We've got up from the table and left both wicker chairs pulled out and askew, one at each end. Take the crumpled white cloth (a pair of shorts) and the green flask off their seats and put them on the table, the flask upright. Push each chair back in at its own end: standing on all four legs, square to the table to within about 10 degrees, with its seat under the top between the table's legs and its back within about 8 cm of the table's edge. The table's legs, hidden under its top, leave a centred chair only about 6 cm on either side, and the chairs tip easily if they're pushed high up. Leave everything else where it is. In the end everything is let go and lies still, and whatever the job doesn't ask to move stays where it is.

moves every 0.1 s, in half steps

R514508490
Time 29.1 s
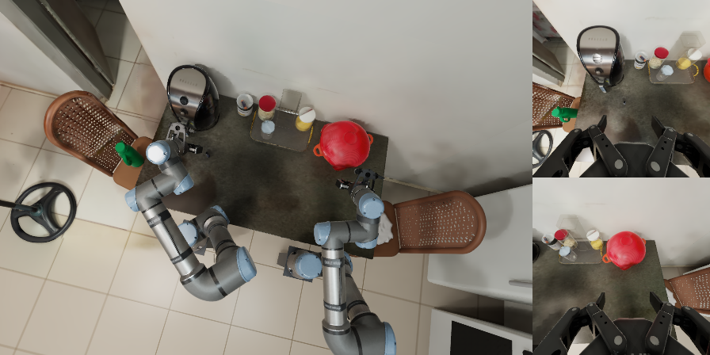C574 R611787332513587547597498477087 L433791372513589544597498477088

R528514480504502499500
R565536451508502500500
R596552426512504499500
R627570403514506498500
R648580387516506498500
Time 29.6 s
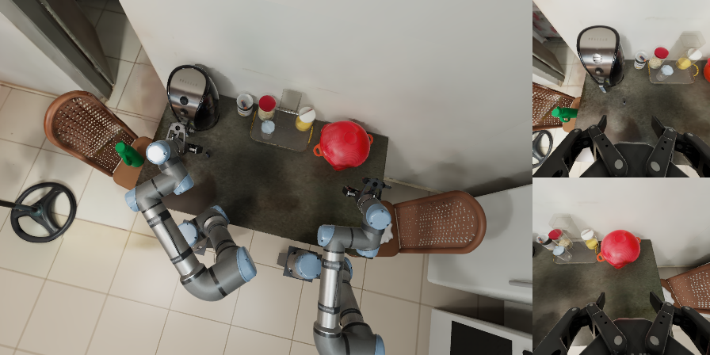C574 R621793324514585550597499475087 L433791372513589544597498477088

R659588378518506497500
R666590372520506497500
R668592369520508497500
R669592369520508497500
R671594366520508497500
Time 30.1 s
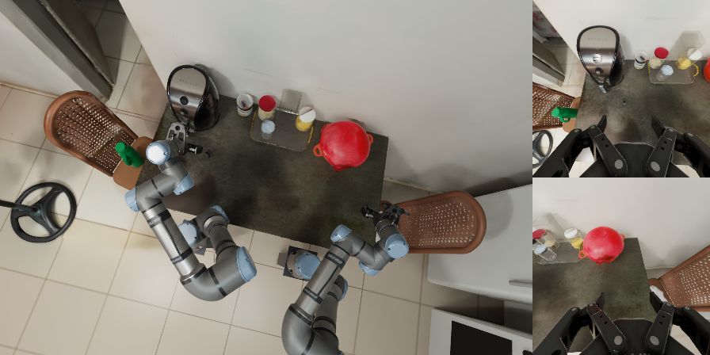C574 R646807306517580557596501472087 L433791372513589544597498477088

R671594366519508495500
R670594364519508495500
R670594364521508494500
R670594364522508496500
R670594364520506497500
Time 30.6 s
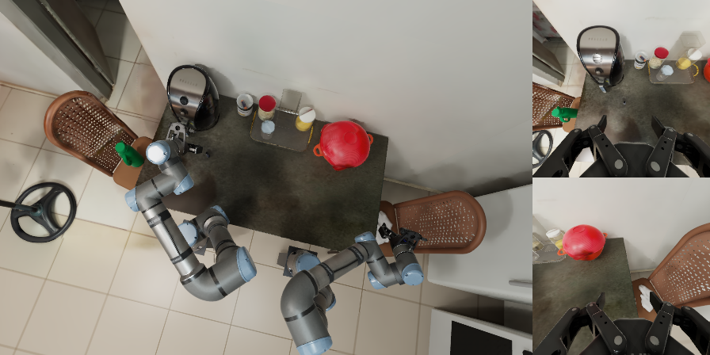C574 R672821286520574564595502468087 L433791372513589544597498477088

R672594364520506497500
R673592366520506497500
R673592366520508497500
R673594366520508497500
R673596366520508497500
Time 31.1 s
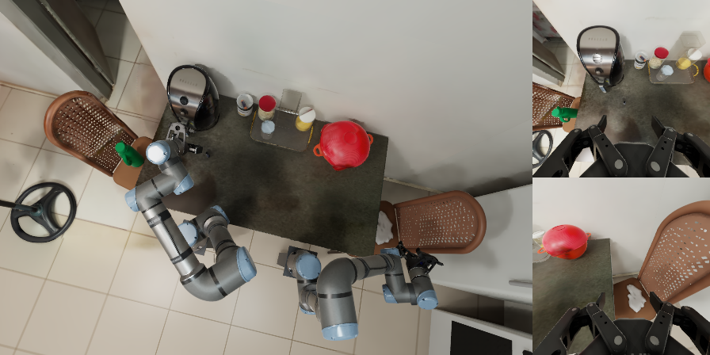C574 R697835267524567571594504465087 L433791372513589544597498477088

R671598368520508497500
R668606380520508497500
R665612389519508495500
R660624409519508495500
R654634425519508495500
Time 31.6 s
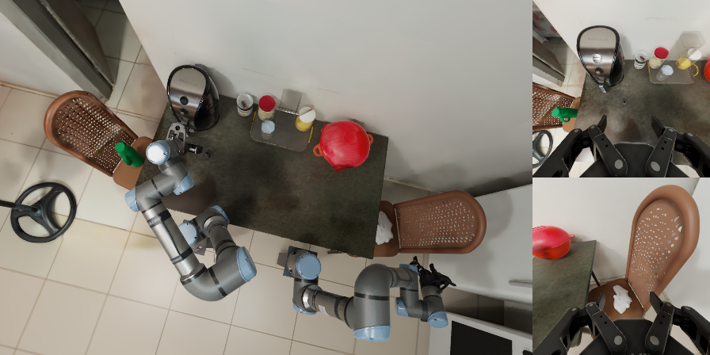C574 R722851250528559576592506462087 L433791372513589544597498477088

R643646448520506497500
R634654466520506497500
R623662487518506497500
R613666502518506497500
R606668515516506498500
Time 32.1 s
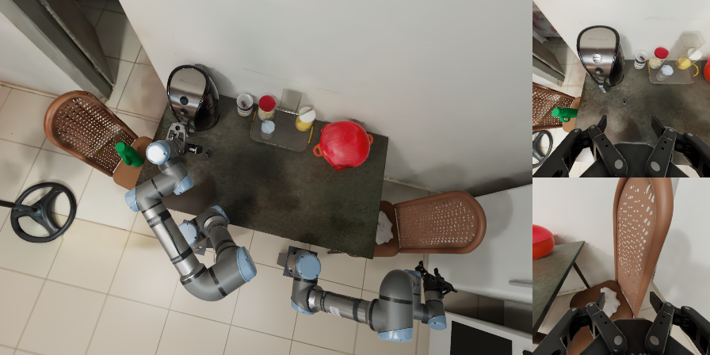C574 R743873245531550580591509459087 L433791372513589544597498477088

R599668523516506498500
R590658527514506498500
R584650527514506498500
R566620521512504499500
R550594517508502500500
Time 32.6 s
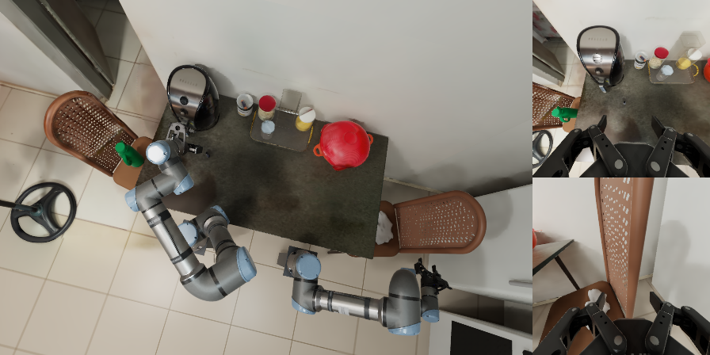C574 R756896248534544583590511457087 L433791372513589544597498477088

R532562512
R519538507
R510520506
R505510503
R502504501
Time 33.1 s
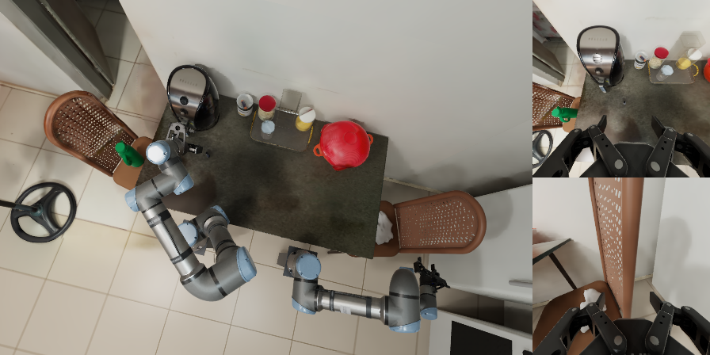C574 R759902250534543584590512457087 L433791372513589544597498477088

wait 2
R498496501
R498496501
R498496501
R498496501
R500496500
hold
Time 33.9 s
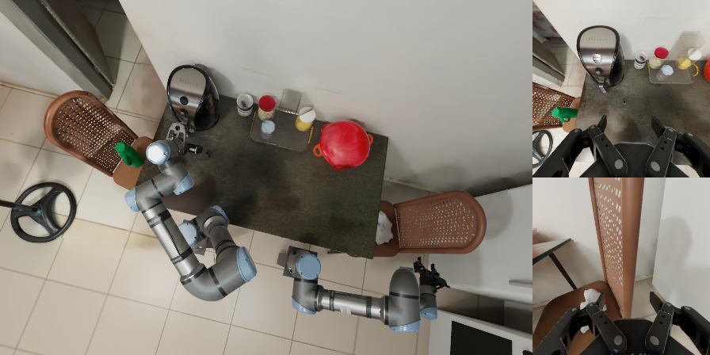C574 R759902250534543584590512457087 L433791372513589544597498477088

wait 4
R504504507
R506506513
R513514534
R520524551
R527532567
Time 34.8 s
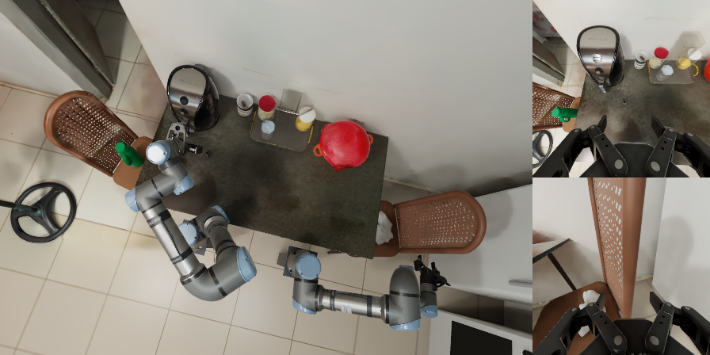C574 R761903253534543584590511457087 L433791372513589544597498477088

R531536576500498500500
R533538584
R534540586
R533538582
R532536578500498500500
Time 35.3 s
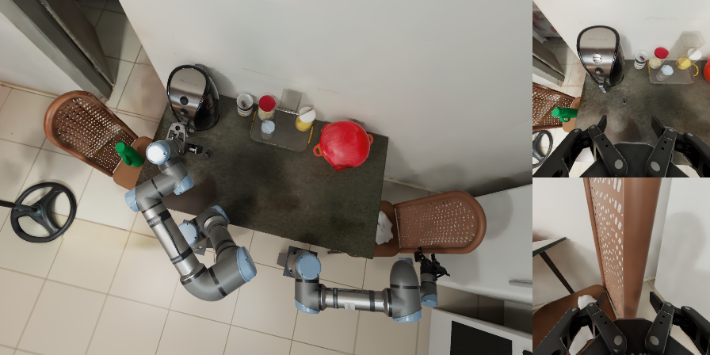C574 R766908265534543584590511458087 L433791372513589544597498477088

R526530564
R519524549
R513518532
R507512519
R503510510
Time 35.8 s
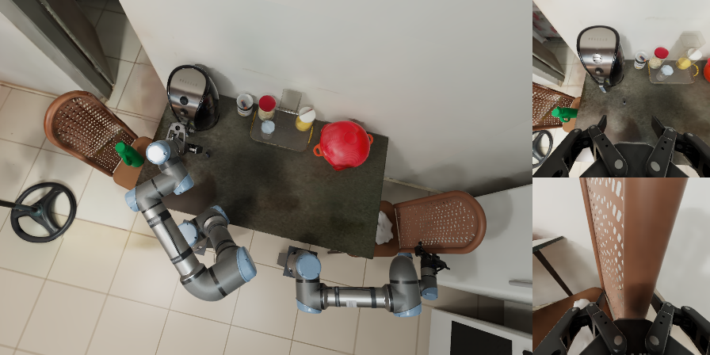C574 R768911272533543584590511458087 L433791372513589544597498477088

R501508504
R499506502
R498504501
R498502501
hold
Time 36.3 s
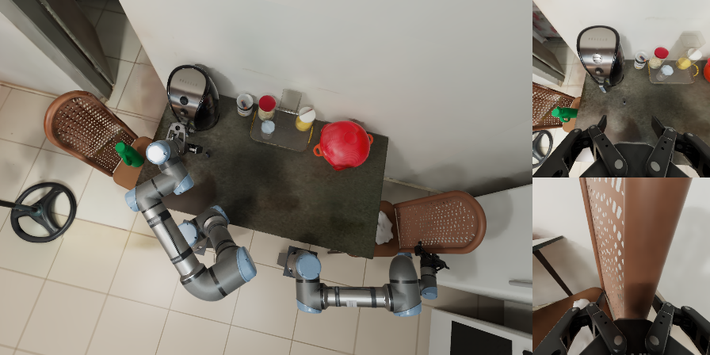C574 R769911273533543584590511458087 L433791372513589544597498477088

hold
hold
R500500500500498500460
R500500500500498500460
R500500500500498500460
hold
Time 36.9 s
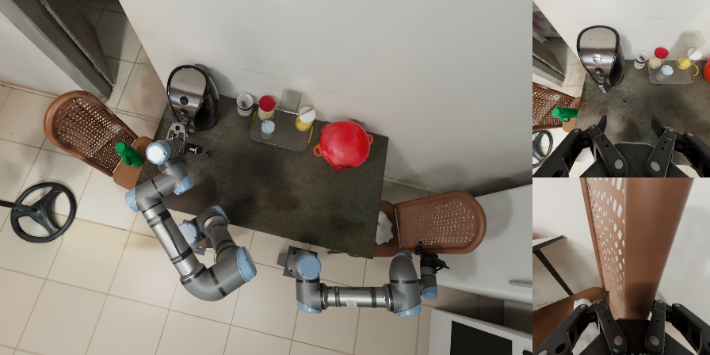C574 R768912273533543584590511459064 L433791372513589544597498477088

R502498499502500499460
R500498500502500499460
R501498502500500500460
R501498502500500500460
R501498502500500500460
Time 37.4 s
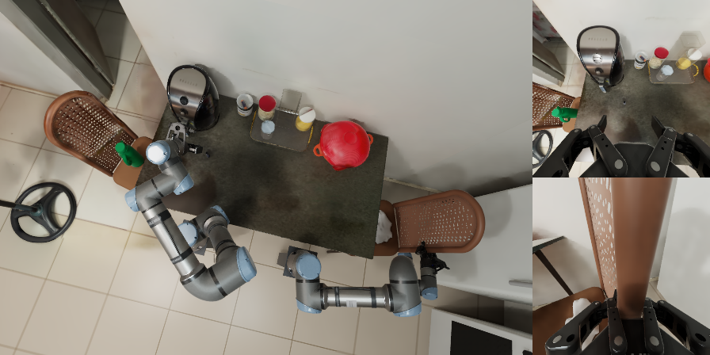C574 R768912272533542584591512459040 L433791372513589544597498477088

R501498502500500500460
R501498502500500500461
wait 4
R510486491500508500490
R518484483500516500490
R523484477500520500490
R527484470499524498490
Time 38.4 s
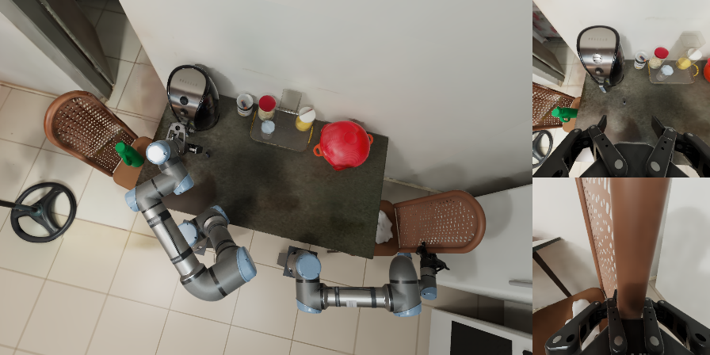C574 R769911271536543583589513455040 L433791372513589544597498477088

R528484467499524498490
R526486468499524496490
R524488473499520498490
R522490473499520498490
R520492476499520498490
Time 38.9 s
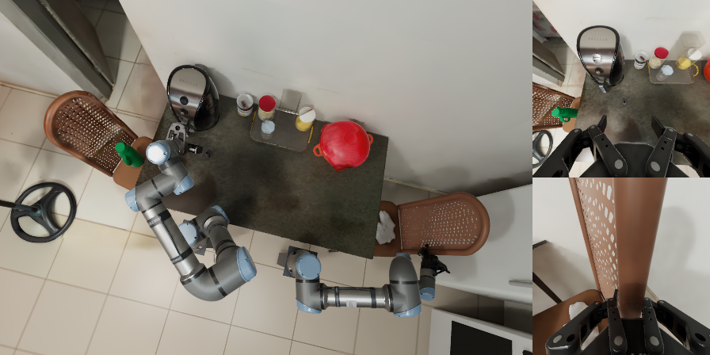C574 R773911267545543578583512446039 L433791372513589544597498477088

R518492476499520498490
R517494479499518498490
R514494482499516498490
R512496484499516498490
R512496484499514498490
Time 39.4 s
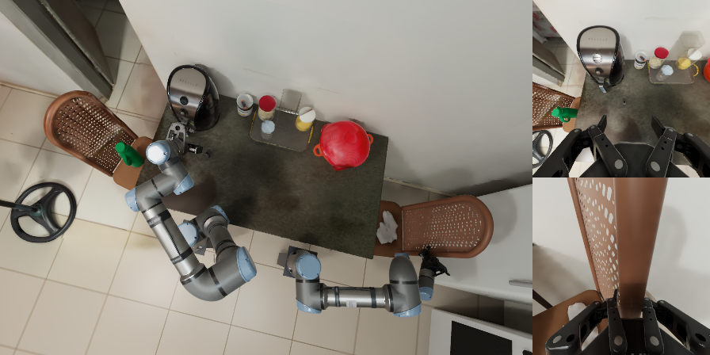C574 R775910264552543574578512439040 L433791372513589544597498477088

R512496484499514498490
R512496484500514500490
R511496487500514500490
R509496487502512499490
R509496489500512500490
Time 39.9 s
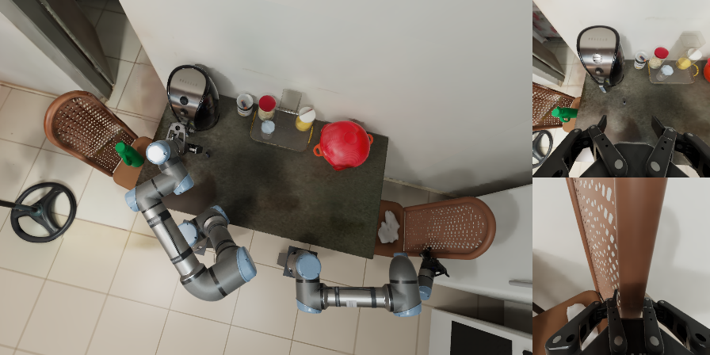C574 R776910263556543571574512434040 L433791372513589544597498477088

R508494490500508500490
R508494492499508498490
R508494492499508498490
R508492490499510498490
R508492490500510500490
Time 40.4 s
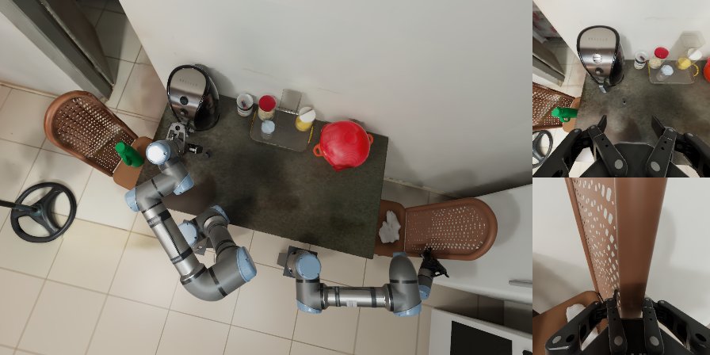C574 R777910262559543568572511431040 L433791372513589544597498477088

R508492490500510500490
R508492490500510500490
R509492489499510498490
R509492489499510498490
R509492489499510498490
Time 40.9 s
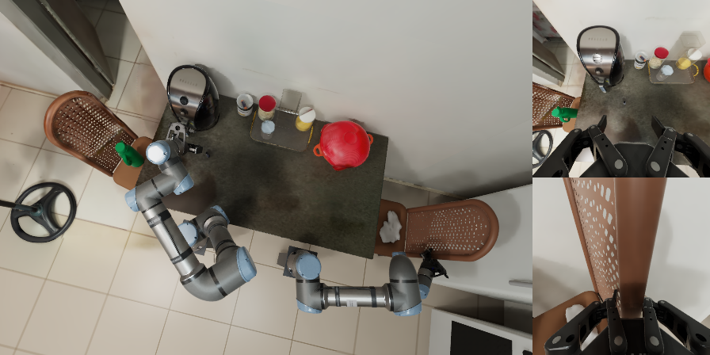C574 R777910260562543566568512428041 L433791372513589544597498477088

R508490492499508498490
R507490494500506500490
R505490495
R505490496
R505490496
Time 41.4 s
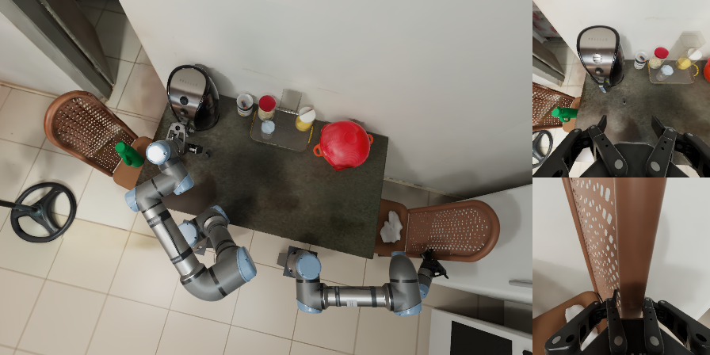C574 R778910260563543564567512426041 L433791372513589544597498477088

R500500500
hold
hold
hold
hold
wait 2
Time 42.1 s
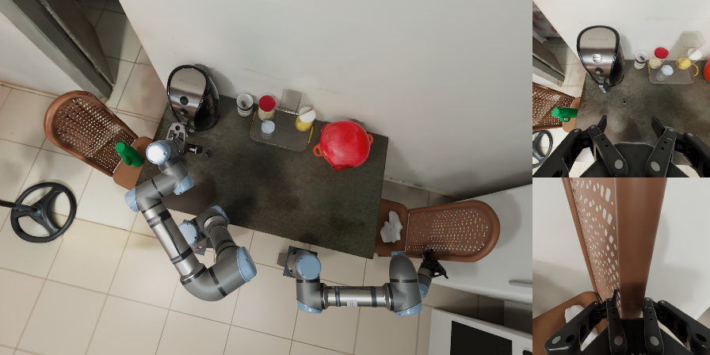C574 R778910260564543564566511426041 L433791372513589544597498477088

hold
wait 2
R501500498501502502490
R503500495501504502490
R504500493501508502490
R504500491501510502490
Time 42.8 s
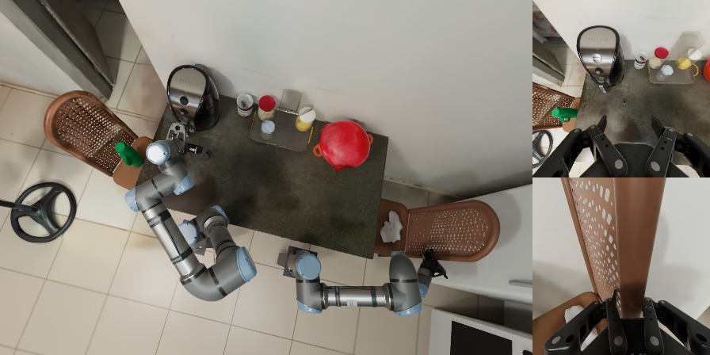C574 R778910260565543563565512425042 L433791372513589544597498477088

R506500490498512501490
R505498488498512501490
R507498488498512501490
R507496488498512501490
R506496486500512500490
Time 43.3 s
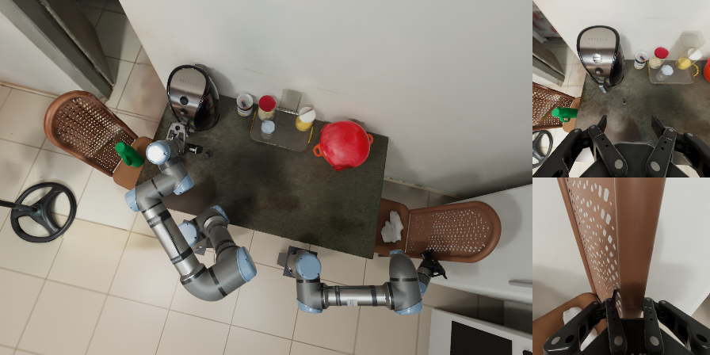C574 R778910259568543559561512422043 L433791372513589544597498477088

R506496486500512500490
R505496486500514500490
R505496488500514500490
R505496488500514500490
R506496490500512500490
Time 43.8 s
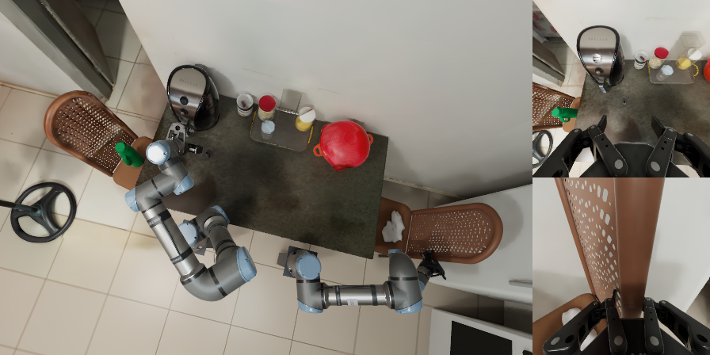C574 R779910257572543555556512418044 L433791372513589544597498477088

R506496490500508500490
R504498493
R503498495
R503498495
R500500500
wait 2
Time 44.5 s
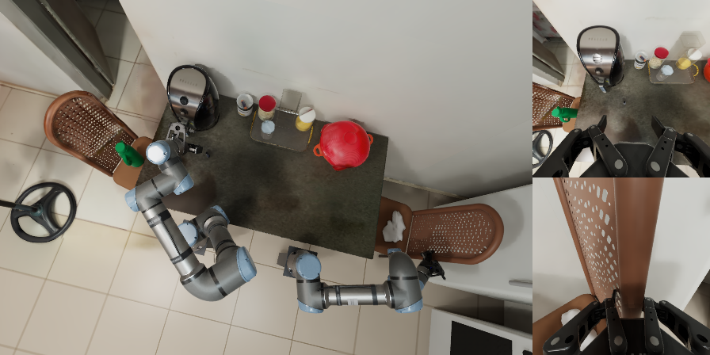C574 R779910257573543553553512416044 L433791372513589544597498477088

hold
hold
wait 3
R500500500500498500540
R500500500500498500540
R500500500500498500540
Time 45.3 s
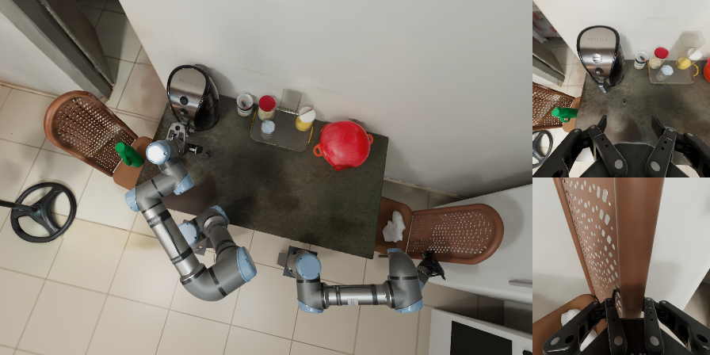C574 R779910257573543553553512416047 L433791372513589544597498477088

R500500500500498500540
R502500499500500500538
R501502498500500500522
R501502498500500500506
hold
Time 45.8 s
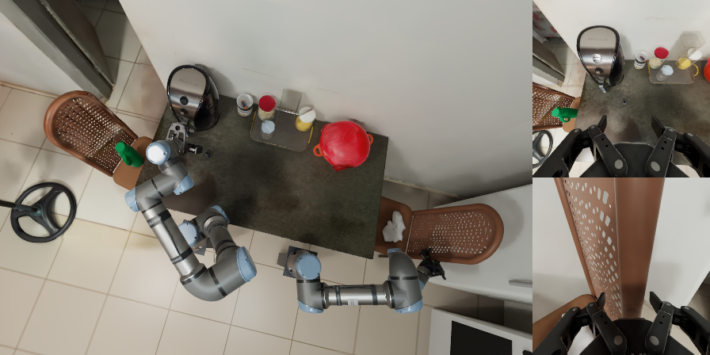C574 R779910257573543553554512417087 L433791372513589544597498477088

hold
hold
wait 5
R490494494 L485508504
R482490488 L467516509496498501500
R462476473 L423538521492496502500
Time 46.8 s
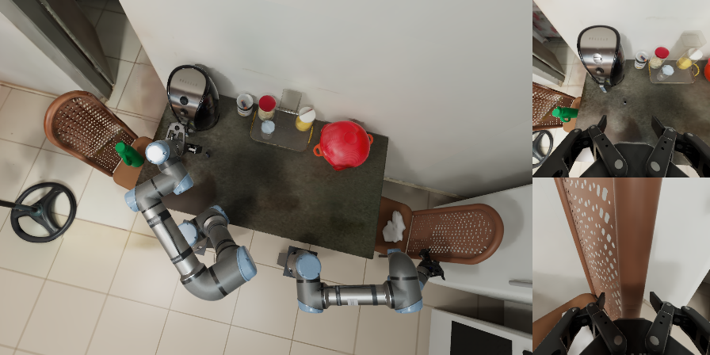C574 R778910256573543553554512417087 L432792372512589544597498477088

R443462459 L385560533488494501500
R422450449497498503500 L348578542484492502500
R406444445495496504500 L324590548480492503500
R401452463484490511500 L308598550480492503500
R398462482475482515500 L301600552478492504500
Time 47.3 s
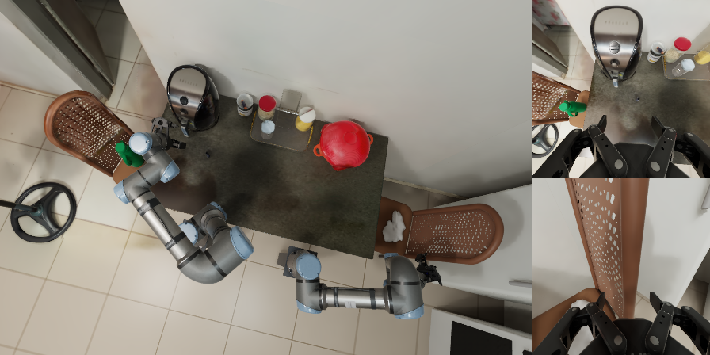C574 R767904249571546553555511417087 L410803378510592537598497481088

R399476511465474522500 L297600553478490504500
R399486532455468527500 L297602553478490504500
R406498552450464530500 L297602553478490504500
R413506569447460533500 L295602554478490504500
R435520595445460534500 L295604554480490503500
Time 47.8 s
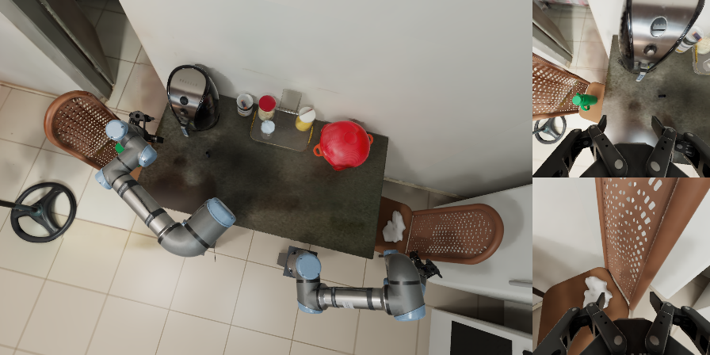C574 R753903254555567551567502426087 L380818387506596527599497486088

R455530618443458534500 L295604554480490503500
R478542639443460534500 L295604554480490503500
R497548656445460534500 L295604554478492504500
R510552667444460532500 L295604554478492504500
R518554671446460531500 L295604556478492504500
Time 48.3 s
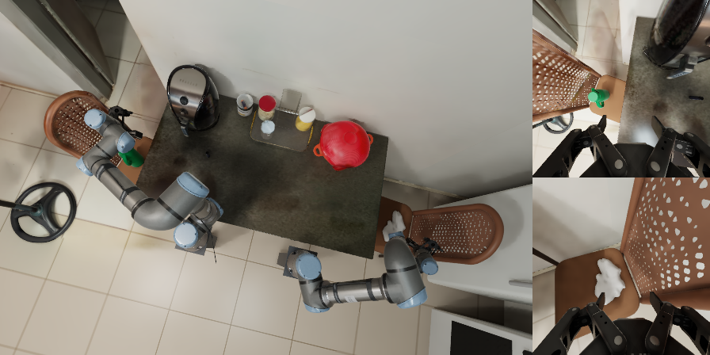C574 R750910275531587537581496442087 L350833395504599516600498491088

R521556675446460531500 L299608555478490504500
R521560675445460534500 L303612554478490504500
R519566669449462533500 L322632546480490503500
R519574663450464530500 L341648541482492503500
R518590640457470526500 L375670530486494502500
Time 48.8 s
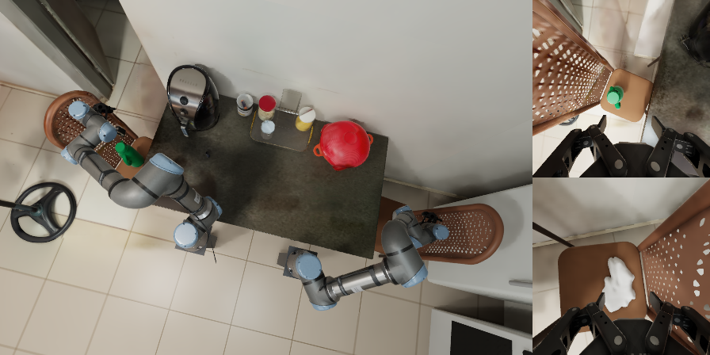C574 R754920300510598516592497460087 L322851403502600506600499495088

R516604620464474520500 L406686521488494503500
R513608592473480516500 L435686513490496503500
R511610572478484512500 L456680508492496502500
R507592550486490508500 L472648504494496502500
R506574536489492507500 L482616503
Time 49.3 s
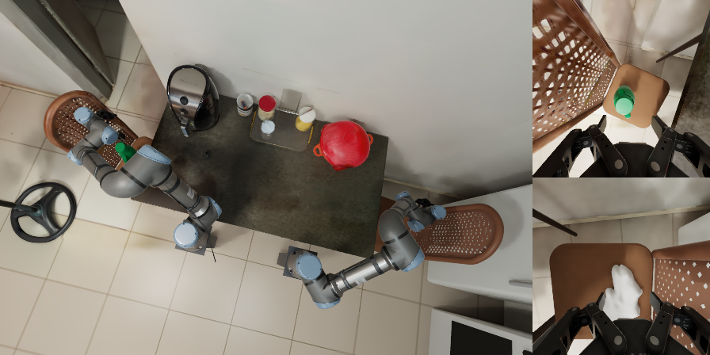C574 R756935314501600502595500470087 L312877405500600501600500498088

R502548522493496504500 L490576501
R502528514 L494546500
R500514508 L498526499
R501508504 L499514498
L499508498
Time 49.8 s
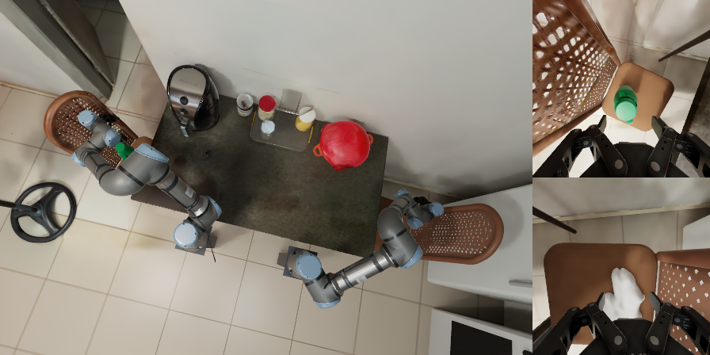C574 R756940316500600500596500471087 L311884405500600500600500498088

L500506500
hold
hold
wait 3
R499510504 L498510499500498500500
R498520509 L496522499500496500500
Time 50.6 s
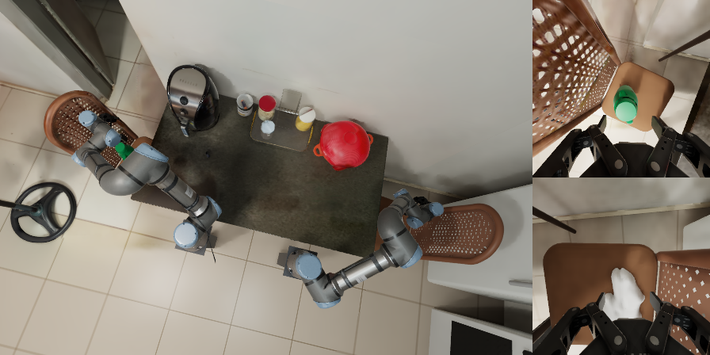C574 R756940316500600499596500471087 L311885405500600500600500499088

R496550518 L494546500500494500500
R496574524502498499500 L493568498500492500500
R498590521 L495584497500494500500
R499600519 L495594497
R499594513 L498592499
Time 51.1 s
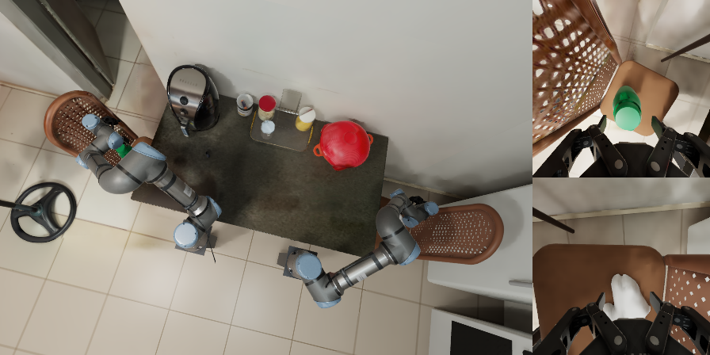C574 R756951319500600500596500472087 L310895405500600500600500502088

R500588508 L499588498
R499570504 L499570498
R499554502 L499556498
R501534502 L499536498
R500520500 L499522498
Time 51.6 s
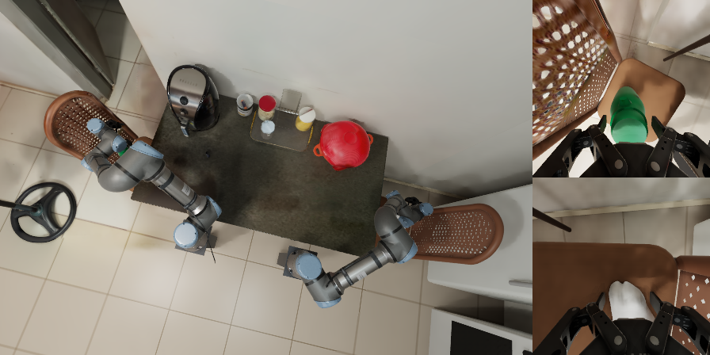C574 R755961319500600500596500472087 L310905405500600500600500502088

R500510500 L499512498
R500506500 L499506498
hold
hold
hold
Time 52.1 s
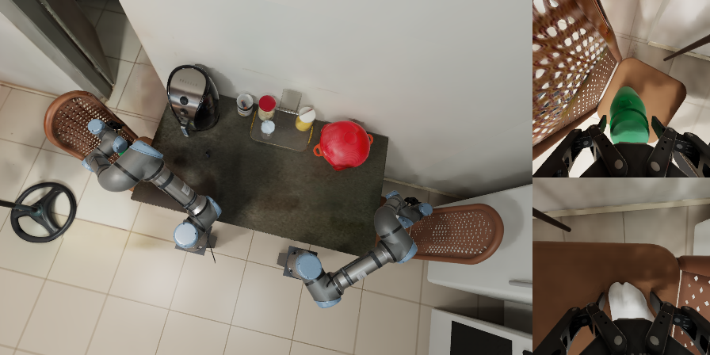C574 R755962319500600500596500472087 L310906405500600500600500502088

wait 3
R500502500
hold
R500504500
R500504500
R500506500
R500506500
R500506500
R500506500
R500500500
hold
R499498498
R498496499
R498494499
R498492499
R498490499
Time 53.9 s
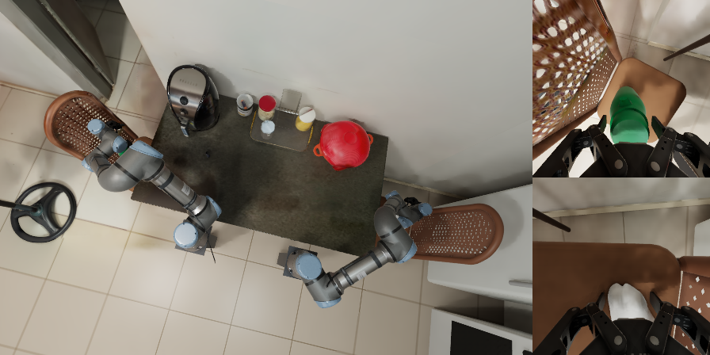C574 R755963320500600500596500472087 L310906405500600500600500502088

R500490500
R500492500
R500494500
R500492500
R500488500
R500490500
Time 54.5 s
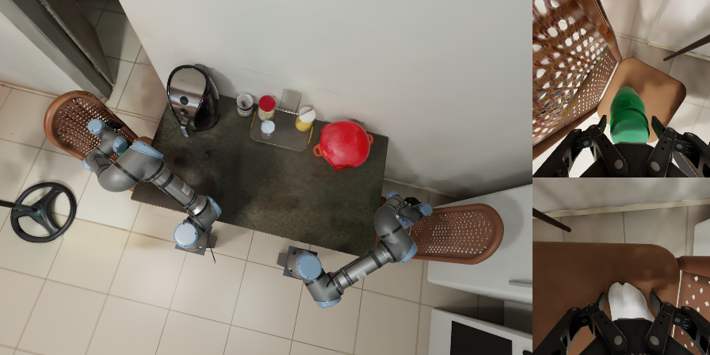C574 R755962320500600500596500472087 L310906405500600500600500502088

R500492500
R500494500
R500496500
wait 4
R500498500
R500498500
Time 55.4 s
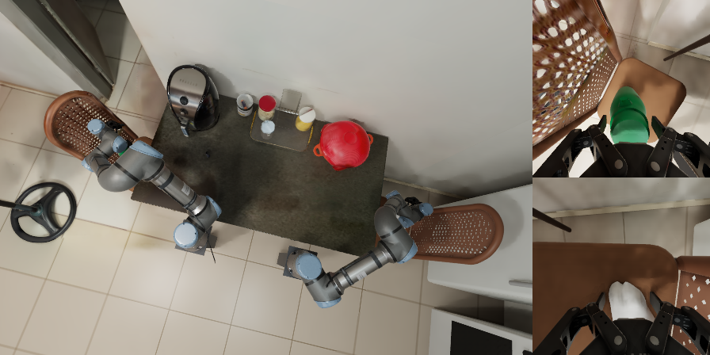C574 R755961320500600500596500472087 L310906405500600500600500502088

R500498500500500500460 L500502500500500500460
R500498500500500500460 L500502500500500500460
R500498500500500500460 L500500500500500500460
L500502500
R500500500500500500460 L502502499500500500460
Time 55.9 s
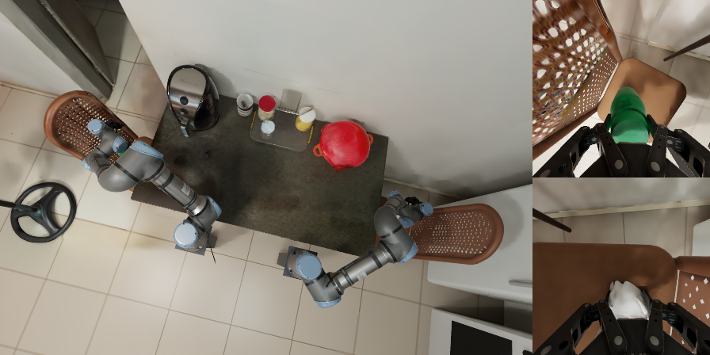C574 R756960320500600500596500472062 L310906405500600500600500502072

R500502500500500500460 L502502499500500500460
R500502500500500500460 L500502500500500500460
R500502500500500500460 L500502500
R500502500500500500460 L502500499
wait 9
R500496500 L502496499
R500492500 L502492499
R500484500 L502484499
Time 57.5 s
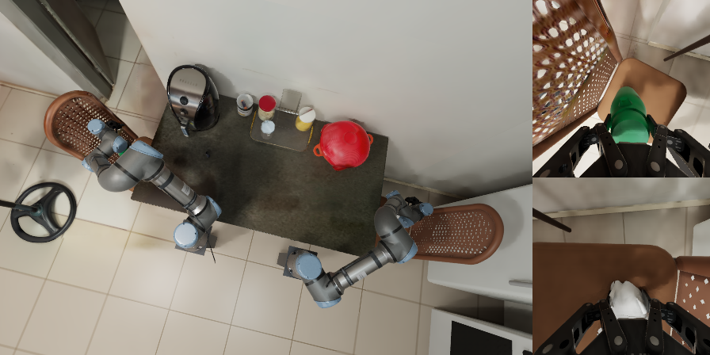C574 R756960320500600500596500472061 L310906405500600500600500502072

R500476500 L502478499
R500464500 L500464500
R500452500 L499452502
R500430500 L499438502
R500412500 L497428503
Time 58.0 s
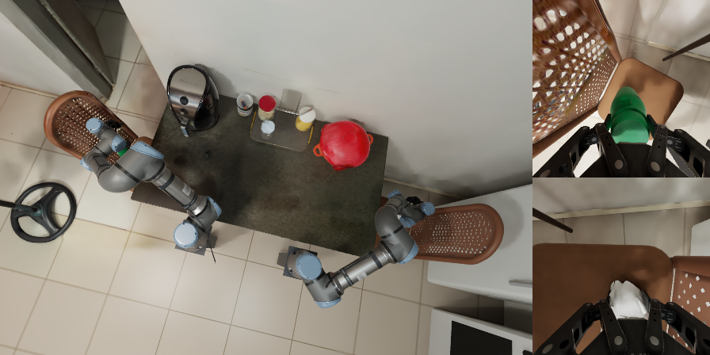C574 R755955319500600500596500472061 L310902405500600500600500502072

R501370502 L499402502
R501332502 L499380502
R501302502 L499362502
R501282502 L499348502
R500272500 L499342502
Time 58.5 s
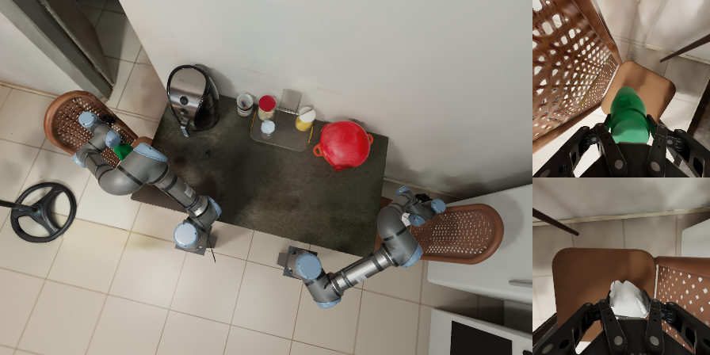C574 R756931320500600500596500472061 L310885405500600500600500502072

R498268501 L499340502
R498266501 L498338501
R498266501 L498338501
R498264501 L500336500
R501262502 L500336500
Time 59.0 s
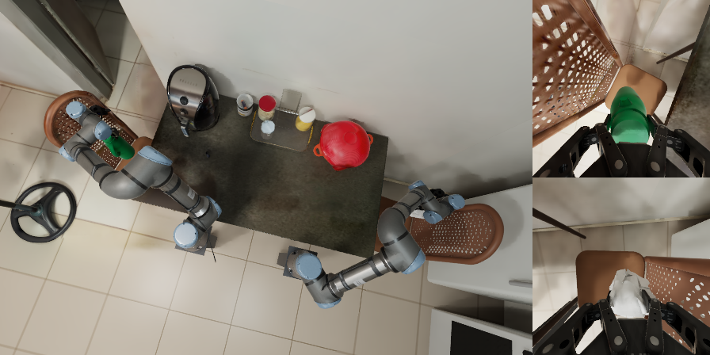C574 R756897320499600500596500472060 L310862405500600500600500502072

R499262502 L500336500
R499262502 L500336500
R498266501 L500340500
R498272501 L500344500
R498308501 L500368500
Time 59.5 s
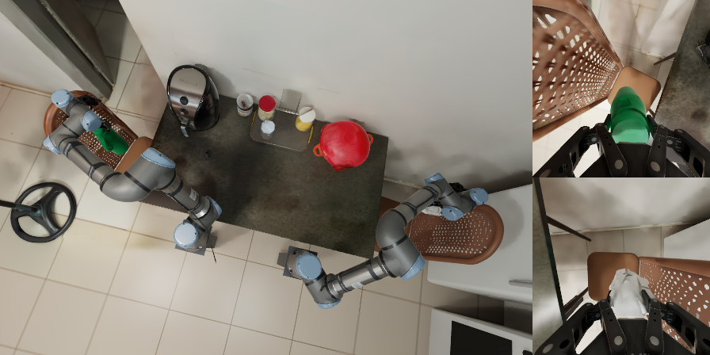C574 R756864320499600500596500472060 L310839405500600500600500502072

R498342501 L502392499
R498392501 L502424499
R498432501 L502450499
R498460501 L502470499
R498476501499500498460 L502480499
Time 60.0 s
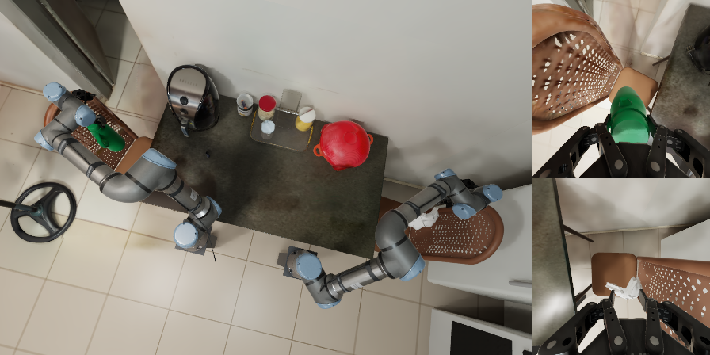C574 R756849320500600500596500472050 L310829405500600500600500502072

R498484501499500498460 L500486500
R498488501500500500460 L500490500
R500492500500500500463 L500494500
R500494500500500500479
R500498500500500500487
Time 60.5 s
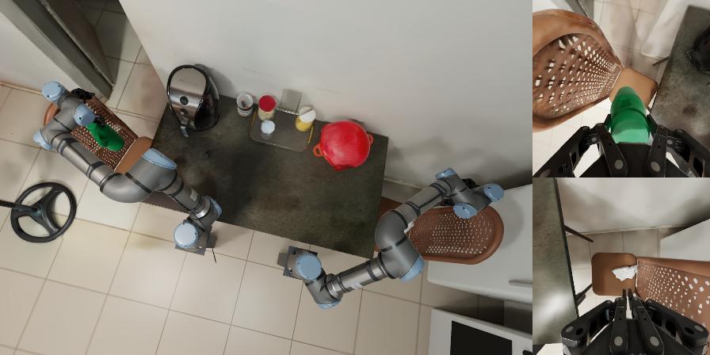C574 R756847320500600500596500472004 L310828405500600500600500502072

R500500500500500500492
hold
hold
hold
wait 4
R499514496500492500514 L517500493
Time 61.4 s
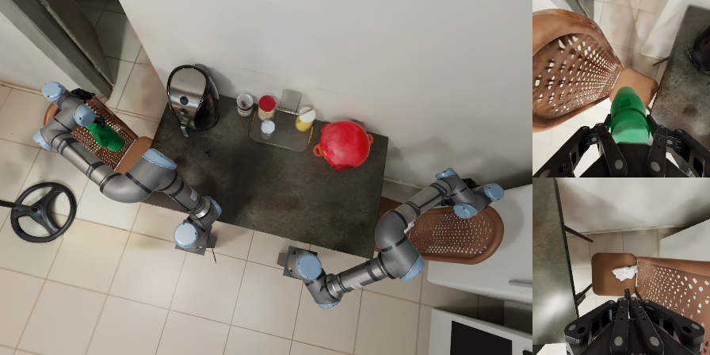C574 R756847320500600500596500472000 L310828405500600500600500502072

R498524494500484500505 L532500487499502498490
R499554488500462500519 L576500469500506500490
R497578482500442500519 L614498454500510500490
R498602476500424500523 L652500440500514500490
R497618474500410500528 L676500429500516500490
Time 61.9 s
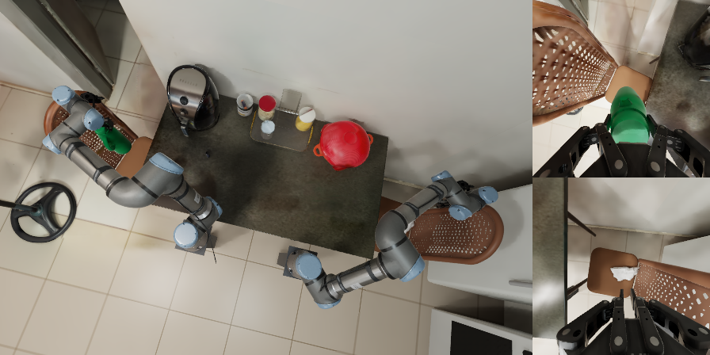C574 R756856319500600500600500493018 L322828400500600500600500499072

R496628472500404500533 L691500423500518500490
R496636470500400500531 L698502421500518500490
R495642468498398501532 L700502419500518500490
R495644468498396501530 L702502418500518500490
R497648468498396501529 L702502418500518500490
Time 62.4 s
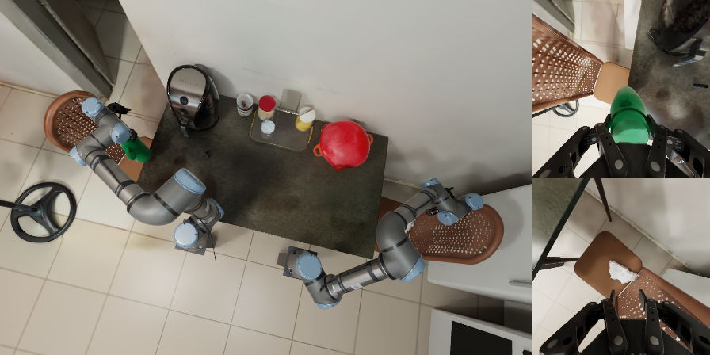C574 R755875314500600500590500544057 L352828388501600500599499490072

R500652469498396501527 L703502418500518500490
R504660468498396501522 L703504418500518500490
R508666469498396501521 L702504418500518500490
R514678469500398500512 L677520427500516500490
R521688469501398502510 L654536435500514500490
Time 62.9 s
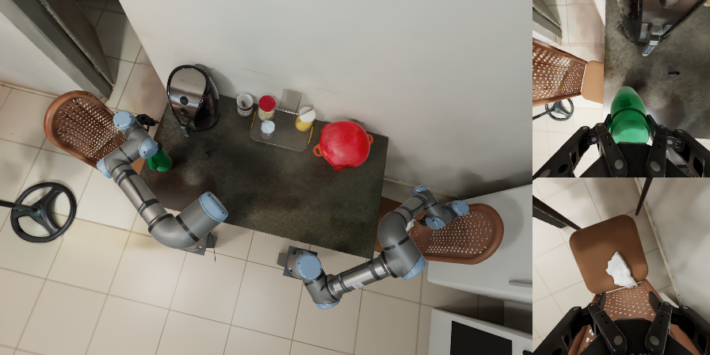C574 R756899310501600500554500584085 L381829377500600500598500480072

R523684471501406502500 L608550454500510500490
R524676475499414502500 L567558471
R521642480500432500500 L535550484
R519610485500448500500 L517542493
R511572489500466500500 L508528498
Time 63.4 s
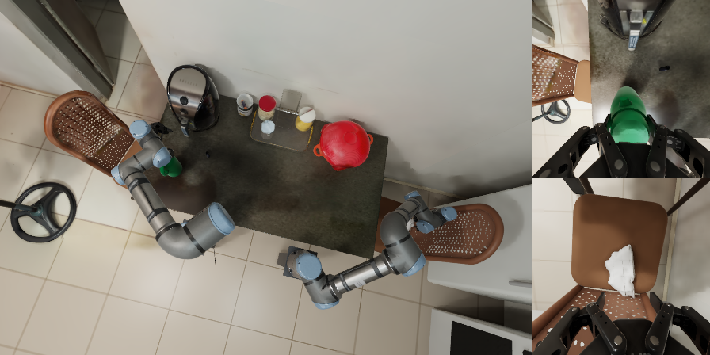C574 R760922307500600500516500599087 L392837372500600500597500477072

R508544492500480500500 L504516499
R505524495500490500500 L502508499
R503512497 L502504499
R501506498
hold
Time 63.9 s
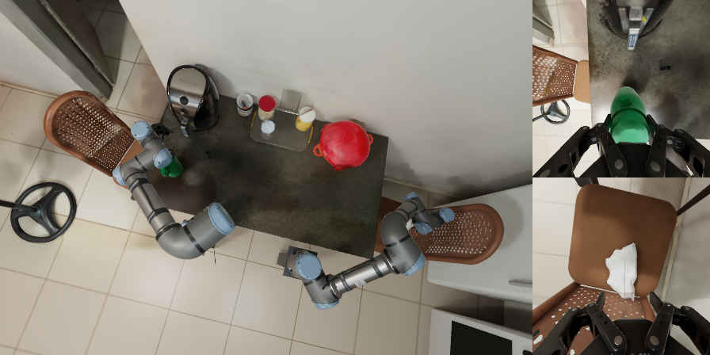C574 R760926306500600500509500600087 L392838372500600500597500477072

hold
hold
hold
hold
R504508501499498498500 L500500500500500500516
R510520499499496496500 L500500500500500500516
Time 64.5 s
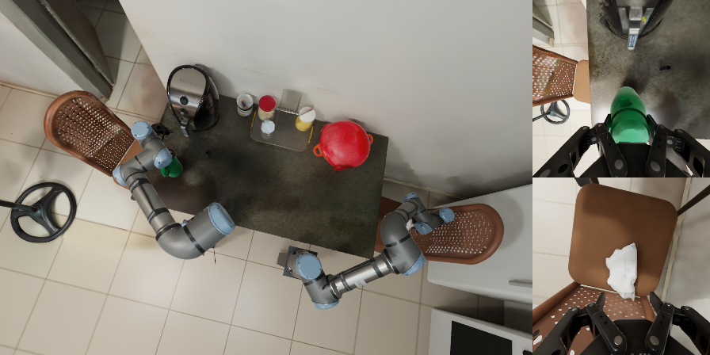C574 R761927306500600500509500600087 L392838372500600500597500477072

R524546498499490490500 L500500500500500500516
R534570497500484485500 L500500500500500500516
R546592496499480482500 L500500500500500500512
R553608496501478479500
R555608495501478479500 L500484500
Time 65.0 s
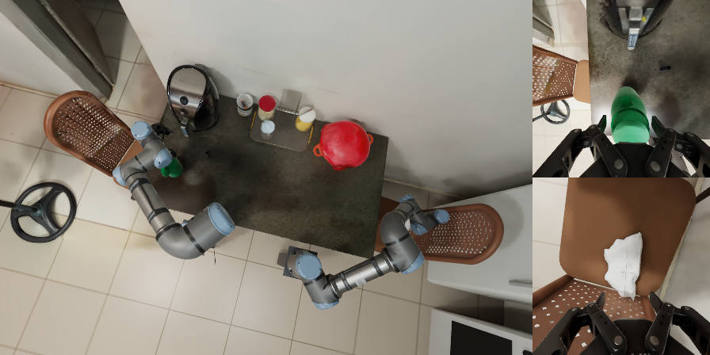C574 R766937306508600500502500600087 L392838372500600500597500477088

R553606496499478480500 L500468500
R543586497499482482500 L500426500
R532568497498486486500 L500390500
R522544496499492490500 L499366498
R512526499500494494500 L499354498
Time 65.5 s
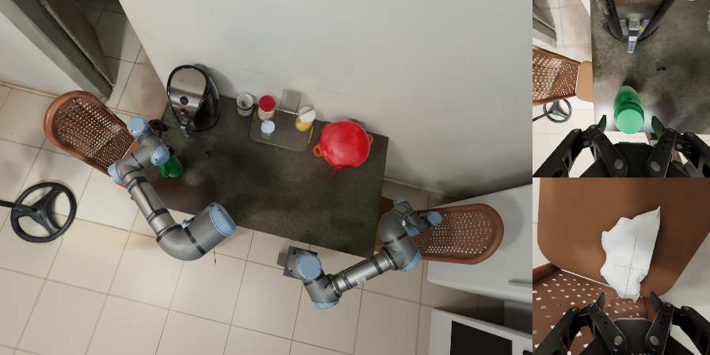C574 R772949305516599501493501600087 L392827372500600500597500477088

R506514498 L499376498
R504508499 L501398498
L501432498
L499460498
L499478498
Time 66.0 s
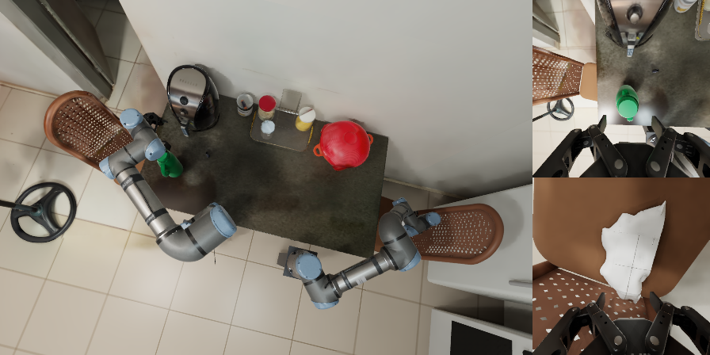C574 R773951305517598501492500600087 L392813372500600500597500477088

L499490498
L499494498
hold
hold
hold
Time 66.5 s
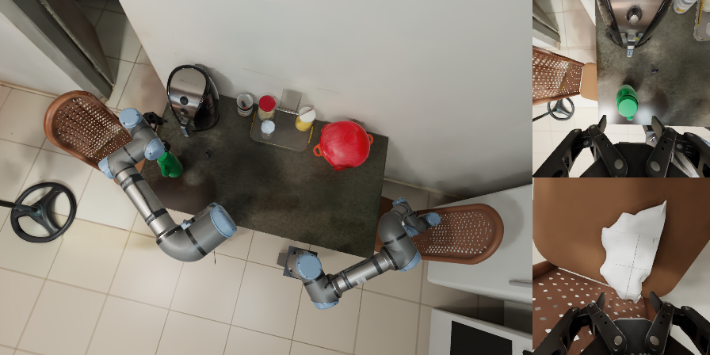C574 R773951305517598501492500600087 L392812372500600500597500477088

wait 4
R499502498
R499504498
R499506498
R499508496
R499508496
R501510496
R501510496
R501508496
R501508498
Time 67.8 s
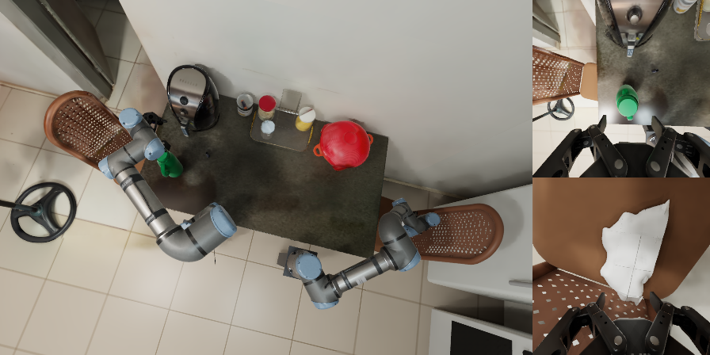C574 R773952304517599501492500600087 L392812372500600500597500477088

R499508498
R499508498
R500508500
R500510500
R500510500
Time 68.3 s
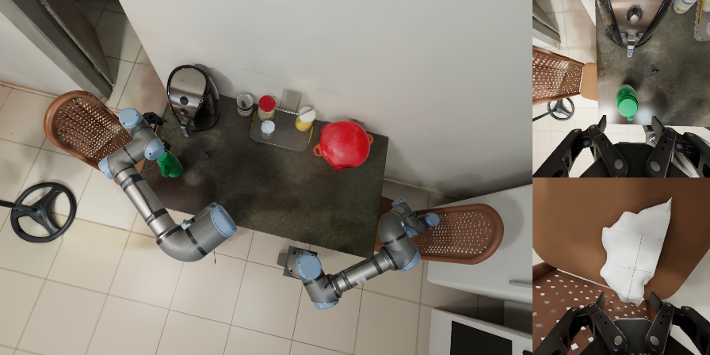C574 R773953304517599501492500600087 L392812372500600500597500477088

R500510500
R500508500
R500508500
R500508500
R500508500
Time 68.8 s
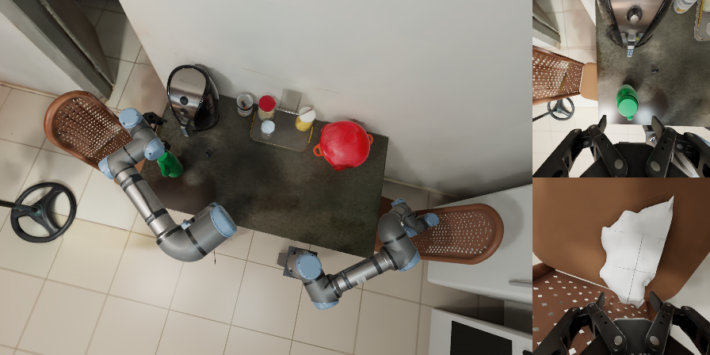C574 R773954304517599501492500600087 L392812372500600500597500477088

R500508500
R500508500
R500508500
R500510500
R502510499
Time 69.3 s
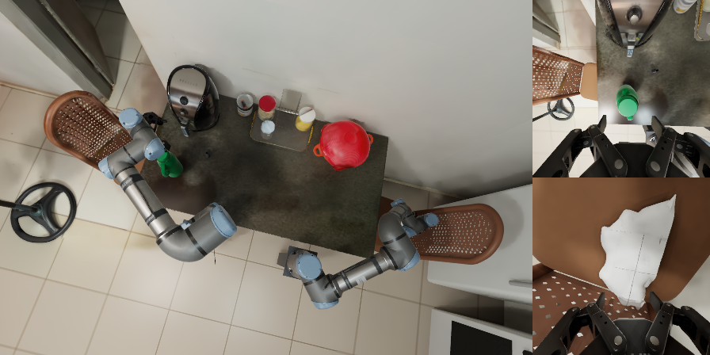C574 R772955304517599501492500600087 L392812372500600500597500477088

R502510499
R502510499
R500510500
R500510500
R500508500
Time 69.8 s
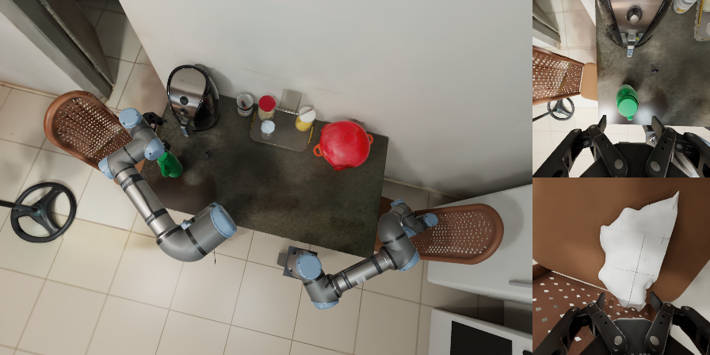C574 R773957304517599501492500600087 L392812372500600500597500477088

R500508500
R500508500
R500508500
R500506500
R500506500
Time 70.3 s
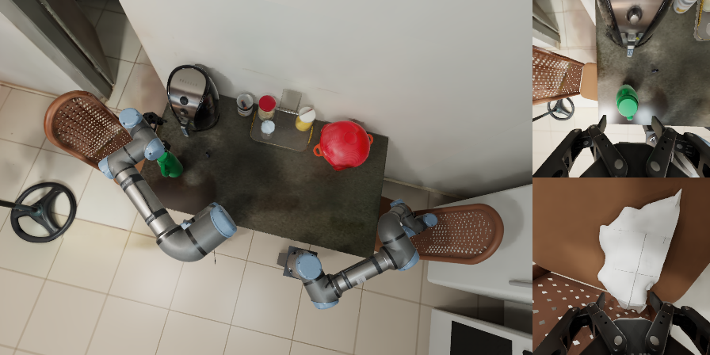C574 R773958304517599501492500600087 L392812372500600500597500477088

R500508500
R500508500
R500508500
R500508500
R500508500
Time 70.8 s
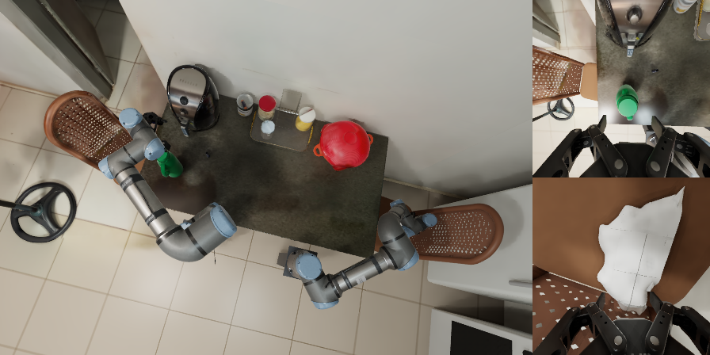C574 R773959304517599501492500600087 L392812372500600500597500477088

R500508500
R500506500
hold
hold
hold
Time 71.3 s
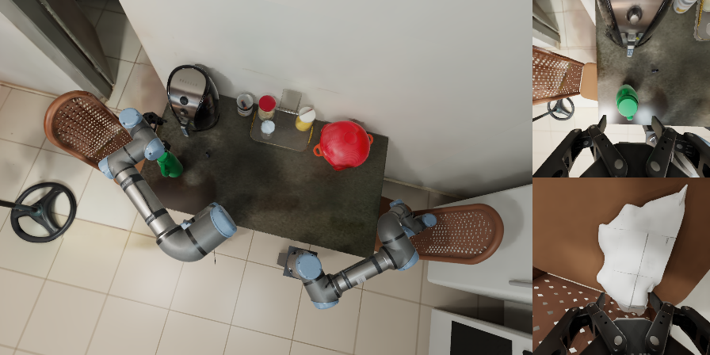C574 R773960304517598501492500600087 L392812372500600500597500477088

hold
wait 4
R500500500500500500460
R500500500500500500460
R500500500500500500460
hold
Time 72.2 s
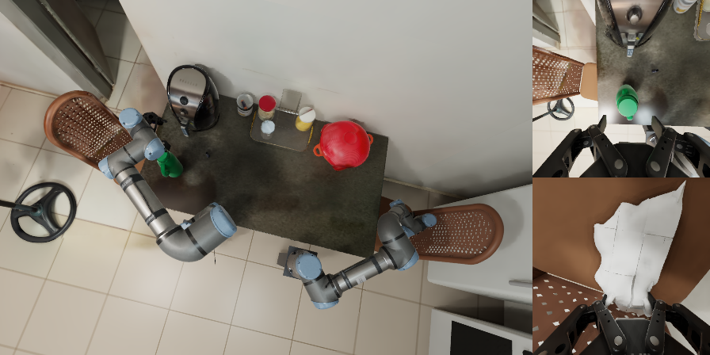C574 R773960304517598501492500600071 L392812372500600500597500477088

R500500500498502501460
R500500500498502501460
R500500500498502501460
R500500500500500500460
hold
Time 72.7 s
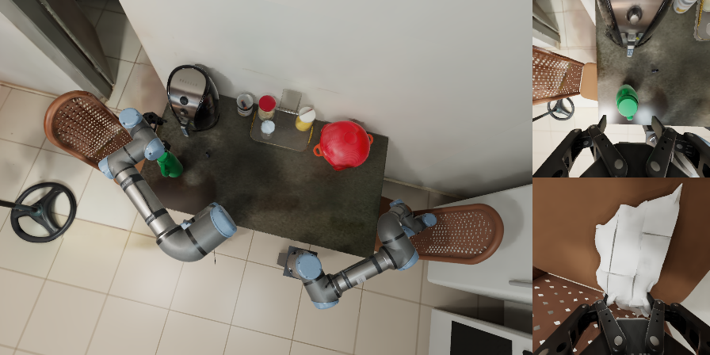C574 R773960304517599500492501600069 L392812372500600500597500477088

hold
hold
hold
hold
hold
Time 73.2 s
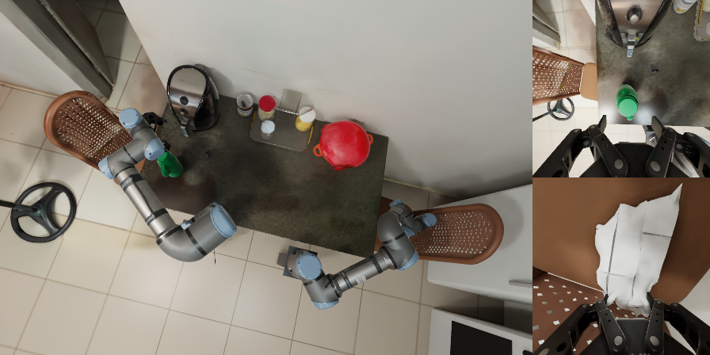C574 R773960304517598501492500600069 L392812372500600500597500477088

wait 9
R500496500
R498492501
R496484501
R494476502
R493462504
R493452506
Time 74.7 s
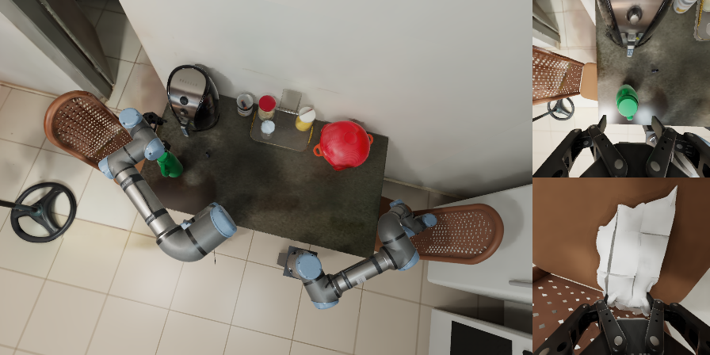C574 R772958304517599501492501600068 L392812372500600500597500477088

R489440507
R488430509
R486424510
R486422510
R488432508
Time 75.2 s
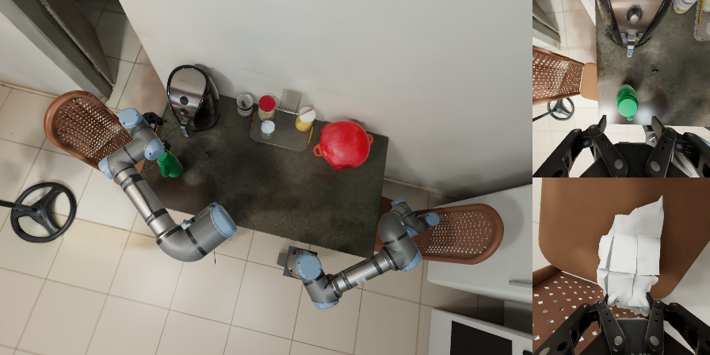C574 R769949304517599501492501600067 L392812372500600500597500477088

R489440507
R493458506
R497472505
R500482506
R502488506
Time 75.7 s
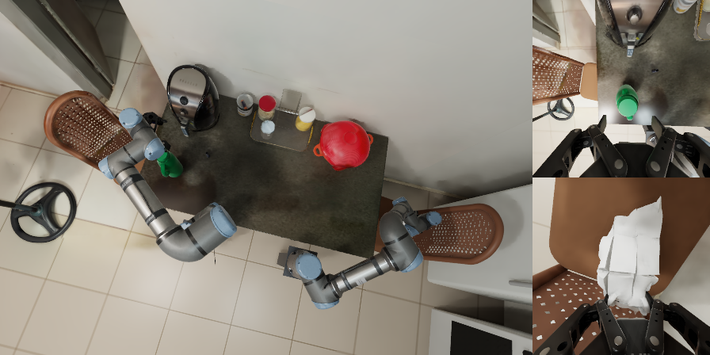C574 R768943305517599501492501600067 L392812372500600500597500477088

R502492506
R503496503
hold
hold
hold
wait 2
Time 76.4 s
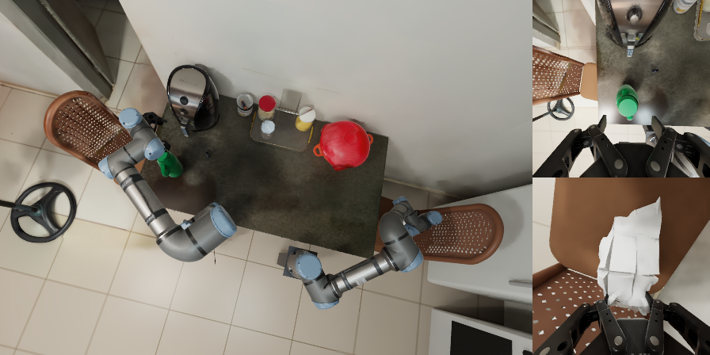C574 R769942305517598501492500600067 L392812372500600500597500477088

hold
R498504499
R498504499
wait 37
R500490500
R498482501501502502490
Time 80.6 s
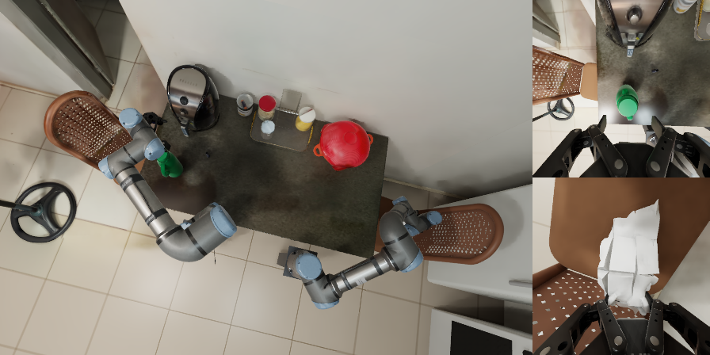C574 R769942305517598501492500600066 L392812372500600500597500477088

R496454499
R494430500499502504490
R489392499500504506490
R487364499500506508490
R485338500500506508490
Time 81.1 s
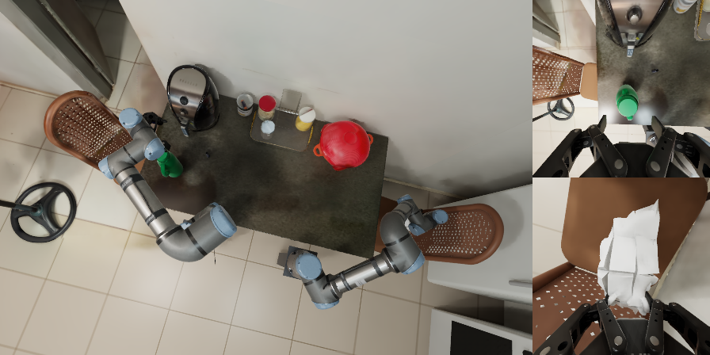C574 R768930305515599501494500600066 L392812372500600500597500477088

R485322500500506508490
R483314498500506508490
R483308498499506511490
R483306498499508511490
R485304500501508510490
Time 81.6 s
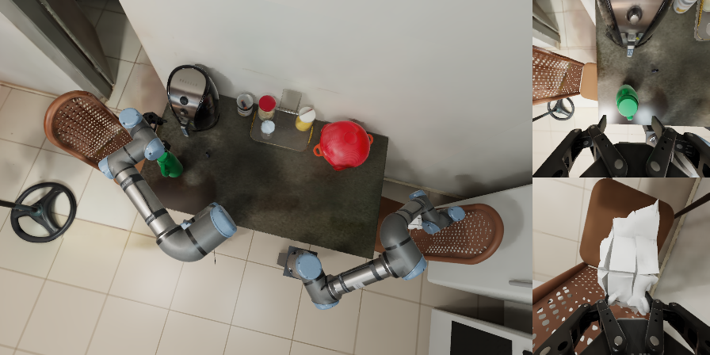C574 R766902305510599500497500600066 L392812372500600500597500477088

R482302501500508508490
R480302501500508508490
R459306503500506508490
R441310506500506508490
R405330509500506508490
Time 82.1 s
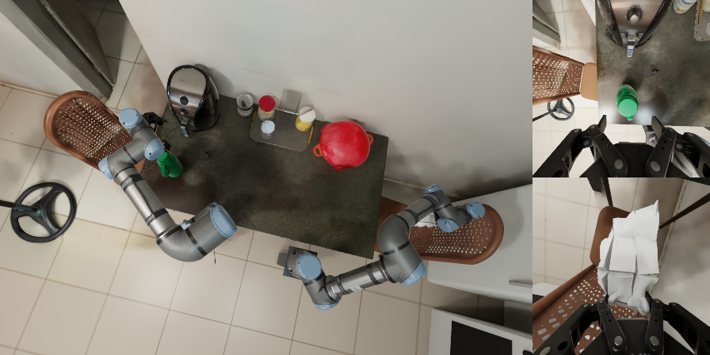C574 R761873306506600500501500600066 L392812372500600500597500477088

R375348513500506508490
R340388515500506508490
R314422518500504506490
R298456518499504504490
R288478520
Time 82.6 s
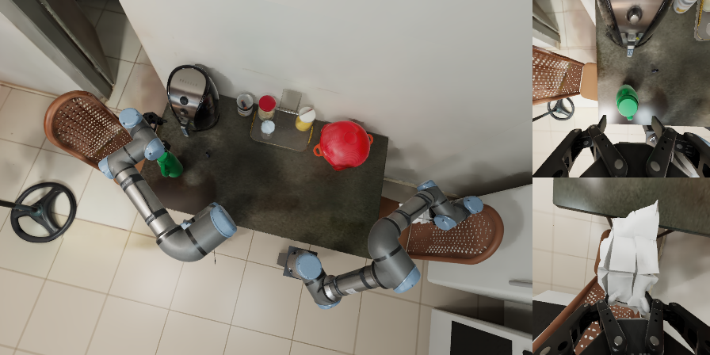C574 R738856308503600500503500600066 L392812372500600500597500477088

R282492520
R280502521501502502490
R277506519
R277508519
R277508519501502504490
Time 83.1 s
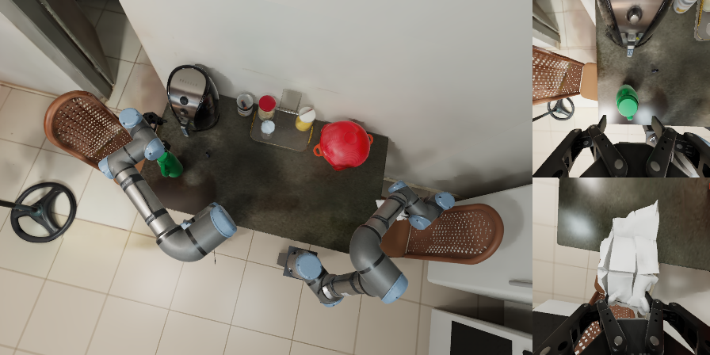C574 R705855312502600500504500600066 L392812372500600500597500477088

R277508519
R279508519
R279508519
R287518517
R297530516499502502490
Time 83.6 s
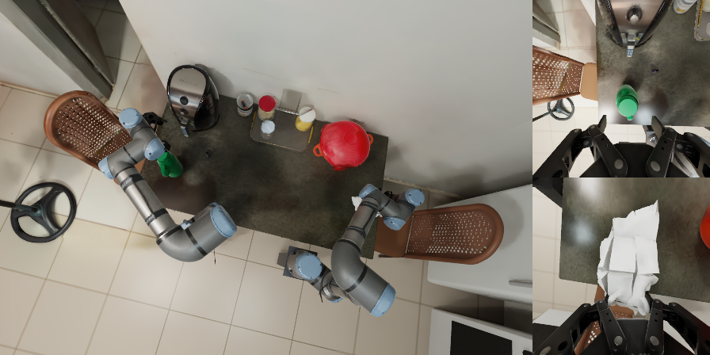C574 R672856315501600500505500600065 L392812372500600500597500477088

R337558511
R375582507
R424598502
R460606498
R486608495
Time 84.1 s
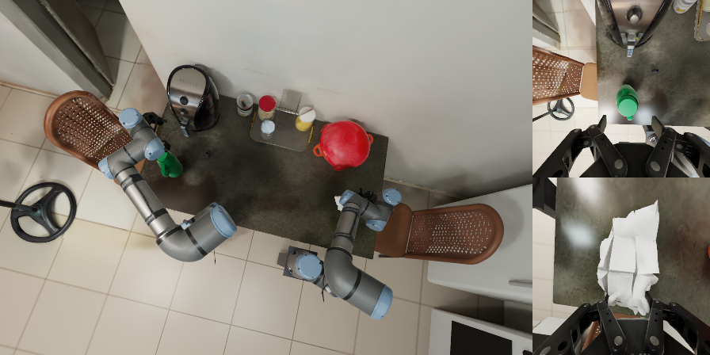C574 R655867316500600500506500600065 L392812372500600500597500477088

R500608494
R507598494
R509588494
R507568494
R505552495
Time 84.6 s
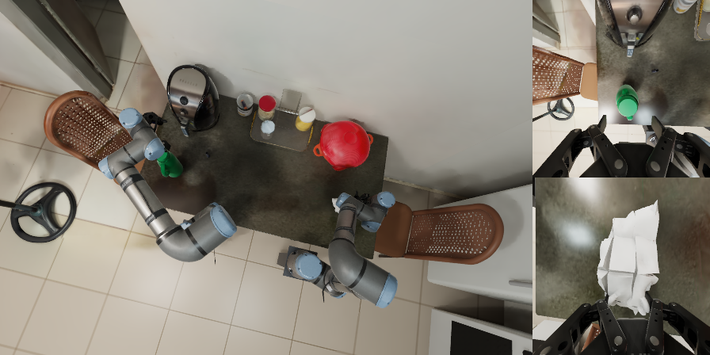C574 R656880316500600500506500600065 L392812372500600500597500477088

R503534495
R501522498
R501514498
R499508498
R499506498
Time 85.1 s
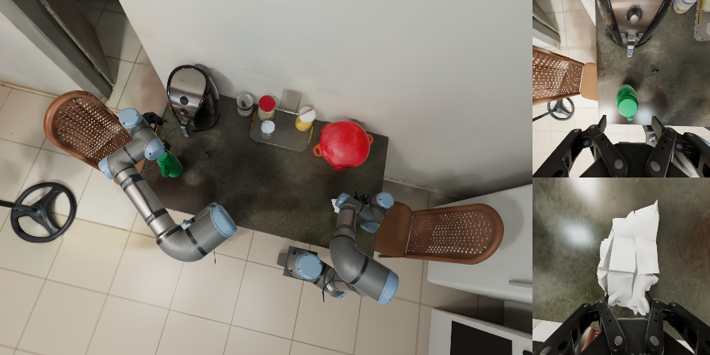C574 R657883316500600500506500600065 L392812372500600500597500477088

R499506498
R499504498
R499504498
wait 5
R500508500
R500516500
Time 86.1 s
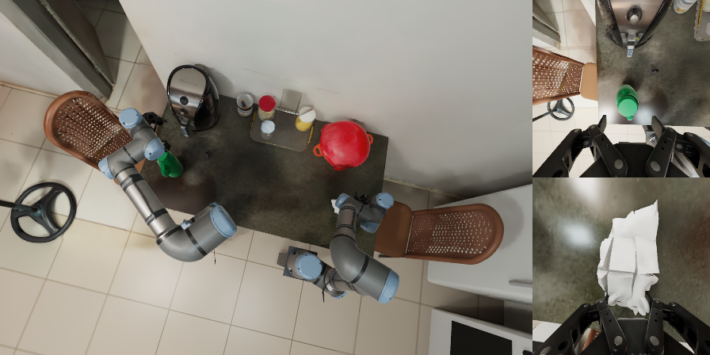C574 R657884315500600500506500600065 L392812372500600500597500477088

R500524500
R500528500
R500526500
R500524500
R500516500500500500525
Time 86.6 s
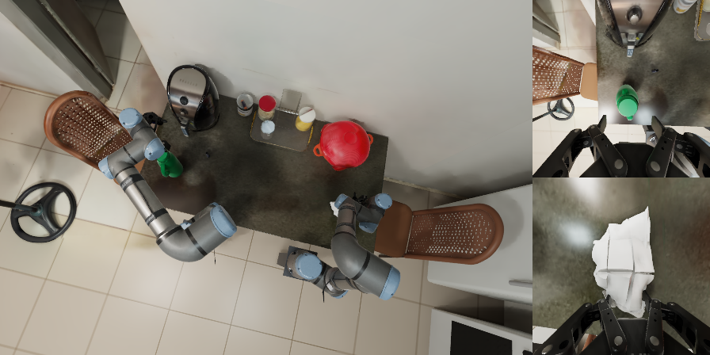C574 R656888315500600500506500600062 L392812372500600500597500477088

R500510500500500500525
R500506500500500500526
R500504500500500500526
R500502500500500500520
hold
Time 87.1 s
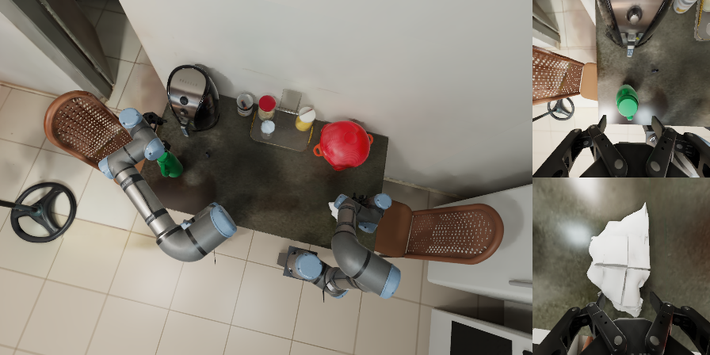C574 R657889315500600500506500600087 L392812372500600500597500477088

hold
hold
hold
hold
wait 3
R500484500 L487502497502498499500
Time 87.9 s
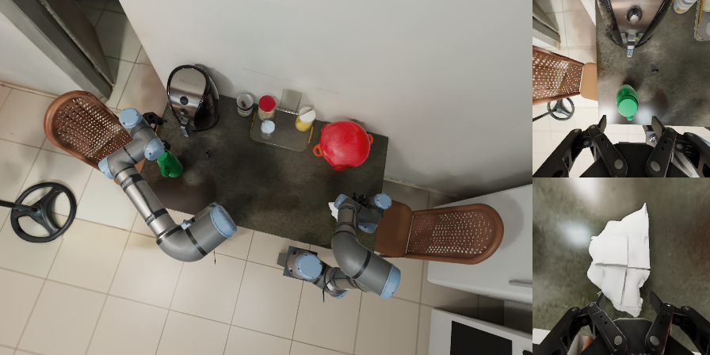C574 R656889315500600500506500600087 L392812372500600500597500477088

R500468500 L473502493506498498500
R500424500 L434504485514496496500
R502386501 L400506475522496496500
R510350491505506503500 L369508467528494495500
R519328480507512504500 L349510462531494494500
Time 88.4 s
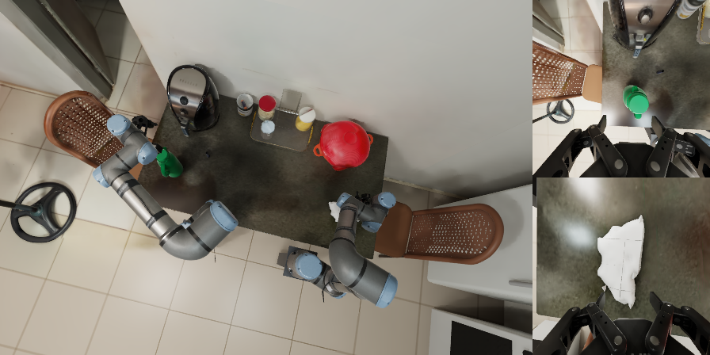C574 R657877315499600500506500600087 L382813370502600507598499479088

R538342457515524508500 L335510458534492495500
R553364436520534513500 L328510456536492494500
R569398413528546517500 L326510456536492494500
R584428396532556520500 L324512457538492494500
R595448379540566524500 L325518459537492492500
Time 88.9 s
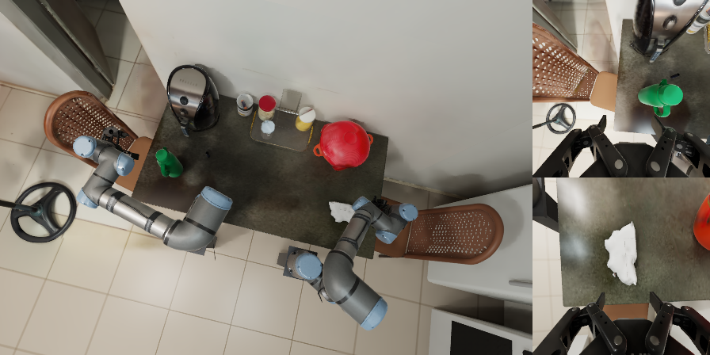C574 R665859305493599511525491596087 L356814364505597525598499483088

R607458367542572526500 L326522462537492492500
R615464359545576527500 L325528467537492492500
R620468355547580529500 L327532473538490494500
R625472352547580529500 L329542480538490494500
R629474351548582531500 L332550486538490494500
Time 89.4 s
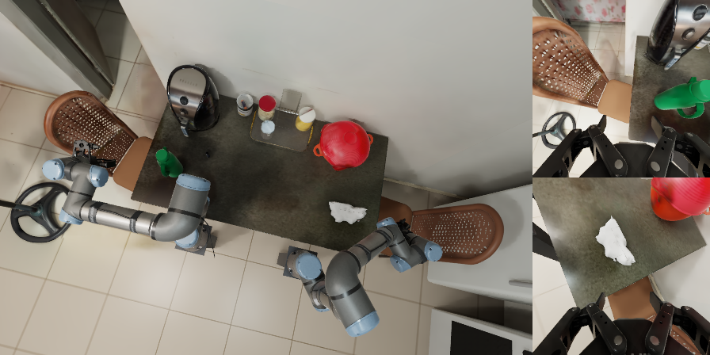C574 R682854284488592538562477575087 L331819359508590544599497487088

R638480351548582531500 L337558495538492494500
R646486350548582532500 L340566500537492492500
R657496354547580535500 L347574509535492492500
R668506355547580535500 L352580513535492492500
R678520360545578537500 L361588521535492492500
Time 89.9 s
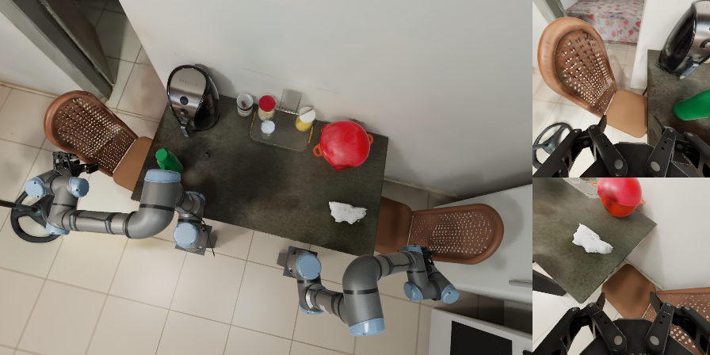C574 R704852263495578562591477536087 L308829360510579560599495490088

R687530366545576537500 L366592526535492492500
R694544377543570538500 L372598533533492493500
R700554383542566538500 L377602536533492493500
R702562391542562538500 L380606539531492494500
R706568396540560539500 L383608542531492494500
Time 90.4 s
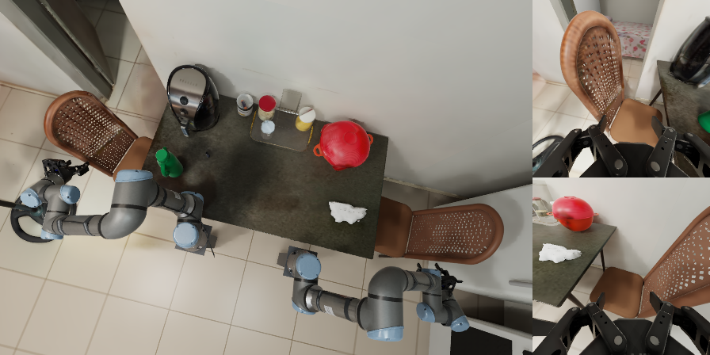C574 R733859245507562578600493497087 L289844365510567573600493493088

R704572411539552535500 L385608544531492494500
R702574426536544532500 L388608545531492494500
R690574459533524524500 L388608545531492494500
R679572487529508517500 L388610545531492494500
R656566511525494510500 L395604541529494494500
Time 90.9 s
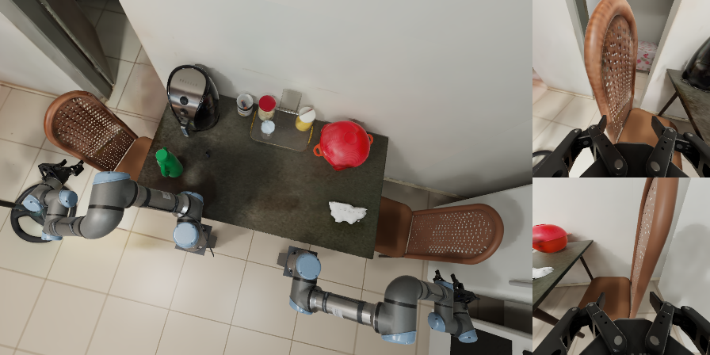C574 R762869236514549586597510478087 L272860372509554584599490496088

R640562528524486504500 L403598539528494495500
R608548533519484501500 L421578530522496496500
R581538530514486498500 L438560523518496497500
R551524521508490500500 L461540515512498499500
R531516514504494499500 L476524511506498498500
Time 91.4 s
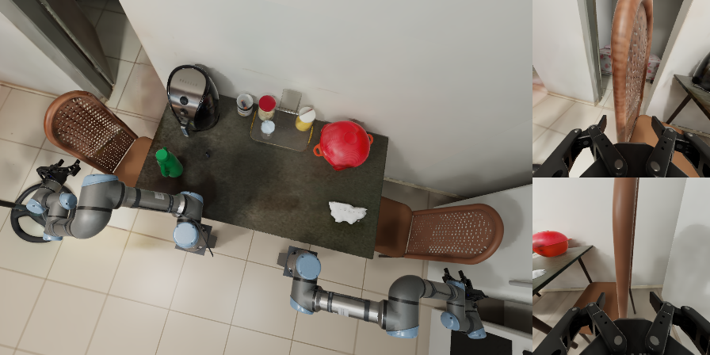C574 R778876240508541591598513486087 L261871376508544589599488497088

R517508508 L487512506
R508504506 L493506504
R503502503 L497502503
hold
hold
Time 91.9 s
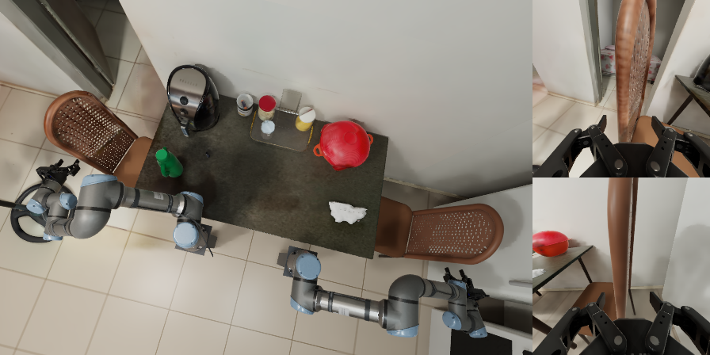C574 R779877241507541591598513487087 L260872377508544590599488497088

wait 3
R498504509500498500500 L500504508
R496508518502496499500 L500510516
R493518543502490499500 L499520542
R491528565502486499500 L499530565500502500500
R490534584502482499500 L502540582
R486540595502480499500 L503546595
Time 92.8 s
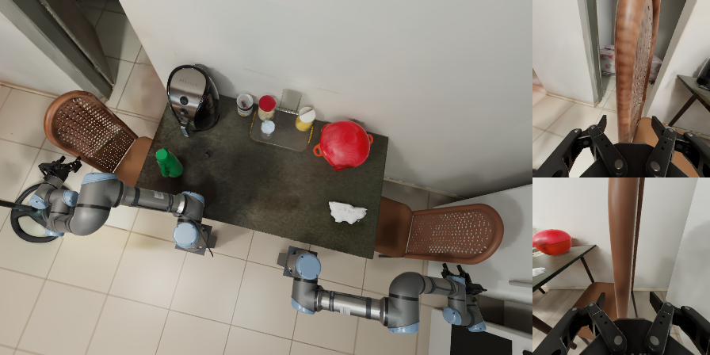C574 R778880248502540592599513492087 L259875384508544589599488497088

R488540594502480499500 L505546594
R490538592502482499500 L506544592
R491532575502486499500 L505536573
R493524558502490499500 L505528557
R496516538502494499500 L504518536
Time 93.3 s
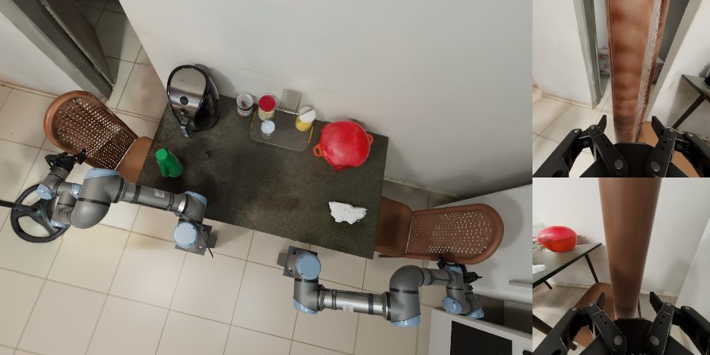C574 R777885260494539592599512501087 L260881396508544590599488497088

R498508521 L502512522
R499504511 L501506512
R500502506 L501504504
R499502504
R499500504
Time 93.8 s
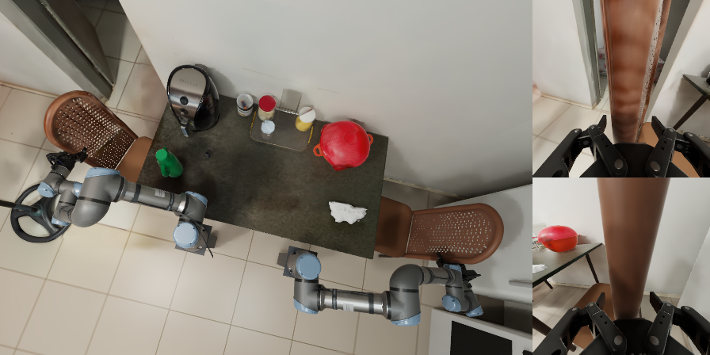C574 R777886262493538592599512502087 L260882398508544590599488497088

hold
hold
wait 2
R500500500500500500460 L500500500500500500460
R500500500500500500460 L500498500500500500460
R500500500500500500460 L500498500500500500460
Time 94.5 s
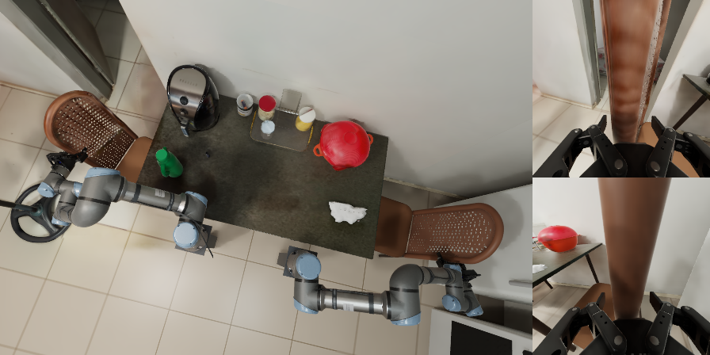C574 R777886262493538592599512502080 L261882398508544589599488497079

hold
R500500500500500500460 L500498500500500500460
R500500500500500500460 L500498500500500500460
R500500500500500500460 L501498502502500499460
R500500500500500500460 L500498500502500501460
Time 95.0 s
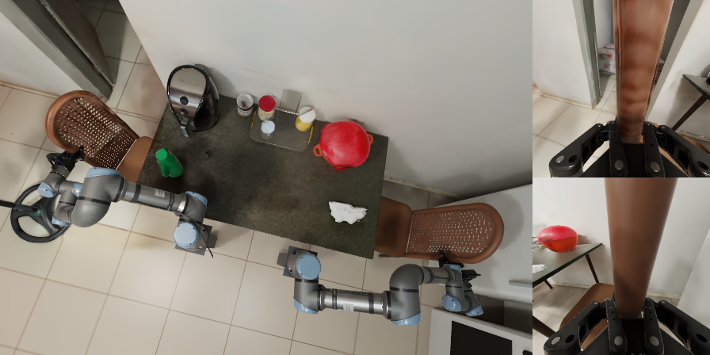C574 R777886262493538592599512502043 L261882398508544589599488497038

R500500500500500500460 L498498501501500502462
R500498500500500500460 L498498501501500502462
R500498500500500500460 L498498501501500502462
hold
hold
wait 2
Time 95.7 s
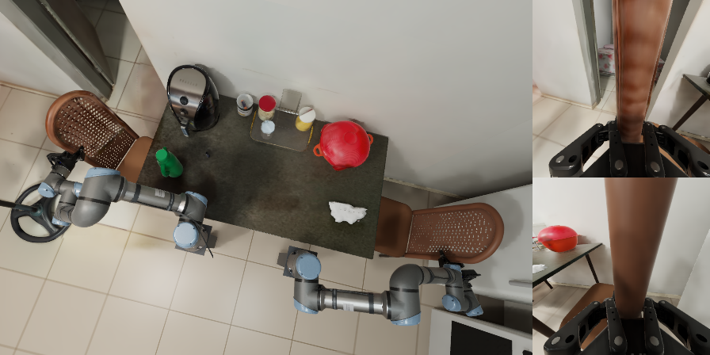C574 R777886262493538592599512502043 L261882398508544590599488497039

R492486508 L508494506
R483484515500498500490 L516494512
R473484524 L525494516
R469482529 L534494520
R467484530500498500490 L537494523
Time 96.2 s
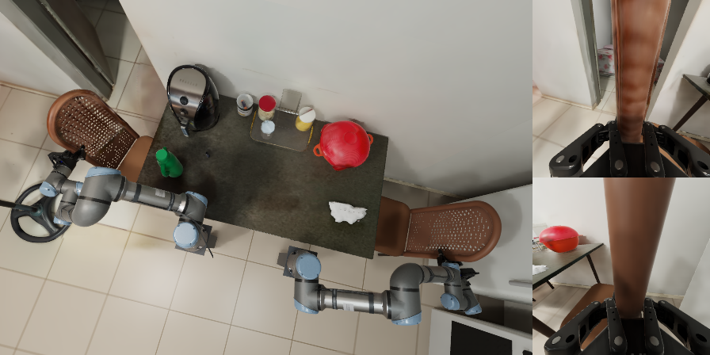C574 R774885264492538592599513503041 L263882399508544590599489497038

R465486532 L539496522
R463490533500498500490 L540498524
R467490530 L539498522
R465492530 L539498522499498498490
R465492530499496498490 L539496521
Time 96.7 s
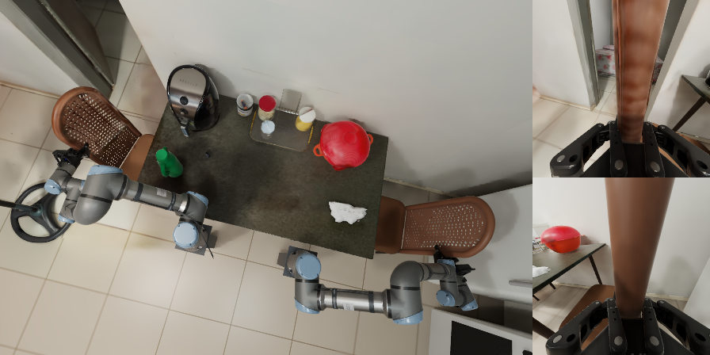C574 R769885269491538592599513504039 L268881402507543590599489497036

R463492533 L539496521
R463494533 L539494522
R463494533 L539494522
R458494536 L539494522
R457492539500496500490 L541496522
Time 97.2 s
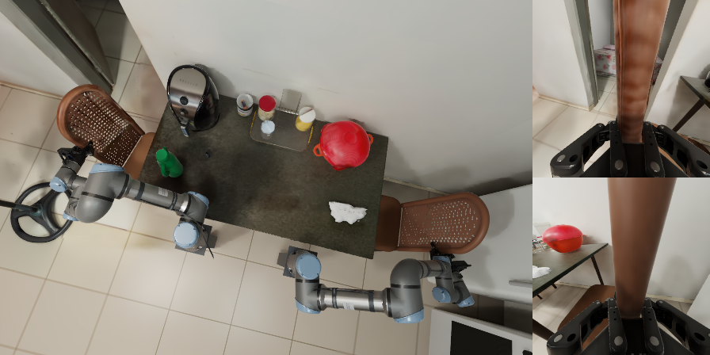C574 R763885273490539592599512505037 L273881405507544590599489498036

R461492533 L539496521
R463494533 L539496521499498498490
R463494531 L539496521
R463494531 L540496518
R461492533 L540496518
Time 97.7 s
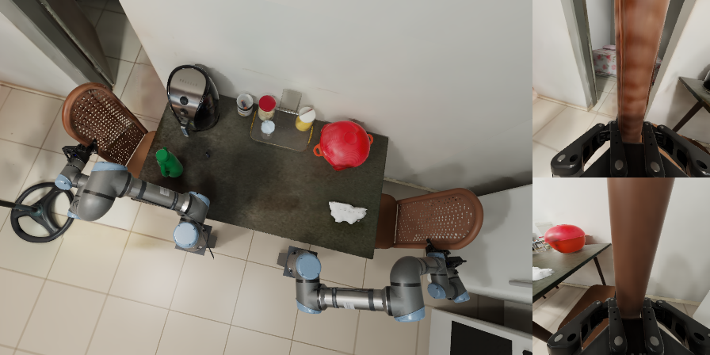C574 R758885278489539592599513506036 L278880408506544590599489498035

R461492533500498500490 L542496518
R461492533 L542496518
R461494533500496500490 L543494519500498500490
R463492531 L540496518
R456492535 L540496516
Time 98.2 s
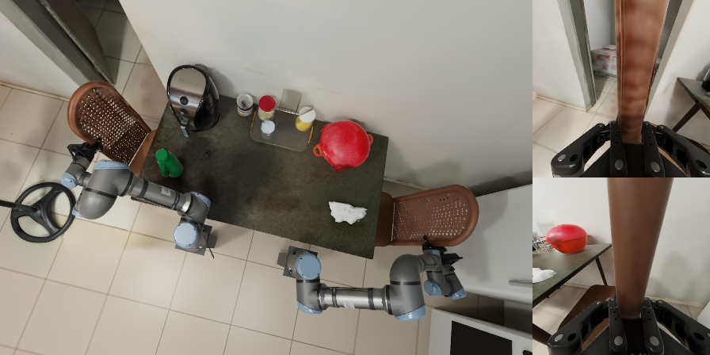C574 R753885282488539591599513508036 L284880410506544590599489499034

R454494537 L541496514
R457494532502498499490 L542496511499498498490
R459494532 L544496511
R459496532501496498490 L544496509
R459494532 L546498508499498498490
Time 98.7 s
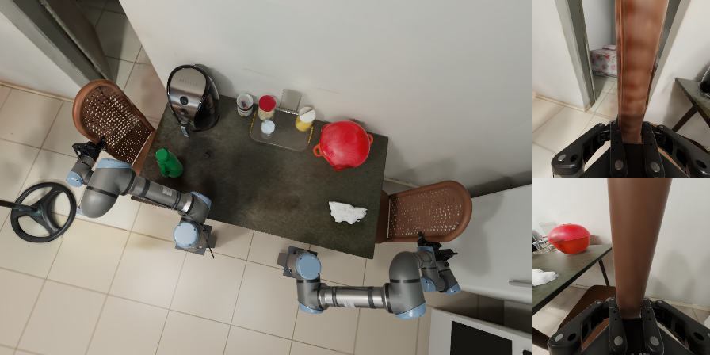C574 R746884287487538591599513509035 L290880412505544590599489500034

R459496532 L546498508
R462496529 L542498509
R462494527 L543498507500498500490
R459494526500498500490 L542498503
R459494526 L544498501500496500490
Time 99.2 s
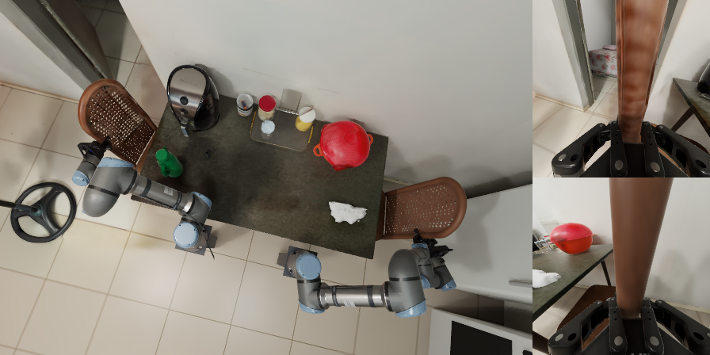C574 R740884291486538591599512510035 L296880413504544590599489501033

R457494526 L545498498
R457496526500496500490 L547498498
R457494526 L547498498499496498490
R455496527 L547498498
R459496524 L543498499
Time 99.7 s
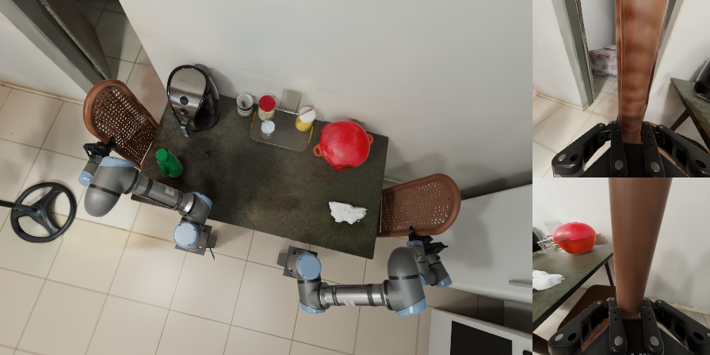C574 R734884295484539591599513512034 L302880412502544590599488503033

R459494524 L543496497
R459494524500498500490 L542498495500498500490
R458494522 L544498492
R456494522500496500490 L545498492500496500490
R456494522 L547498491
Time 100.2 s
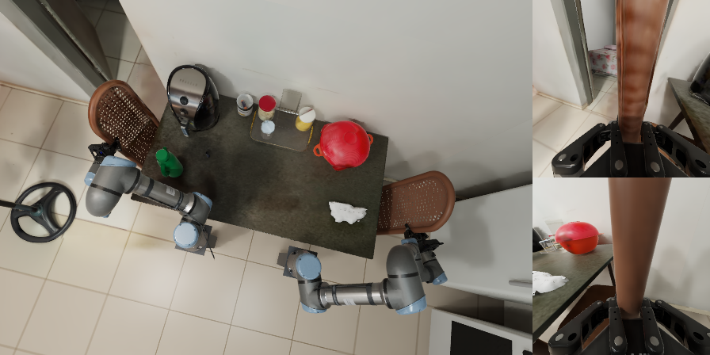C574 R728884298483539591598513513034 L309880411501544590599488504033

R454494523 L547498491
R454494523 L547498491500496500490
R460496519502498499490 L542498493
R460496519 L541496491
R458496520502496499490 L543496490500496500490
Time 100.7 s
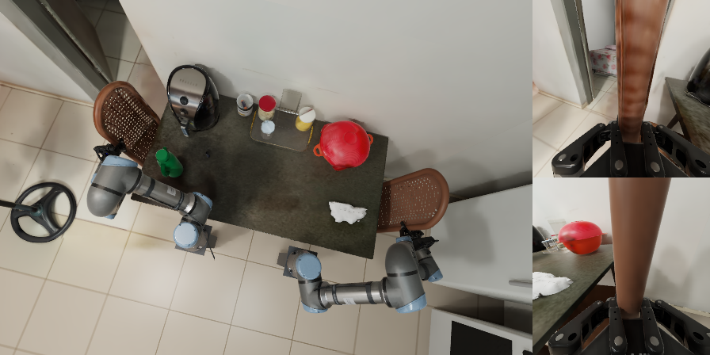C574 R722884302482538591598513514034 L315880410499544590599488506033

R456496520 L544496488
R454496521 L544498488
R453496519 L546498487500496500490
R453496519500496500490 L546498487
R453494519 L546498487
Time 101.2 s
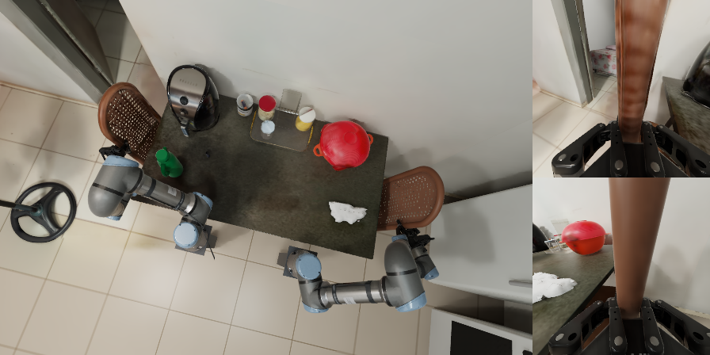C574 R716884304481538590598513515034 L321880408497544590599489508033

R448492521 L541498491
R450494522 L539498491500496500490
R457494518 L537498492
R465494516 L533498491
R468494513499498498490 L531498492
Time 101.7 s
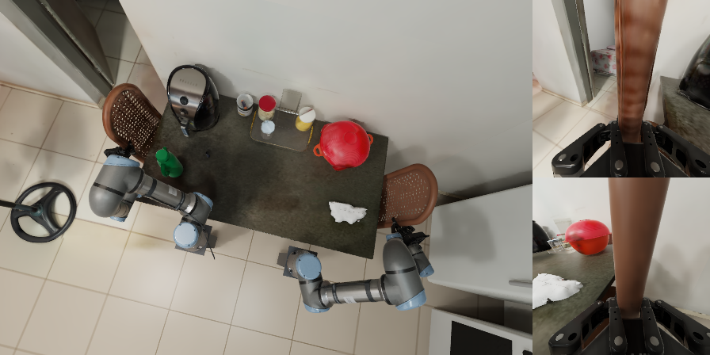C574 R709884307480538590598513517033 L327880406496544590599489510033

R472496512 L529498492
R474494511 L527498493
R476494511 L525498493500498500490
R478494510 L521498494
R481494507 L519498495
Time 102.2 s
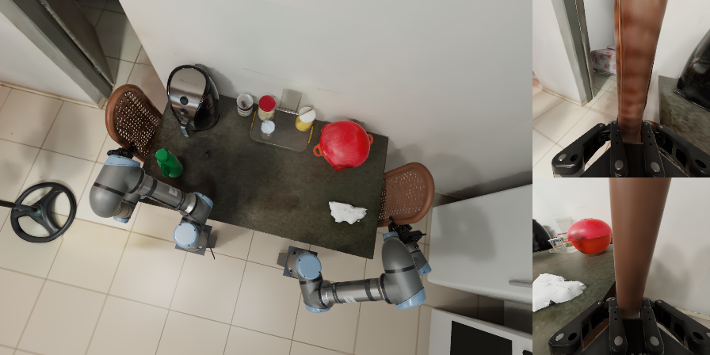C574 R705884308479539590598513517033 L330880405495544590599489511033

R483494507 L518498497
R485494506502498499490 L518498497
R485494506 L516500498
R487494506 L514500498
R487496506 L514500498
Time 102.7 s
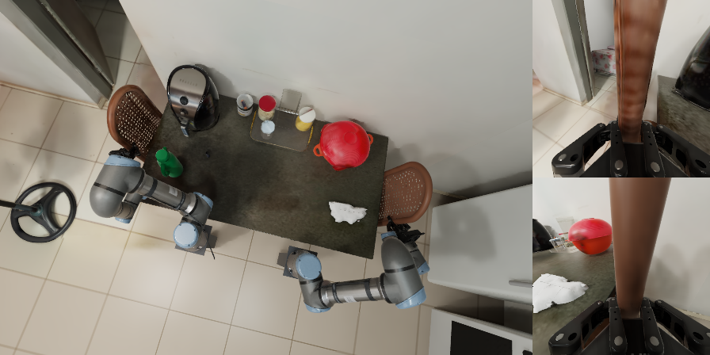C574 R703884309479539590598513518033 L332880404495544590599489511033

R489496505 L512500499
R489496507 L512500499499498498490
R489494507 L512498499
R489494507 L510498497
R489494507 L510500497
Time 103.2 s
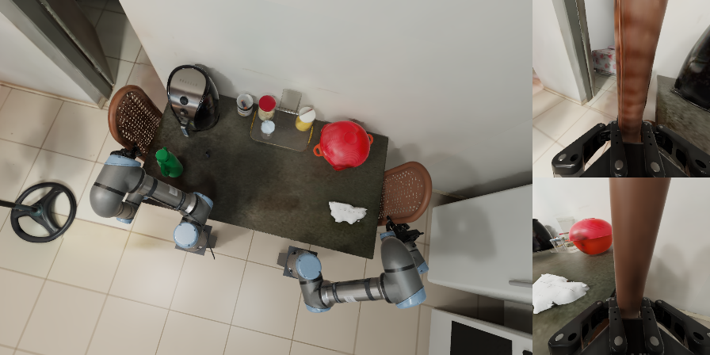C574 R702884309479539590598512518034 L334880404494544590599489512033

R489494505 L510500497
R489494505 L510500497
R489494505 L510498499
R489494507 L510498499
R489494507 L510498499
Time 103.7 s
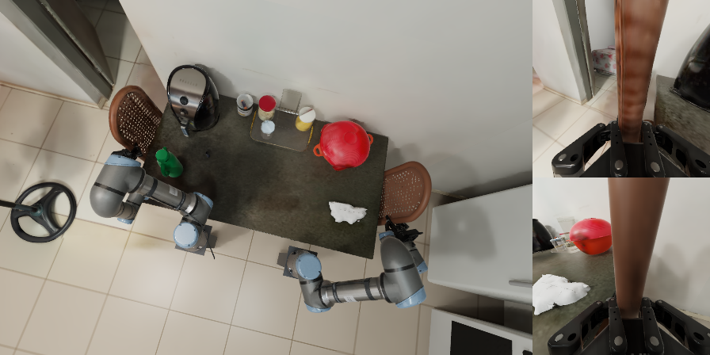C574 R701884310479539590598512518035 L335880403494544590599488512033

R491494506 L508498500
R493494504 L506498500
R495494504 L506500500
R495494504 L504500499
R497494503
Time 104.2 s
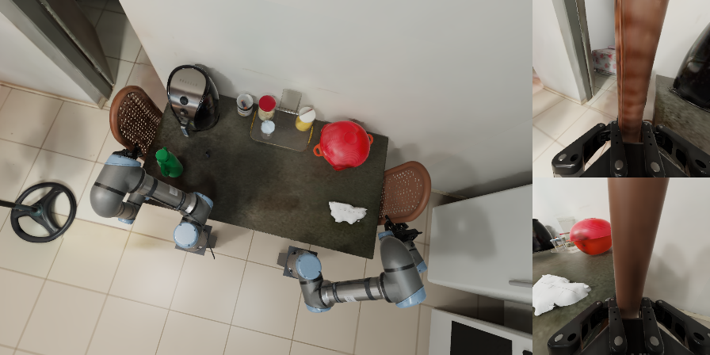C574 R700884310479539590598512518036 L336880403494544590599488512033

R500500500 L500500500
hold
R502500499
R503500497
R503500495
R505500495
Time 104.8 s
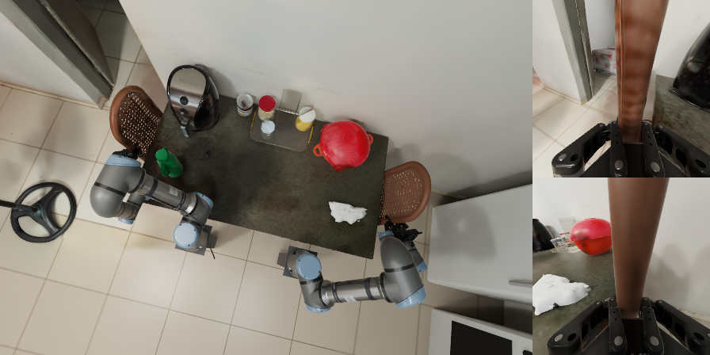C574 R700884310478538590598512518036 L336880403494544590599488512033

R503498495
R503498495
R503498495
R503498497
R503498497
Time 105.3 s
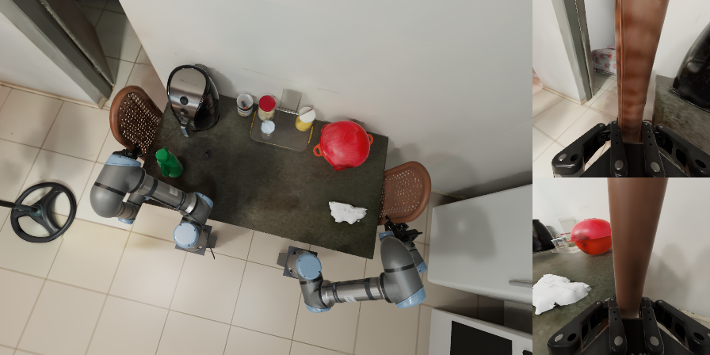C574 R701884310478538590597512519035 L336880403494544590599488512033

R503498497
R503498497
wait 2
R501504498 L500506500
R501508498 L500510500
R501508498500502500540 L500510500500500500540
R501508498498502501540 L500510500500500500540
R501508498498500501540 L501510498500500500540
R501508498498500501540 L501510498499500498540
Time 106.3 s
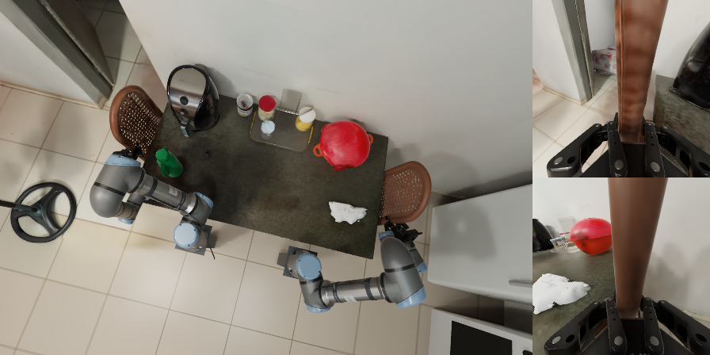C574 R701885310478538590598512518050 L335880403494544590599488512051

R499504498500500500540 L501508498500500500540
R501502498500500500530 L502506499500500500529
R501500498500500500514 L502504499500500500515
R502500499500500500513 L502504499500500500515
R500500500500500500507 L502502499499500498505
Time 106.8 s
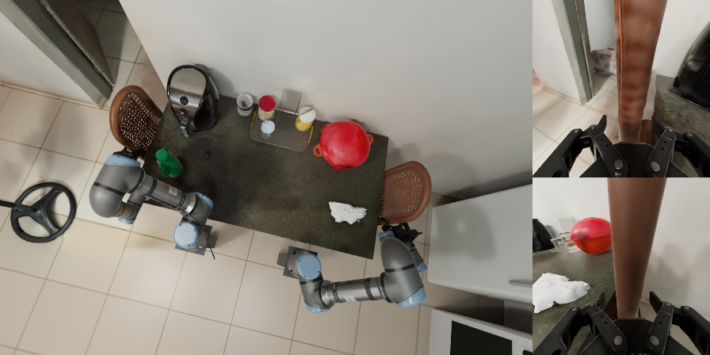C574 R701885310478538590598513518087 L336881403494543590599489512088

hold
hold
hold
hold
hold
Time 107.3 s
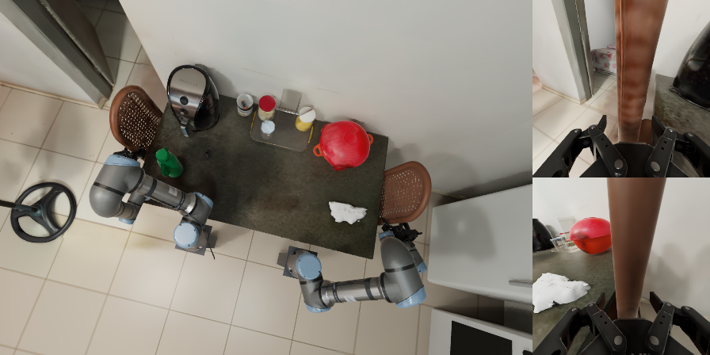C574 R701885310478538590598512518087 L336882403495544590598488512088

hold
hold
R501496489500502500500 L499492490
R505490480 L501488479
R512476451500508500500 L501474452
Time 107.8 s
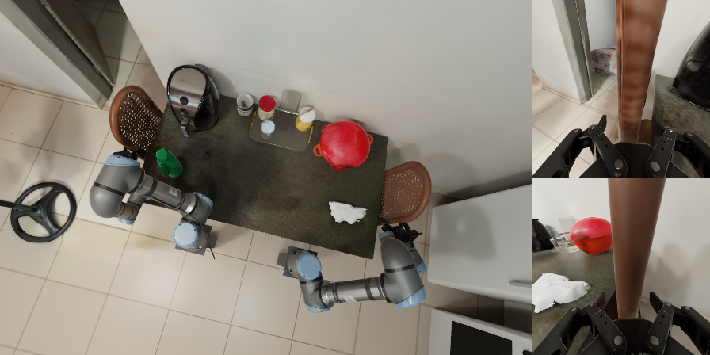C574 R701885309479538590598513518087 L336881402495544590598488512088

R519462426500514500500 L503462429
R526452404500518500500 L506450407
R528444391500520500500 L508442392
R530444388499520498500 L509442390
R528446391499518498500 L510444394
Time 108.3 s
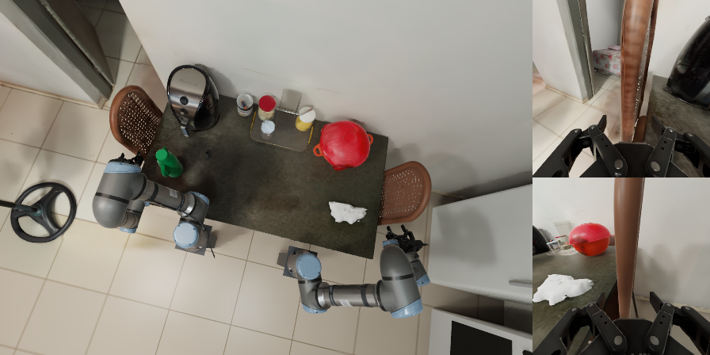C574 R705879295486539591599513509087 L336873389495544590599488512088

R521456411499514498500 L509456412
R517464431499512498500 L506466432
R511476456500508500500 L504478455
R507484473 L503488474
R504490484 L503494487
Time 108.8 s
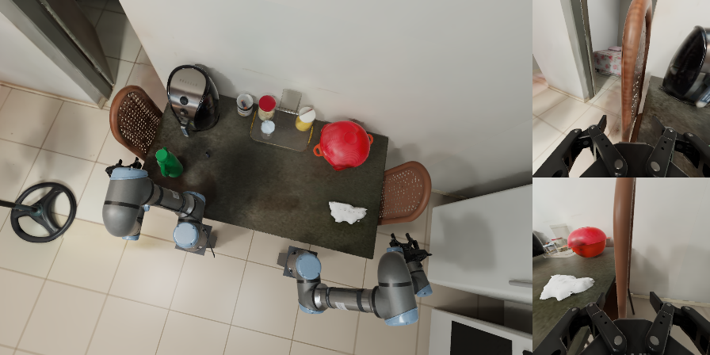C574 R707874286492539592599513504087 L337868379494544590599488512088

R502494491 L502498493
R503494495
R501496498
R502496499
hold
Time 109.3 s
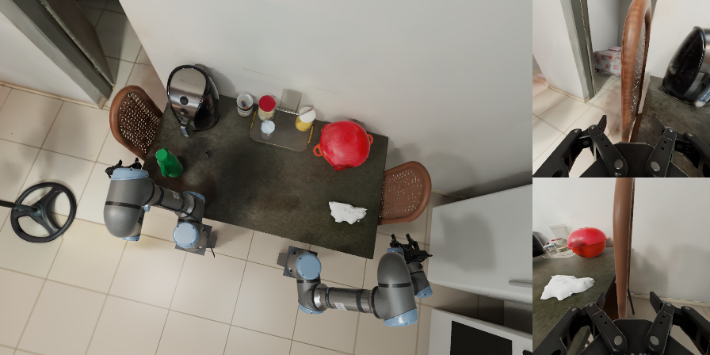C574 R707874285492539592599513503087 L337868379494544590599488512088

hold
hold
hold
hold
hold
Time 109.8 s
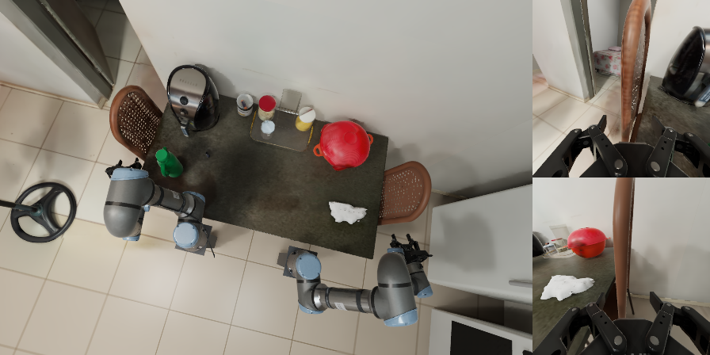C574 R707873285492539592599513503087 L337868379494544590599488512088

hold
hold
hold
hold
hold
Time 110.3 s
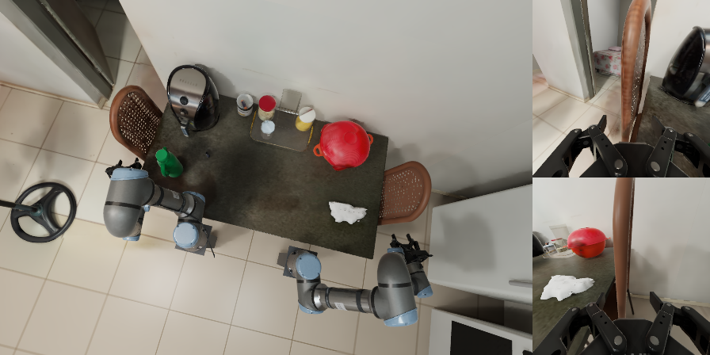C574 R707873285492539592599512503087 L337868379494544590599488512088

done
